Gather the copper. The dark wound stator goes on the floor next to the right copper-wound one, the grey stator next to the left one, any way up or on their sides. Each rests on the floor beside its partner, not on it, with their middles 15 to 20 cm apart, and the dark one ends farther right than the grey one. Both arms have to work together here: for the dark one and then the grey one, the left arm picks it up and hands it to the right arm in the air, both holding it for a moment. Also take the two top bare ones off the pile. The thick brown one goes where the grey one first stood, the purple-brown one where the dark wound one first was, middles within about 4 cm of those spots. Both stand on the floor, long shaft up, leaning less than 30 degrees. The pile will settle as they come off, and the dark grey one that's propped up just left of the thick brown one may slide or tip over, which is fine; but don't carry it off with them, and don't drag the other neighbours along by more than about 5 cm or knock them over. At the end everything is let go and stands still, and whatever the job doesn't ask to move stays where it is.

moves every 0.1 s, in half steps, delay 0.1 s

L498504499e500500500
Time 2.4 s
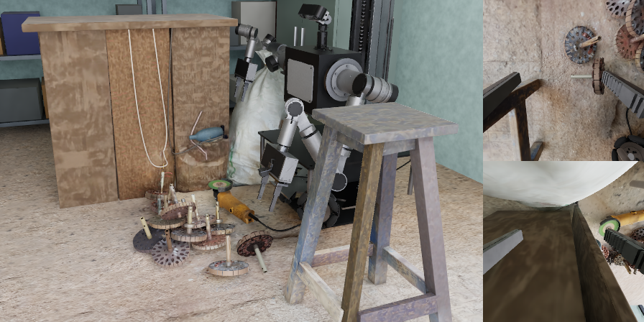C520 R494632818477597492535501406093e524583887 L517667593472595489466501594092e575651606

R495496502 L500514496503500493500e496498500
R495496502 L498524495509502488500e491494501
R496496500 L494534493514502486500e489494500
R496496500 L493544495517502483500e487492501
L494552500522502481500e484492503
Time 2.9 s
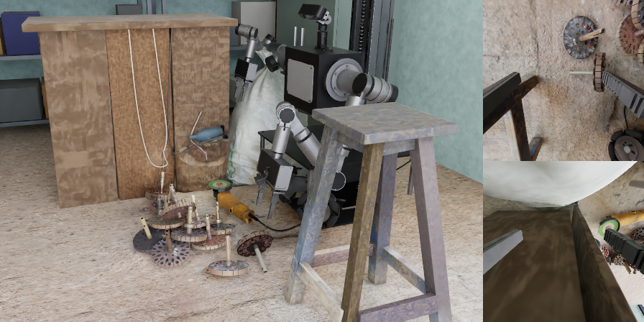C520 R494632818477597492535500406093e524583887 L516675592483598498467496594092e573650606

L495554509529502481500e482490504
L496554516533502485500e482490504
L495552524537502488500e482490504
L496548535538502489500e482488504
L495542543540502491500e482488504
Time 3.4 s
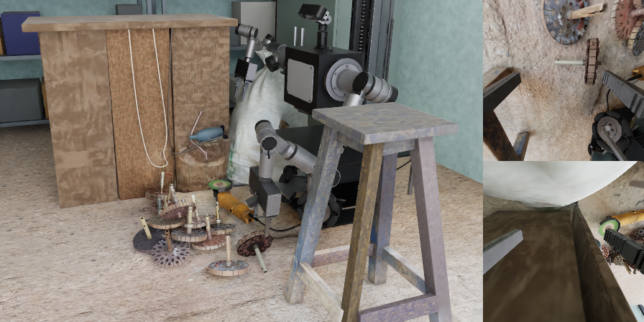C520 R494632818477597492535501406093e524583887 L514689597496595530466470589092e568647607

L494534545538502495500e482488504
L492524544536500496500e484490503
L493516540529500498500e487492501
L495510530522500500500e492494504
L499506519513500500500e495496502
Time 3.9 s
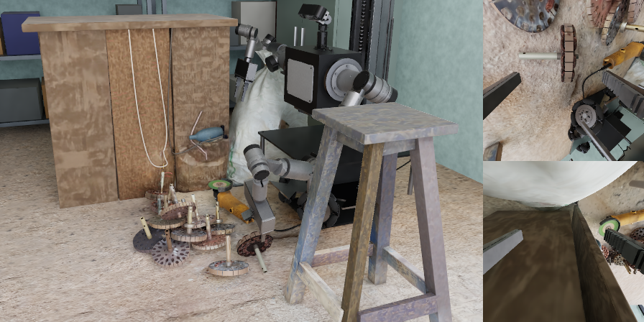C520 R494632818477597492535501406093e524583887 L512696607499583556465448578092e564645608

L502502507e499500502
hold
hold
hold
hold
L500510506500500500468
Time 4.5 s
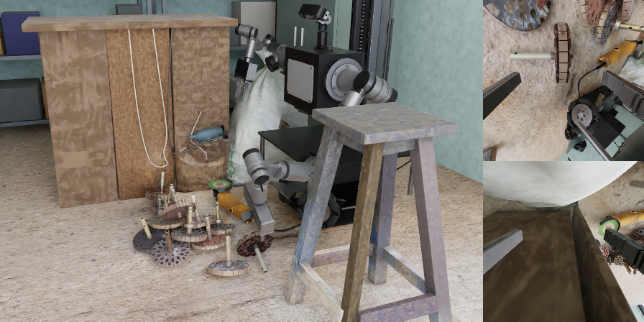C520 R494632818477597492535501406093e524583887 L512696609498581559465445576092e564645609

L501518515500502500468
L501538532498502499478
L502558546496502500491
L504566553
L502570552496500499500
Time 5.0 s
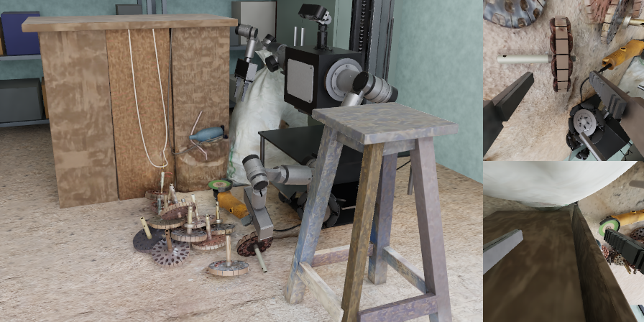C520 R494632818477597492535501406093e524583887 L512705617498582557466446577063e567648614

L502558541
L503544531
L501528520
L502516511
L500506504
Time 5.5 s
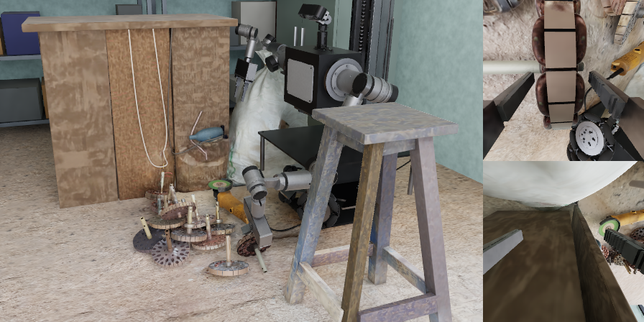C520 R494632818477597492535501406093e524583887 L512717625499583556466447578062e570652621

hold
hold
hold
L500494494500502500460
L500486487500502500460
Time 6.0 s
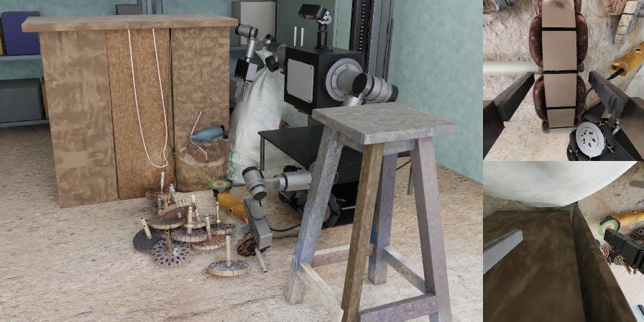C520 R494632818477597492535501406093e524583887 L512718626499583556466447578056e570652621

L499490491500500500460
L499498497500500500463
L500498500500500500471
L500498500500500500471
L500500500502500501471
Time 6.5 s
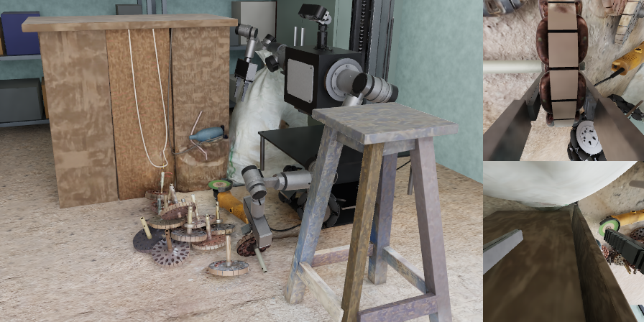C520 R494632818477597492535501406093e523582887 L512717624500583556466447578030e569652620

R502494488498506499500 L500492500
R505490476494512500500 L499482502
R511478449487522500500 L499460504
R517466425482534497500 L494442504
R519458409480542497500 L480428518503496499490
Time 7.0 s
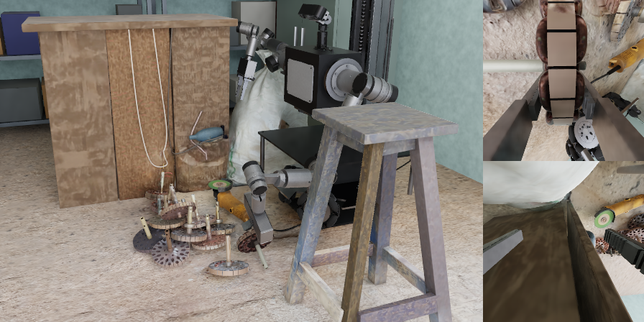C520 R495627808475596487516491402093e519568883 L512710624500583556466448578029e567651621

R520454396475548497500 L471420532506492496490
R517458391475548497500 L454424549510490495490
R512462389475548497500 L443432562512486492490
R504472388475548497500e496368398 L439434567514486492490
R496480385475548497500e507376385 L439434565514486492490
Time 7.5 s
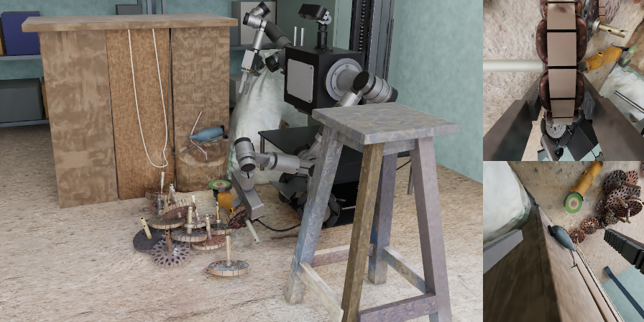C520 R499616777470592476467467411093e511535862 L500691637499578563453444568029e556644627

R488490384477548498500 L439434567514486492490
R482500384477548498500 L438436569514486492490
R472512387477546498500 L438438569514484490490
R466520391479544499500 L437440570514482490490
R460530395479542499500 L438442573516482491490
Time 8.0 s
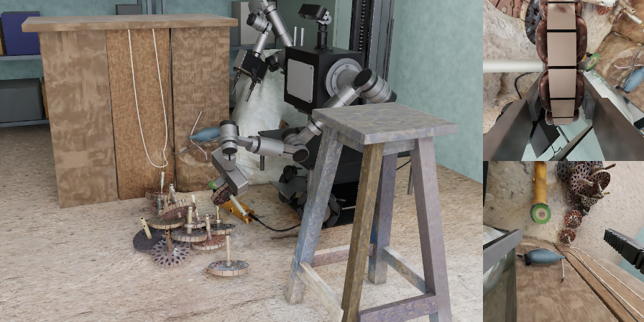C520 R493616746460587472431451447093e514512826 L484675656496570571437443552029e545633635

R453538397481538499500 L438442573517482489490
R452542401482538497500 L438442573517482489490
R450544400482538497500 L438444575517480489490
R449544402482536497500 L437446577518480487490
R451544403481538499500 L439446577519480488490
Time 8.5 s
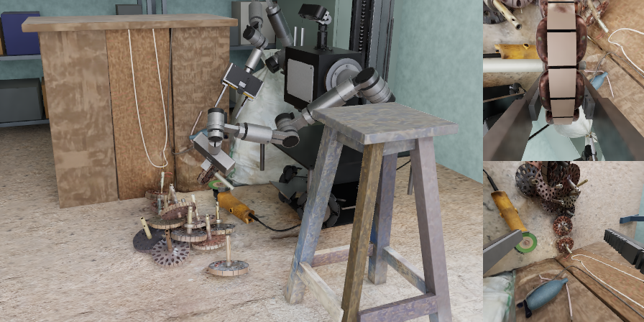C520 R480625721452583472417447484093e515510792 L469663673490561579423445533029e539624642

R458540414484534498500 L445450567516482491490
R464536425488526498500 L452456561514486492490
R476526450492518499500 L467468541510490495490
R488518470494510500500 L480478525507494498490
R492506486 L489488511
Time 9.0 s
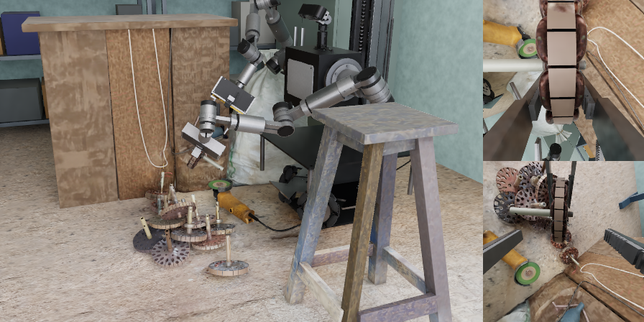C520 R470634701446580475416448513093e515520769 L457653688483552584415449515029e536616646

L497494503e500506494
L499496504e502508494
L499494504
L497494501
L497494501
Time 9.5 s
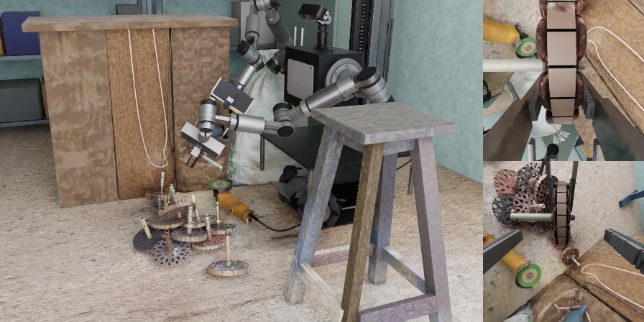C520 R469634700446580475416448514093e514520768 L457653689483552584415449514029e536617646

L499496502
hold
hold
hold
hold
R495508496501500498468
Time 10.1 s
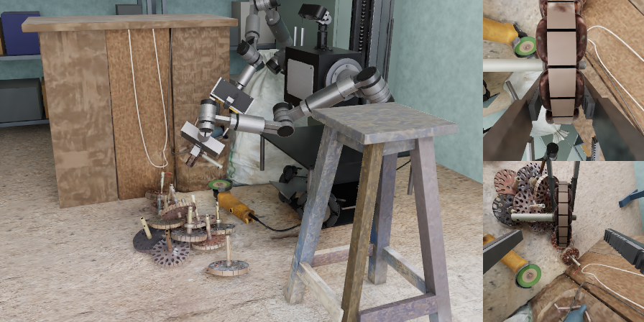C520 R469634700446580475416448514093e513522768 L457652689483551584415449514029e536617646

R489518494501500498468
R476536489500500496478
R464552482499500491491
R462558482498500493500
R465558480
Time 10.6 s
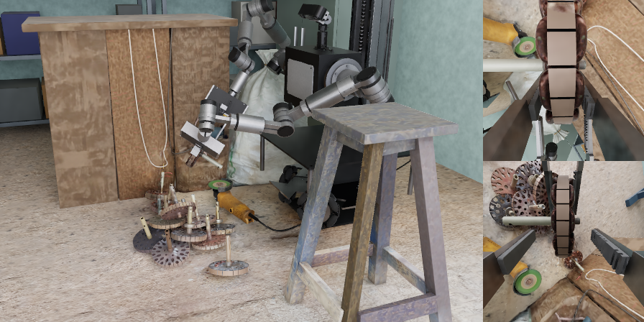C520 R462645697449582474414451514062e506528765 L457652689483551584415449514029e536617646

R471550485501500498500
R481540489e468538488
R488526493
R493516497
R496508499
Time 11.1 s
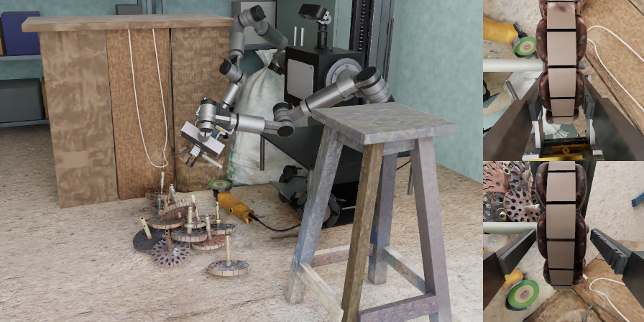C520 R457654694450583474413452514062e499536761 L457652689483551584415449514029e536617646

hold
hold
hold
R500500500500500500460
R500500500500500500460
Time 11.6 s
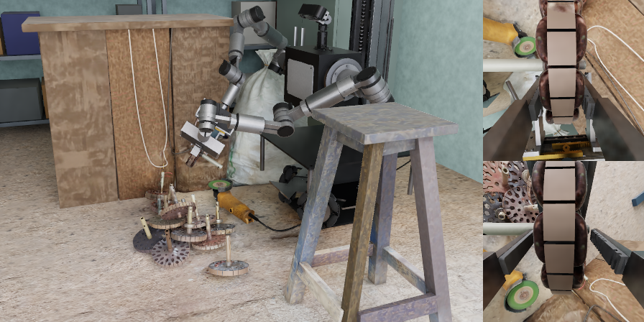C520 R456654694450583474413452514056e499537761 L457652689483551584415449514029e536617646

R501500498500500500460
R501500498500500500463
R500500500500502500472
R500500500500502500472
R500500500498500499472
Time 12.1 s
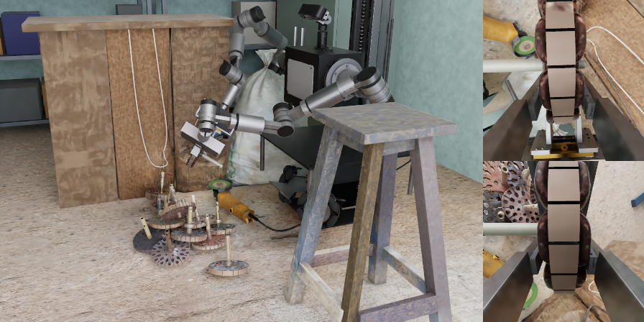C520 R456654694450583475414451513029e499537761 L457652689483551584415450513029e536617646

hold
hold
hold
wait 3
L500500500500500500540
L500500500500500500540
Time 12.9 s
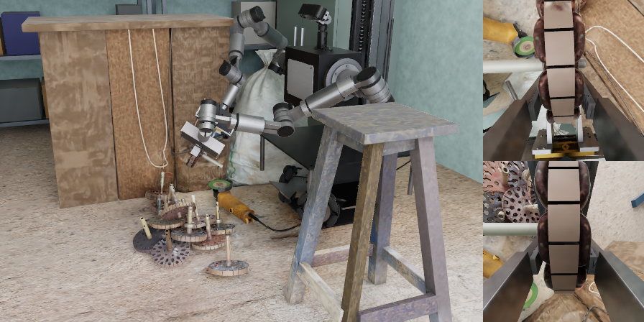C520 R456655694450583474413452515029e499537761 L457652689483551584416448514033e536617646

L500502500500498496540
R499498497 L501504498499498497529
R499498497 L501502498500500500516
hold
hold
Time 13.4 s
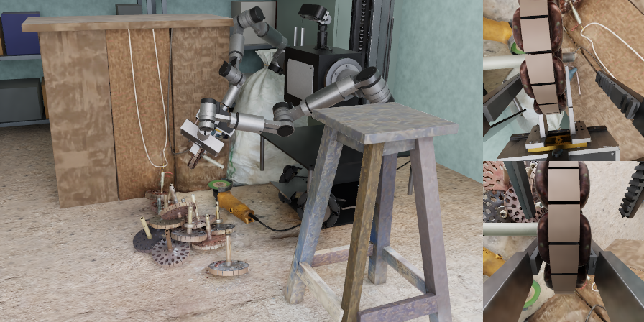C520 R457656695451583475413453514029e498537761 L456650690482550585416447514078e536616646

hold
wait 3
R497500507504500500490 L501496492
R494502515508498501490 L503490482
R487508534516496504490 L507478464
R482514547522492504490 L511470449
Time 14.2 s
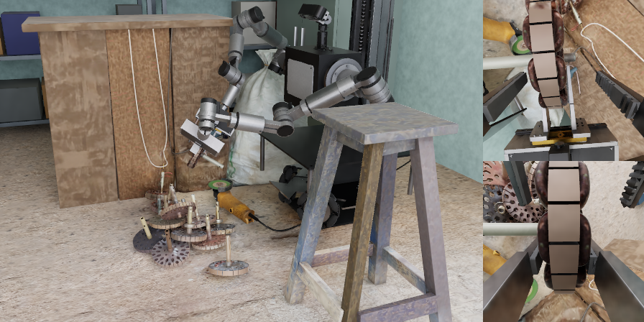C520 R457656698451584479413451508029e497538761 L457648686482550585416447514078e535616643

R480516559526490504490 L519478428493508506500
R475516566530490505490 L527488416489516513500
R477520566530492505490 L530516419481526523500
R480524565528492504490 L530540430474534531500
R482528564526492504490 L531546435473536533500
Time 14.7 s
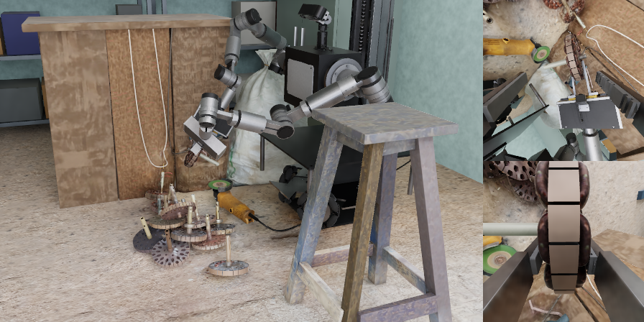C520 R451660713448586495415448488029e495540762 L463648668488557581428438533078e535615634

R485530563525492503490 L533546435475536533500e514522458
R488534562520492503490e483520500 L532546437474536531500e517528461
R488536560518494503490e483522500 L532548437474536531500
R492538557516494502490 L530548437474536531500
R494542555514496503490 L530548437474536531500
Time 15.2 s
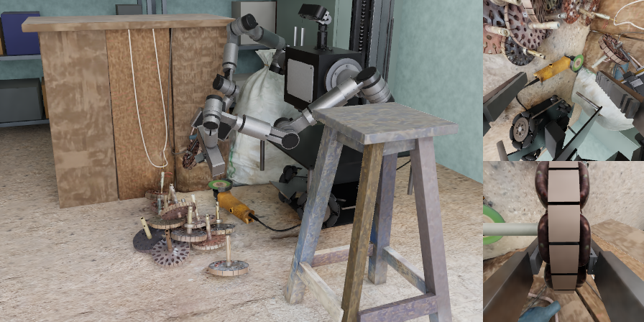C520 R447670731446583509419450471029e491546761 L472661649493575566473435571078e539623623

R497544552510496502490 L533548435473536533500
R498546551508496501490 L533550435473536533500
R499548549508498501490 L535550436474536531500
R501550548506498500490e478538500 L535548436474536531500
R502550546e476540502 L533548435474536531500
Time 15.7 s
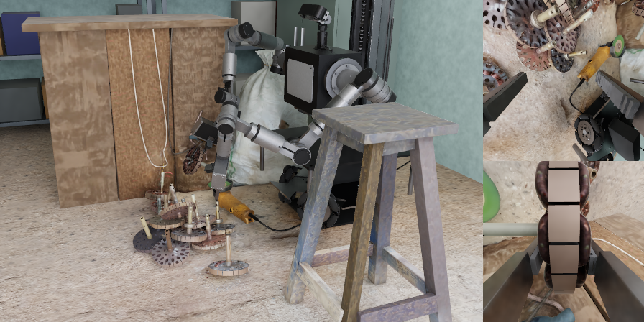C520 R446682743444582513420451465029e489552759 L479672633488586549516452587078e548634617

R504550546504500501490 L535548436474536531500
R501550548506498502490 L534546438474536531500
R502550546 L534546438474536531500
R504550540504500500490 L533546440473536533500
R504550536e478552509 L535546441475536533500
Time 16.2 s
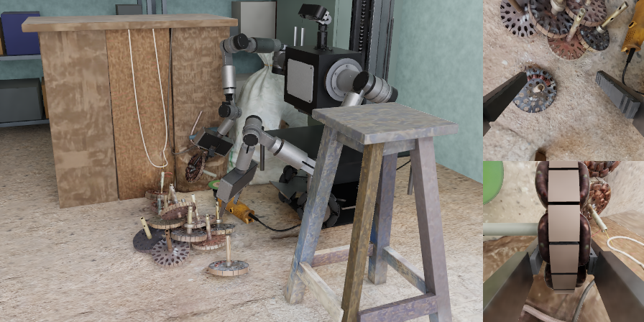C520 R447697755444581515420452463029e484564758 L489685615472591531560491580078e568647607

R502544522e479548509 L533542446477530528500
R500536511 L528536453479526522500
R499524504 L518526468486518514500
R500514504 L511516481493510508500
R499504504 L507506494498506506500
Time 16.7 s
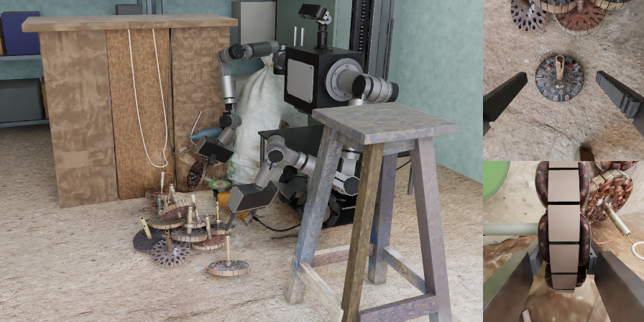C520 R448705758444582516420453463029e481573759 L494693604461589524575516564078e586653602

L504502500
hold
hold
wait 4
R498506499 L497508503500496500471
R494510498 L492516505497492501471
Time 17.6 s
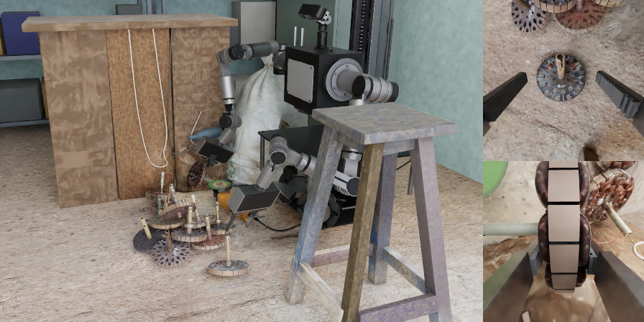C520 R447706758444581516420452463029e481575759 L495694603460588523574517565068e588654603

R490524498 L484534509497484501481
R484536496 L478550513497480501493
R493544497 L477554515497486501500
R500548500 L477552515499490502500
R502536501 L479542509
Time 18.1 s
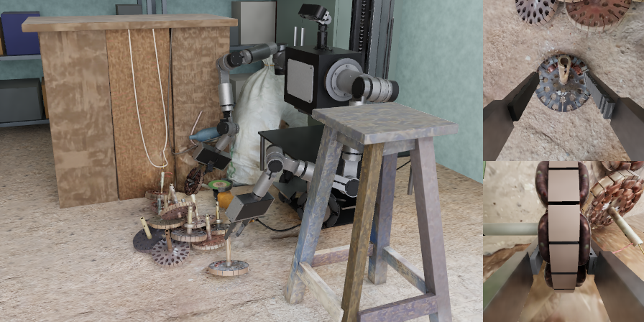C520 R445714757444581516420452463029e480581760 L489704606456588516566519573051e588657609

R502524501 L483536506
R500514500 L488522504
R500508500 L492512504
L497506501
hold
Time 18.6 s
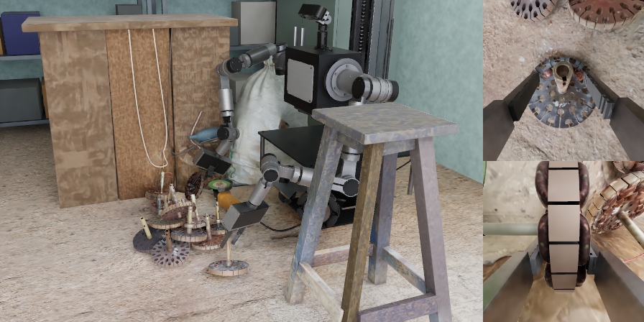C520 R445718757444581516420452463029e480587760 L486712608456588516564519574050e588658612

hold
hold
R501500498500498500521 L500500500500500500460
R500500500502498501521 L500500500500500500460
R500500500500500500516 L500500500500500500461
R505502498 L500500500500500500475
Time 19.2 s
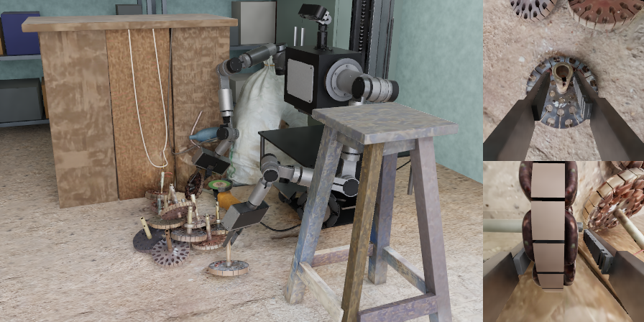C520 R443717758442580516422451462049e480586760 L486712608456588516564519574015e588658612

L500500500500500500486
L500500500500500500486
L500500500500500500486
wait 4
R507492498 L500492500
R511484498 L500484500
R524466492 L500464500
R536450490 L497444501
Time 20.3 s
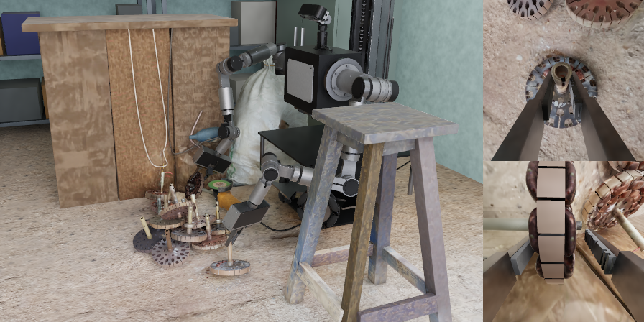C520 R445715757443580516421451462049e480583759 L488711608458589516565517574015e587658612

R543438476496502500500 L490426509
R549428465490506498500 L487418517
R549436437472516496500e501436513 L478420537
R543448414455524494500e489450528 L469422555501502503490
R541452408449526494500 L464426568
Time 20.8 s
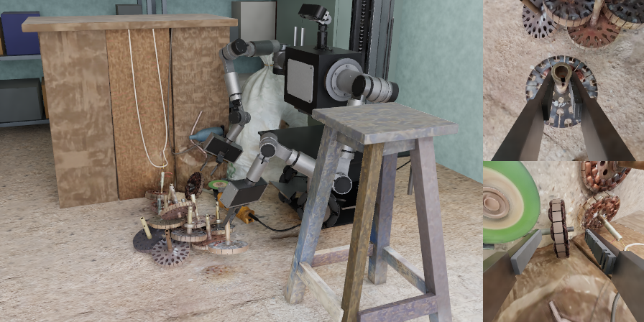C520 R459699746446584508417449478049e484568757 L485692614458589516564518574015e579655612

R540454410449526494500 L462430573502502501490
R540454410452526493500 L463432576503504499490
R540452410452526493500 L464434578503504499490
R540450410450526492500e483502522 L468442584506506500490
R537450413449526494500e479514522 L471448589511506500490
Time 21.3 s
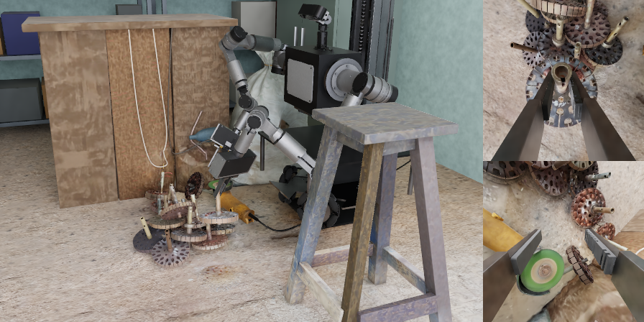C520 R471684718450584478415457530049e483561762 L475673636459589520567514573015e561647621

R531448418449528494500 L478460599515508495490
R531448422452526493500 L483468603517512494490
R531448424452526493500 L489476605519514494490
R531448424451526494500 L492484606522514493490
R527452433455522494500e497546490 L495488594522512493490
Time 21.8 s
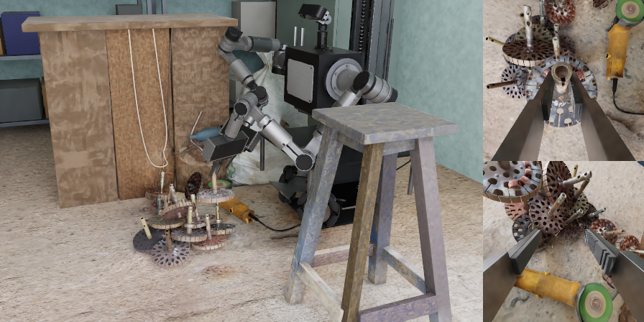C520 R479670697445570454427486567049e481566763 L472667664469587539575498566015e552641631

R524458443462518494500e497548490 L494488583519510494490
R515472461474514496500 L496490556512506496490
R511484476486508497500 L497492535507504498490
R504494491494504498500 L498494516
L498496506
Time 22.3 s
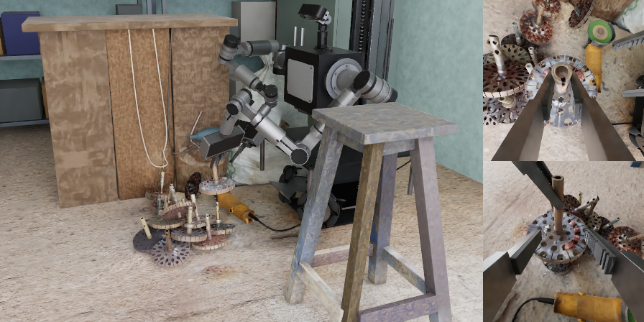C520 R483664688443561446434504575049e481572760 L471665676474584548578489561015e549639636

L497496501
L497496501
L497496501
L499496502
hold
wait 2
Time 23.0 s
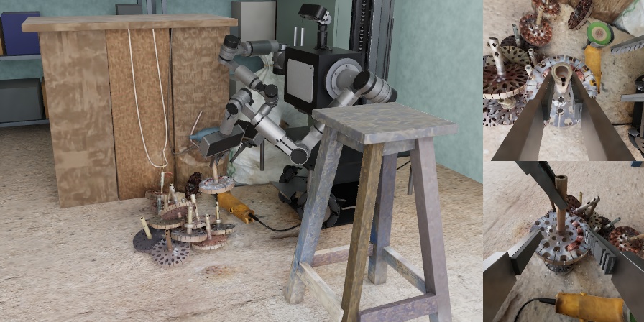C520 R483664687443561446434504575049e481573760 L471665677474583549578489561015e549639637

R494504493497500501493
R490508488497500501493
R481520476
R470528465496500500500
R466532466
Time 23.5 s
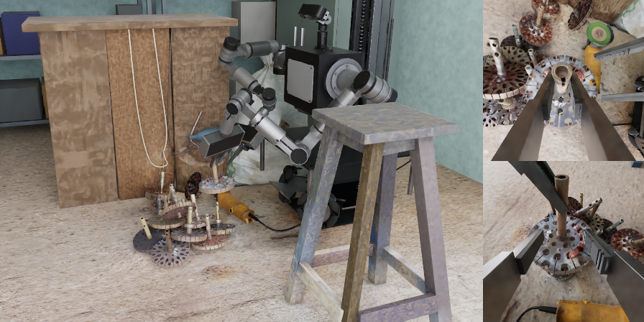C520 R479666683442560445434505575044e481576759 L471665677474583549578489561015e549639637

R468534467
R474528473
R480524480e496530505
R488516487e496526505
R490510492
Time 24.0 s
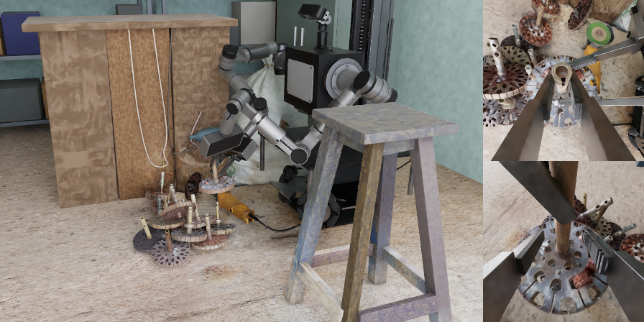C520 R472674676442559444434506575044e481583759 L471665677474583549578489561015e549639637

R498506495
hold
hold
hold
R500500500500500500460
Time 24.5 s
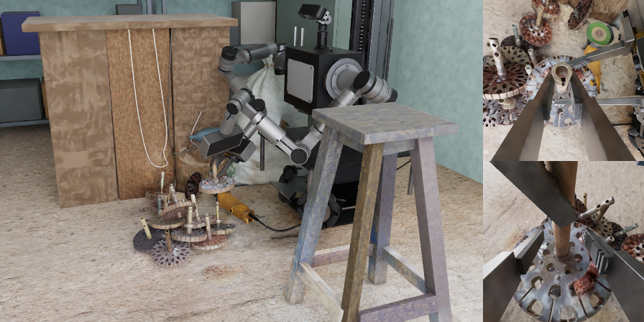C520 R471675675442559444434506575044e481584760 L471665677474583549578489561015e549639637

R501500498500500500460
R501500498499500502468
R502500501500500500481
R502500501500500500486
R498498499499500502486
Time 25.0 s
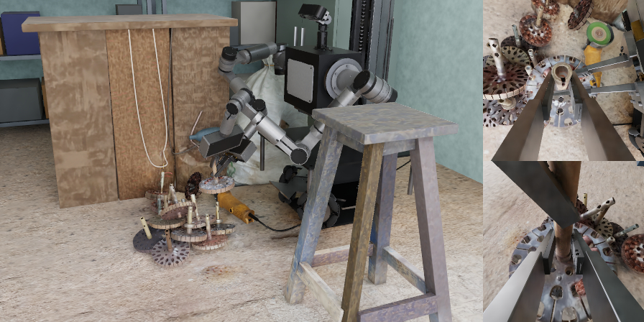C520 R471675675442559444434506575016e481584760 L471665677474583549579489561015e549639637

R500500500500500500486
hold
L500500500500500500534
L500500500500500500534
L500502500500502500526
R497494497 L501502498500500500513
R499498497
hold
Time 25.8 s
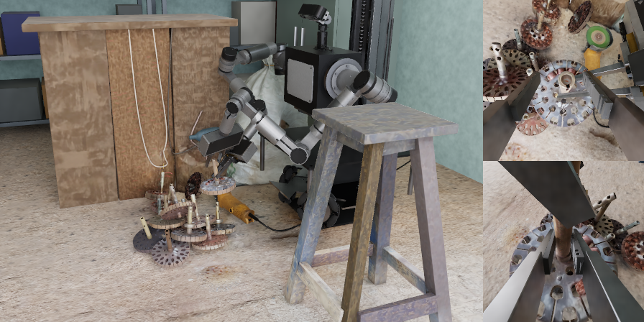C520 R472676676442560444434506575016e481585760 L470663678473582550578489561048e549638636

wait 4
R498504512502504501490 L504492495
R493510525504506500490 L505484491
R485522552509514499490 L508466479495500502500
R478532575513522499490 L509450469492498505500
R473542595518528498490 L489472477475490516500
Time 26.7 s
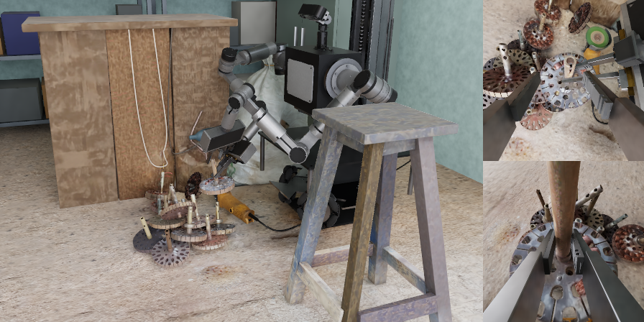C520 R469680686437563455442501582016e481588760 L472656674471583548578492562048e548638636

R471548605520532499490e492542516 L470498489457484524500
R465556594526540499490e505556504 L448534485463486520500
R458564583529546498490 L431562478475490516500
R467572560526540499490 L430576471483494511500
R473580543524536498490 L430582471490498505500
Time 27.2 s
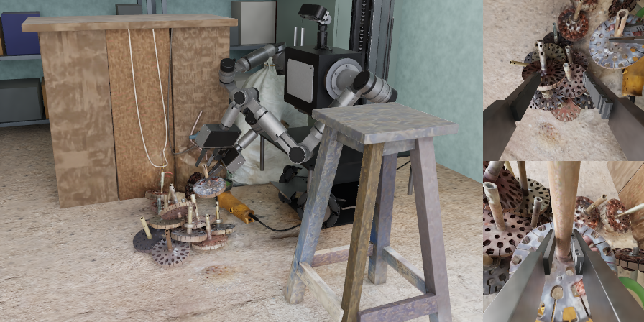C520 R459696709428569496476481595016e483599760 L457667669453586519570524568048e548638636

R488570521511520498490 L435574474492498504500
R502560507 L443562476494498504500
R504540501 L463542484
R502522501 L478524492
R500510500 L488512498
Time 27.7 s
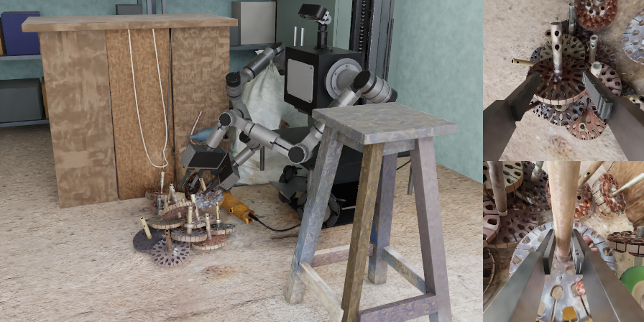C520 R458709712429570505484477596016e490610757 L445681664451586514568528568048e547638634

hold
hold
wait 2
R499506502 L496508500499500502494
R497510501 L491516501499500502494
R496524499 L480534503
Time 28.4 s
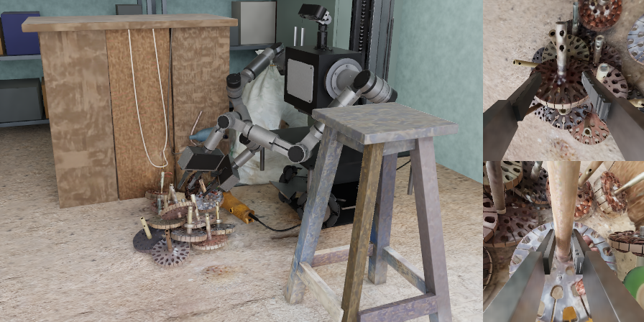C520 R457711712429570505484476596016e491613757 L443684663450586514568529568044e547637634

R494534498 L471548504504500501500
R500540500 L469552508
R502542501 L471552508
R502532501 L474540507
R502520501 L478532507
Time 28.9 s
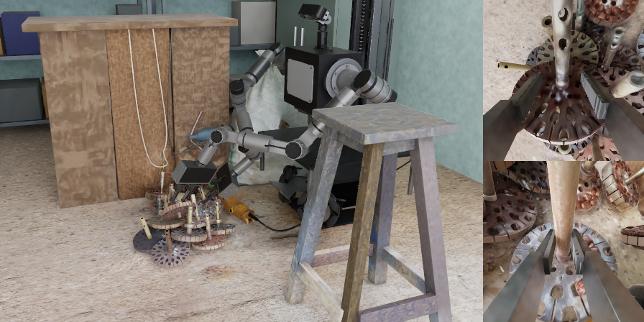C520 R457720712429570505484477596016e495618756 L436698664450585515568528568044e544634636

R501510498 L485520505
R500506500 L492510504
L495504502
hold
hold
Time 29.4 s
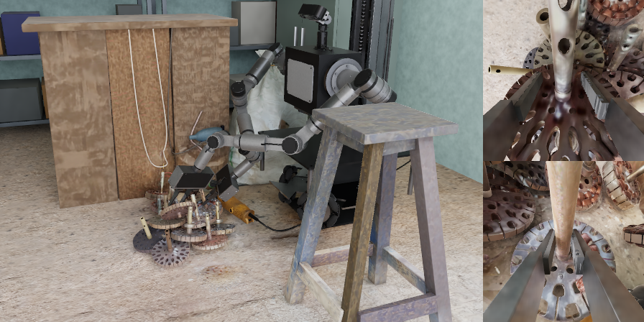C520 R456721712428569506485476596016e496620756 L434701665450585515568528568044e542631638

hold
R501502498500500500534 L502500501500502500460
R501502498500500500534 L501500503500502500460
R503502499501500498526 L500500500500500500468
R502502501501500498513 L500500500500500500481
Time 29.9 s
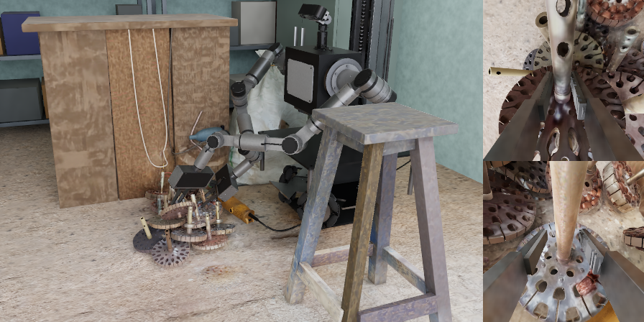C520 R455721712428569506484475596042e496620756 L434701665450585515568528567018e542631638

L500500500500500500485
L500500500500500500485
L502500501500500500485
R509494499 L500492500
R517488500 L500486496
R535468498 L500472494
R548452499500498500500 L497458490
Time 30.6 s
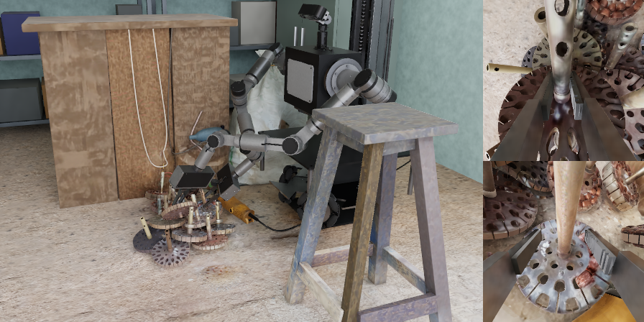C520 R458719712428569506484475596049e495618756 L435700665451586515568527568016e542631637

R548424503500482500500 L497446486
R545398511500470500500 L495438485
R534386517501466503500e438420528 L495436485
R532384516501462503500e446416531 L497434486
R527396514500466500500 L496442488
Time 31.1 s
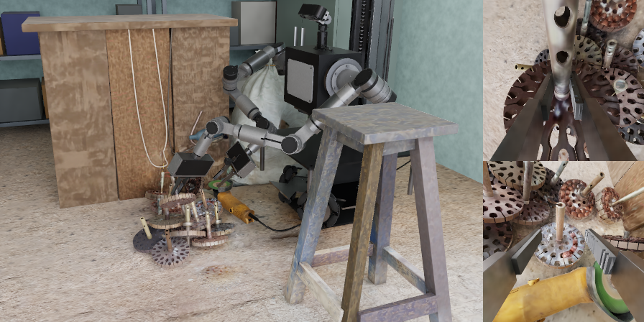C520 R472695713429569489463475589049e485602759 L435686661451586515568527568016e541629634

R525406514500470500500 L496450488
R516436508499480502500 L496466492
R509462505499488502500 L497478497
R503482503 L498488499
R500496500 L498494499
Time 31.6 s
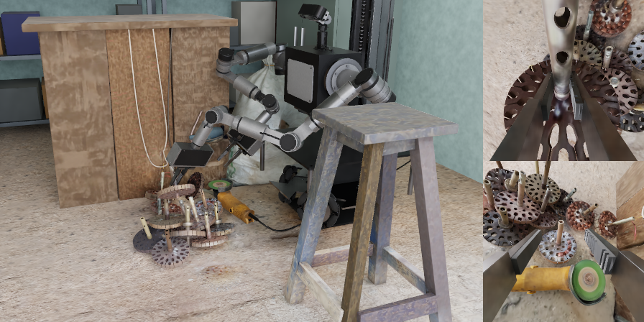C520 R477677716432569475445476580049e478586763 L435677659451586515568527568016e539627632

L498494499
L496496499
L497496501
L497496501
hold
hold
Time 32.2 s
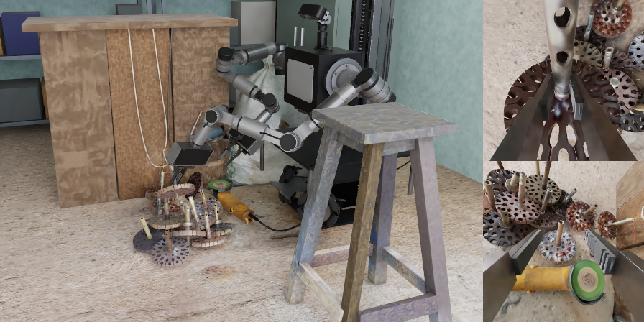C520 R477677716432569475445475580049e478586763 L434676659451586515568527568016e541628631

hold
L504500489502496501490
L511500476504492501490
L523504449509484505490
L532506427512476507490
L542510411515470506490
L549514399517466506490
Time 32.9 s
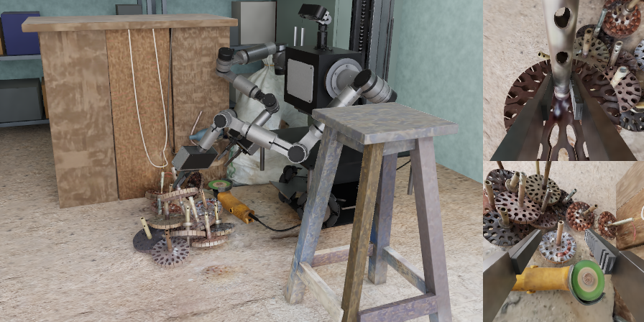C520 R477677716432569475445475580049e478586763 L441676643444582513553523581016e550638626

L554522401516466508490
L559528407516466508490
L564538415517468506490
L566546422517468506490
L568556434515470506490
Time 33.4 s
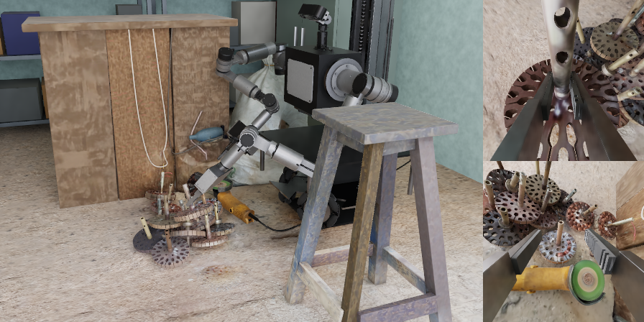C520 R477677716432569475445475580049e478586763 L456684619435575506523512597016e571653622

L569560442514472507490
L570564449514472507490
L573568455513472505490
L572570456513474505490
L569570458513474505490
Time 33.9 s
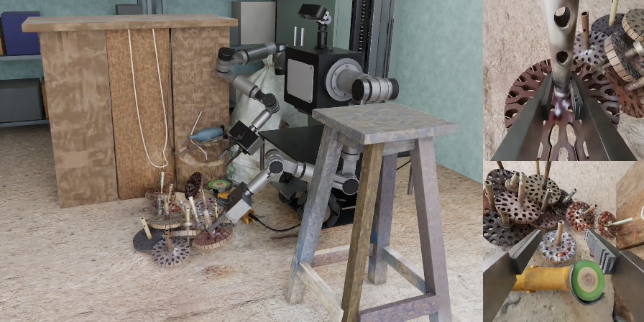C520 R477677716432569475445475580049e478586763 L475700605429571497496501600016e593662627

L549572471509482504490
L529572485506490502490
L513566494504496501490
L503560499
L500542500e498500510
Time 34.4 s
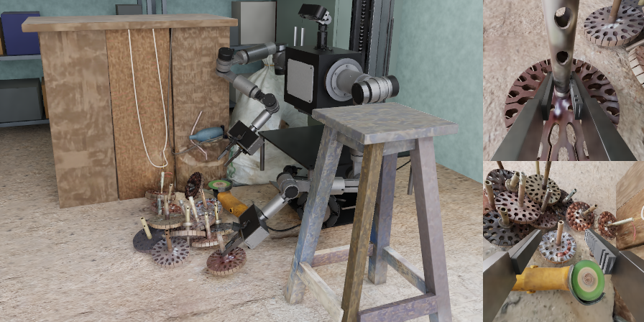C520 R477677716432569475445475580049e478586763 L482719600428570494487496599016e604664632

L500526500e498500510
L499516502
L499512502
L499508502
L500506500
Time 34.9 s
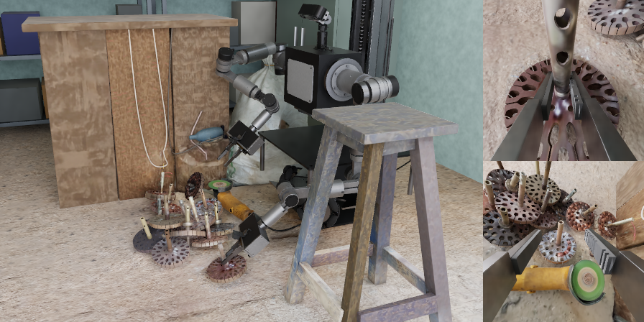C520 R477677716432569475445475580049e478586763 L482723600429570493487496599016e604664632

hold
hold
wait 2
L499500502502498501533
L499500502500500500533
L500502500500500500526
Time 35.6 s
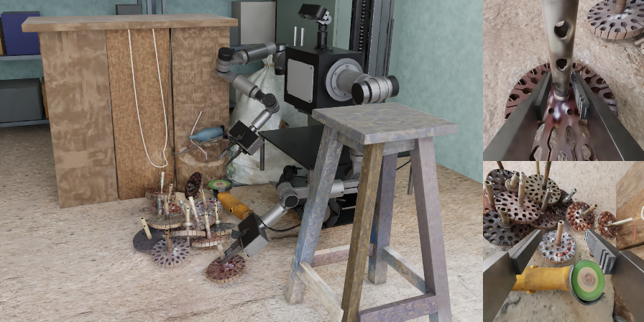C520 R477677716432569475445475580049e478586763 L481722600427568493486495599029e604664633

L503502499500500500513
hold
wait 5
L506494500
L515488501
L529472507501502498500
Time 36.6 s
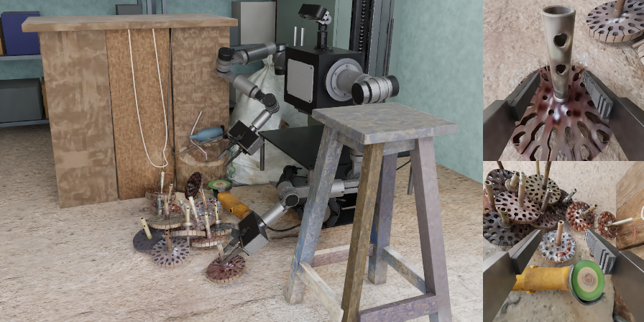C520 R477677716432569475445475580049e478586763 L482720600427568493486495599049e605664631

L541458511500504496500
L529448532497524486500
L515442552496542477500
L500442556495546474500
L492448557493546474500
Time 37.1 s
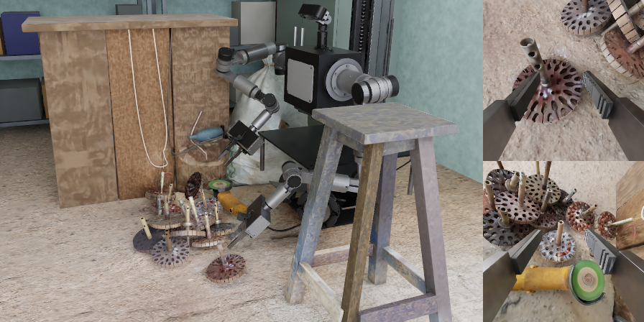C520 R477677716432569475445475580049e478586763 L488709609436577507508498600049e604663623

L478448569493544474500
L468448580494542476500
L452460587497530486500
L442474592498516493500
L441482593498510495500
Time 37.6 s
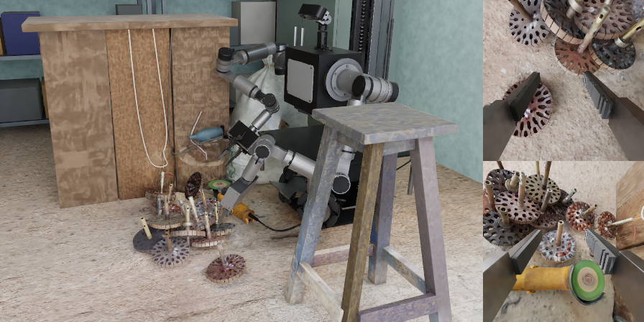C520 R477677716432569475445475580049e478586763 L480697630458588522542497591049e578655613

L440486593500508496500
L438486592500508496500
Re499498502 L463490552e459478523
L465490553500504500500
L454492570499504497500
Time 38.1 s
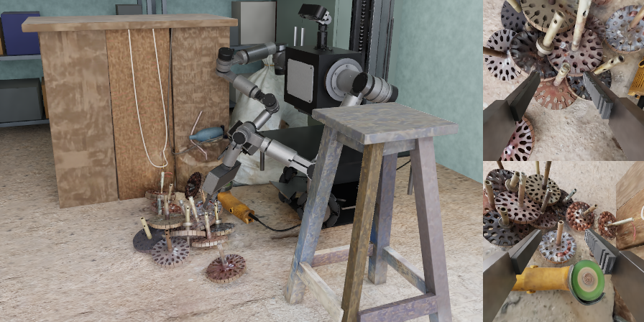C520 R477677716432569475445475580049e478586763 L467696652465591523548496588049e560647624

L452486576501506498500
L467490549
L479494526
L491498514
L499500504
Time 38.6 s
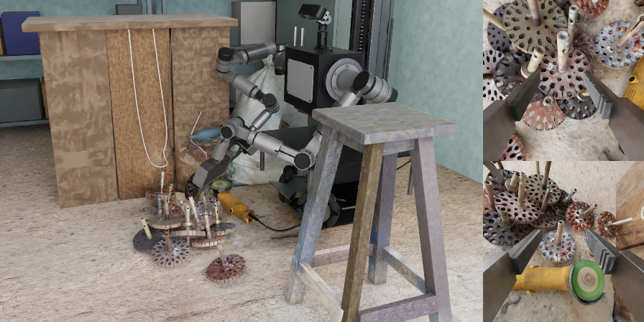C520 R477677716432569475445475580049e478586763 L459693665466591525550495586049e552642631

hold
hold
L497508503498498499488
L493516506496494500488
L487534512495488502494
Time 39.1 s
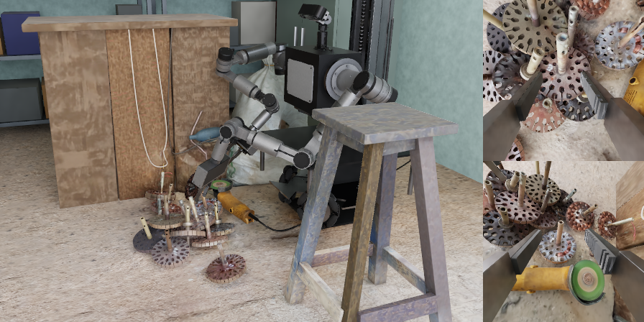C520 R477677716432569475445475580049e478586763 L458694665465591523548497588039e551642633

L483550517495484502500
L480554518497488501500
L477554515497494501500
L481546510
L484534509
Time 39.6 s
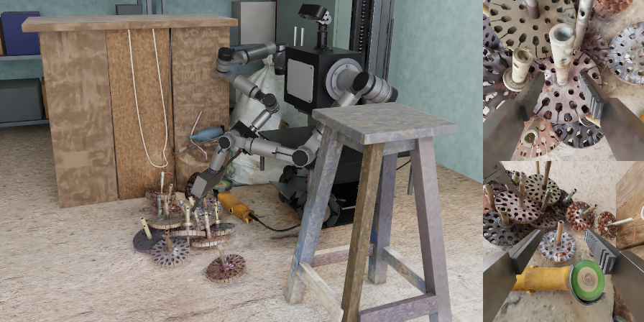C520 R477677716432569475445475580049e478586763 L453708669462591517540500592038e551641638

L490522505
L493512502
L496506500
hold
hold
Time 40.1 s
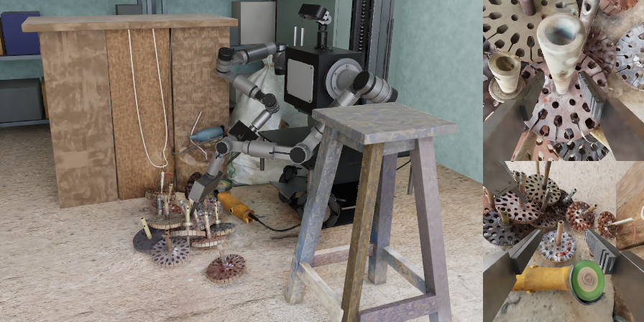C520 R477677716432569475445475580049e478586763 L451712670462591516540500592038e549639639

hold
L500500500500500500462
L500500500500500500462
L500500500500500500473
L500500500500500500486
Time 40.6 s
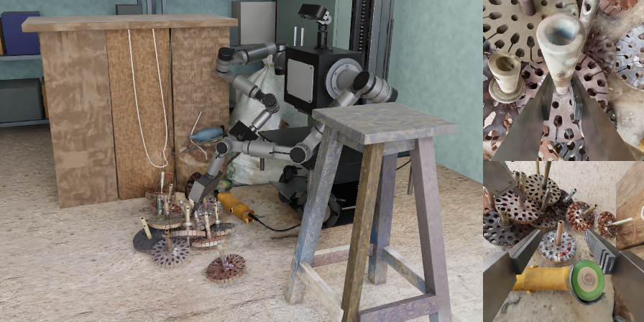C520 R477677716432569475445475580049e478586763 L451712670462591516540500592016e549640640

L500500500500500500486
L500500500500500500485
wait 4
L501498503
L502494505
L505488510
L505484515
L508484524
L511486534
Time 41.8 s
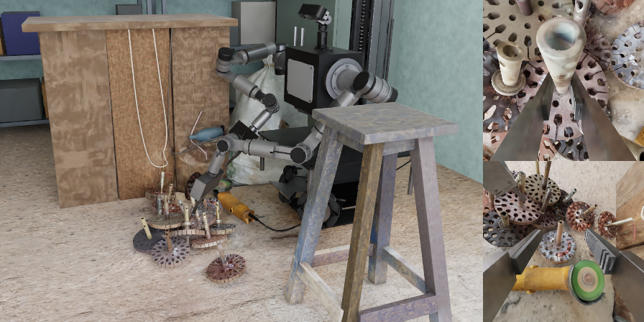C520 R477677716432569475445475580049e478586763 L453711671463592515540501592016e550640640

L511476538
L511466538
L500500500500500500490
L500500500500500500490
L498468523
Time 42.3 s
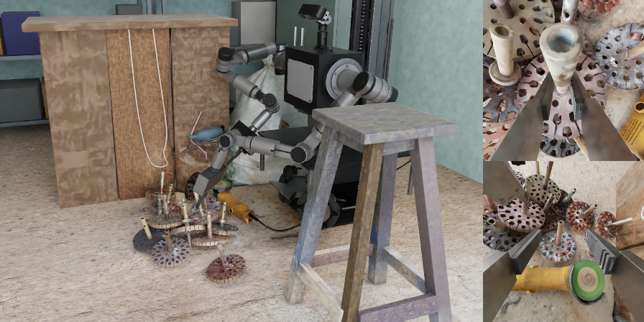C520 R477677716432569475445475580049e478586763 L456709675464592515538500593016e551640643

L500498500
L492508493
L490508488
L493506489
L495498496
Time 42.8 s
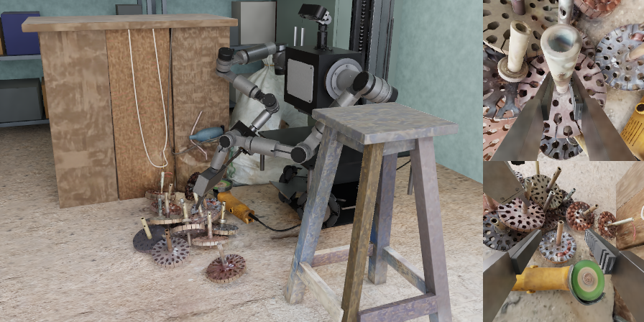C520 R477677716432569475445475580049e478586763 L455709677463591517539499592016e551641643

L497498497
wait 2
L500496506
L503496514
L503496510
L504496508
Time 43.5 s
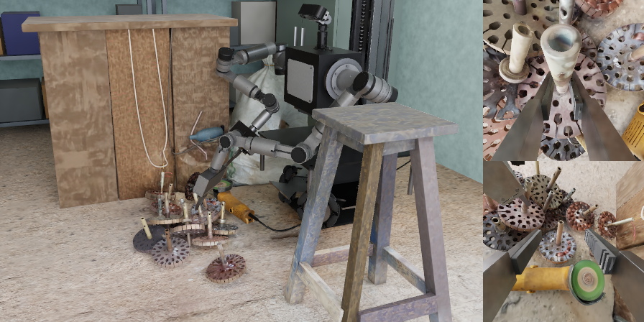C520 R477677716432569475445475580049e478586763 L455709677463591516539500592016e551641644

L505494510
L503494510
L501492513
L503488516
L502492511
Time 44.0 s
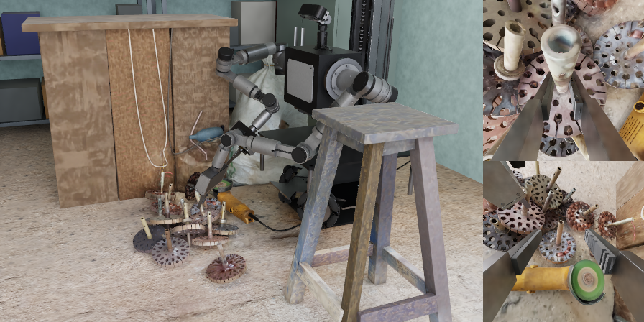C520 R477677716432569475445475580049e478586763 L457709680464592516539500592016e552641645

L500490511
L500486511
L499488508
L499488508
L500484511
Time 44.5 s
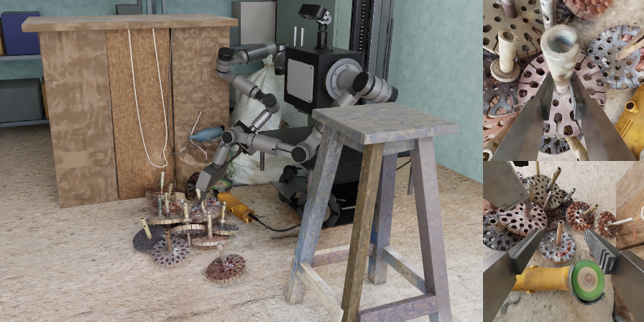C520 R477677716432569475445475580049e478586763 L457707682464592515539500592016e552641646

L499486508
L499494502
L498498499
L497496501
L497496501
L497496501
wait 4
L499496502
L500494504
L501484509
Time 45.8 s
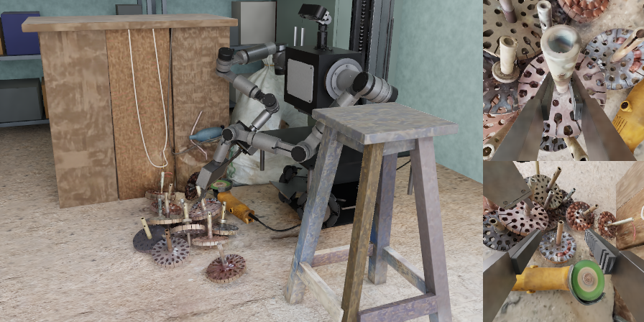C520 R477677716432569475445475580049e478586763 L457704683463592516539500592016e551640647

L500474511
L500460511
L501448509
L510438502
L518434496e492496486
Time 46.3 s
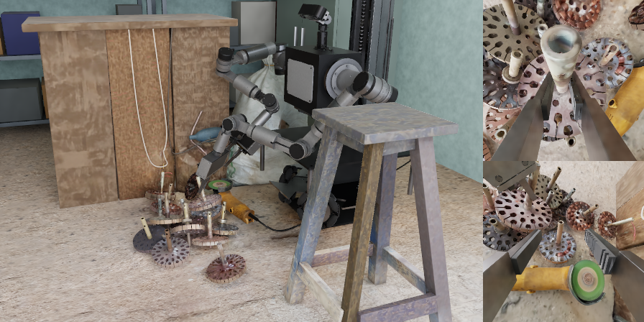C520 R477677716432569475445475580049e478586763 L458692686463592516539500592016e550639648

L518440492e492496482
L518448487
L512464490
L508480495
L505492498
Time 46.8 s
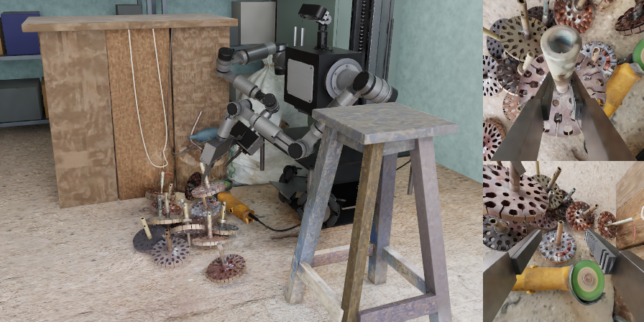C520 R477677716432569475445475580049e478586763 L462680684463592516539500592016e549638646

hold
hold
hold
L501498485
L504496474
L508494445
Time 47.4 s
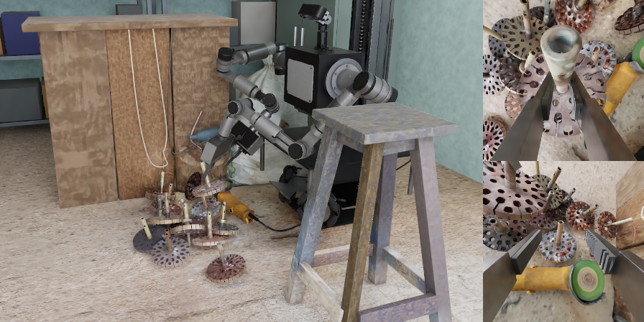C520 R477677716432569475445475580049e478586763 L463679681463592516539500592016e549639643

L512490421
L516490399
L521490388
L531498390502496501490
L539506395
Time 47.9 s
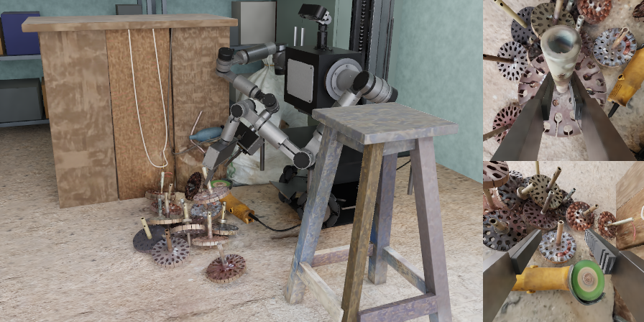C520 R477677716432569475445475580049e478586763 L468676655462591516538500592016e555644630

L555522405502496501490
L568534416504494501490
L578546433504494500490
L584552448504492500490
L587558462504492500490
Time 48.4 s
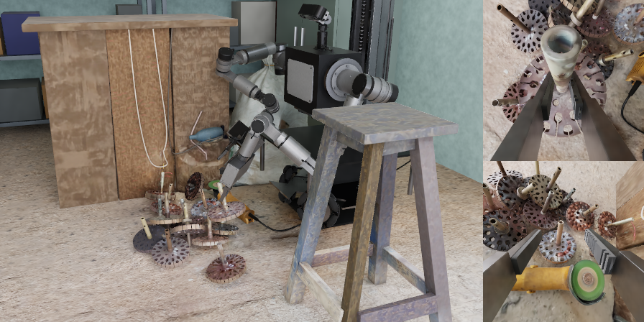C520 R477677716432569475445475580049e478586763 L486685634460590517534497594016e574654619

L587560467504492500490
L587560468506492500490
L588562471506494502490
L565568480502496501490
L544574486503496499490
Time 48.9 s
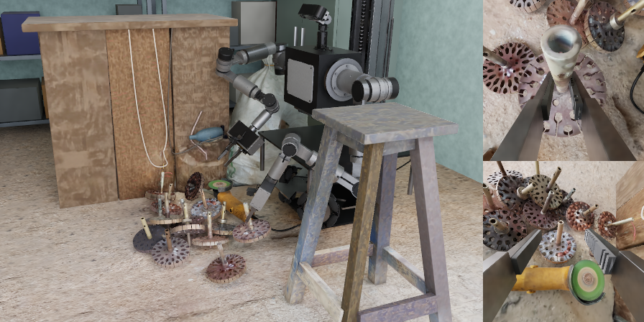C520 R477677716432569475445475580049e478586763 L507701627458589518528494596016e600662618

L521568495
L506564500
L502544501
L502528501
L500520500
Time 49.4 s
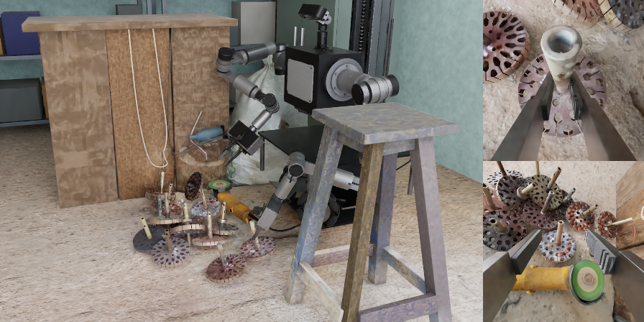C520 R477677716432569475445475580049e478586763 L510715626458589519527493596016e610663619

L500514500
L500510500
L500506500
hold
hold
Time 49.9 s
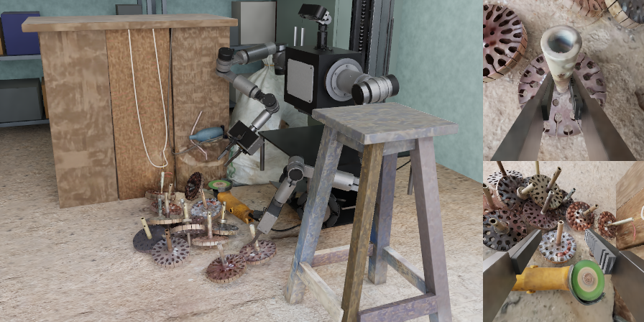C520 R477677716432569475445475580049e478586763 L510718626458589519527493596016e611663620

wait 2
L500502500
L500504500
L500506500
L500506500
L500504500
L500504500
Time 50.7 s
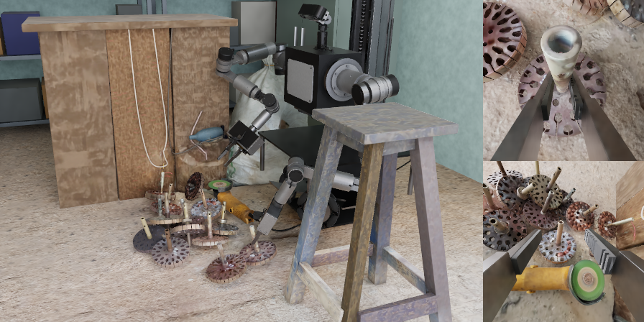C520 R477677716432569475445475580049e478586763 L510719626458589519527492596016e611663620

L500500500
L500500500
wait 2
L500502500500500500533
L500502500500500500533
L502500501500500500526
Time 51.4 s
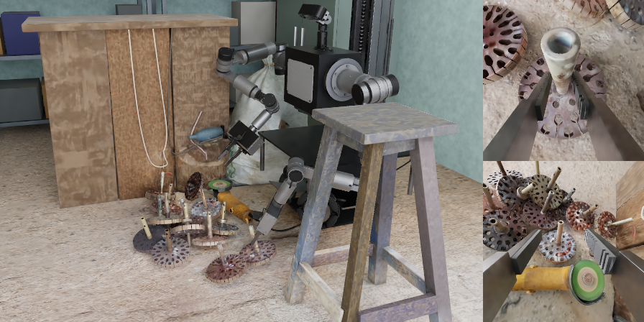C520 R477677716432569475445475580049e478586763 L509718626457588519527492596036e611663620

L502500501500500500513
hold
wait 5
L503494497
L508486496
L515466493
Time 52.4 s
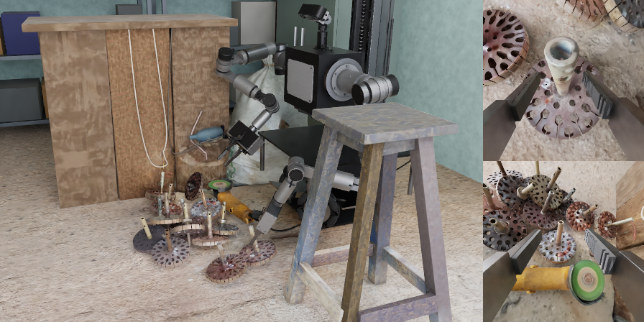C520 R477677716432569475445475580049e478586763 L509717626456588519527493596048e611663620

L523450489
L523428489
L522412491
L515416493
L511424493
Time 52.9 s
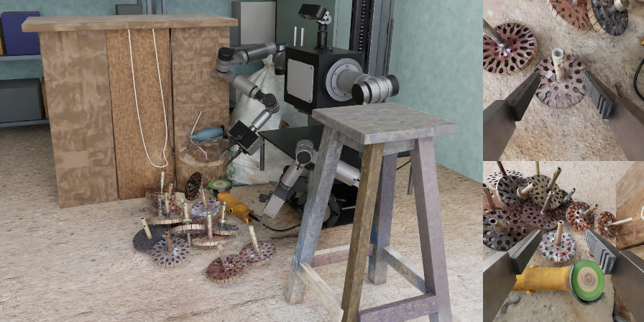C520 R477677716432569475445475580049e478586763 L515697624456588519527492596048e610662616

L508446496
L503468499
L501486498
hold
hold
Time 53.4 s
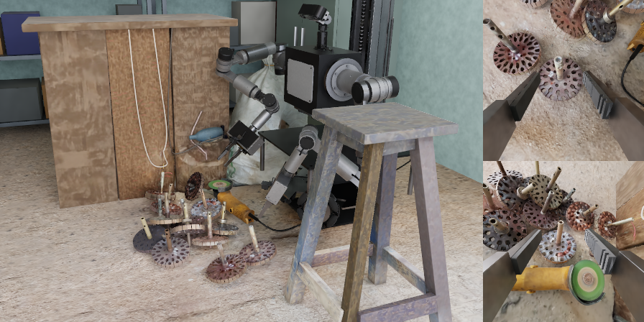C520 R477677716432569475445475580049e478586763 L516689623456588519527492596048e606661613

hold
hold
hold
hold
hold
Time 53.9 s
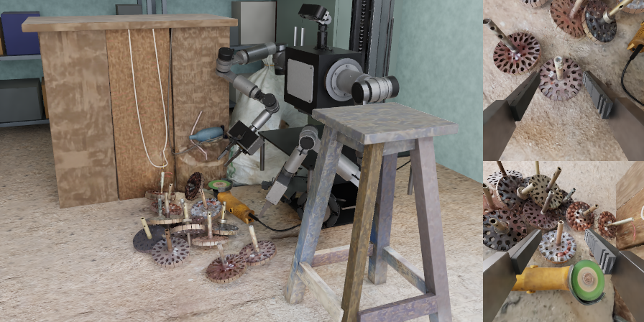C520 R477677716432569475445475580049e478586763 L516689623456588519527492596048e606661613

hold
hold
hold
hold
hold
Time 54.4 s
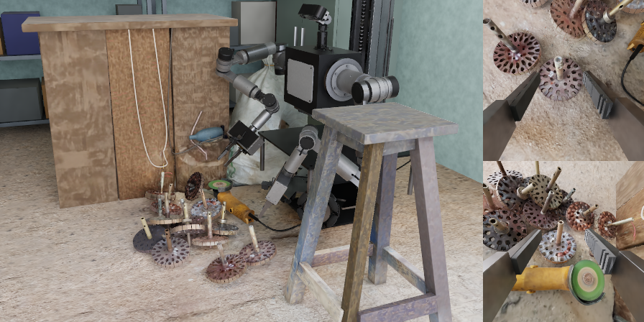C520 R477677716432569475445475580049e478586763 L516689623456588519527492596048e606661613

hold
hold
hold
hold
hold
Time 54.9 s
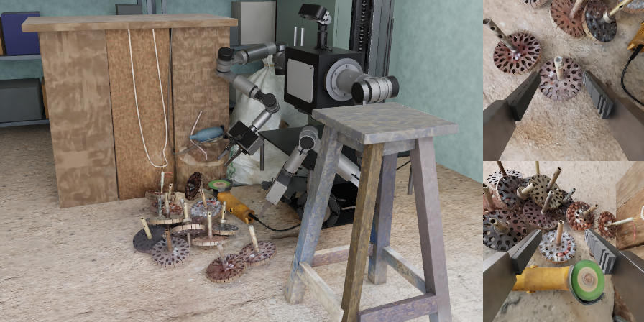C520 R477677716432569475445475580049e478586763 L516689623456588519527492596048e606661613

done
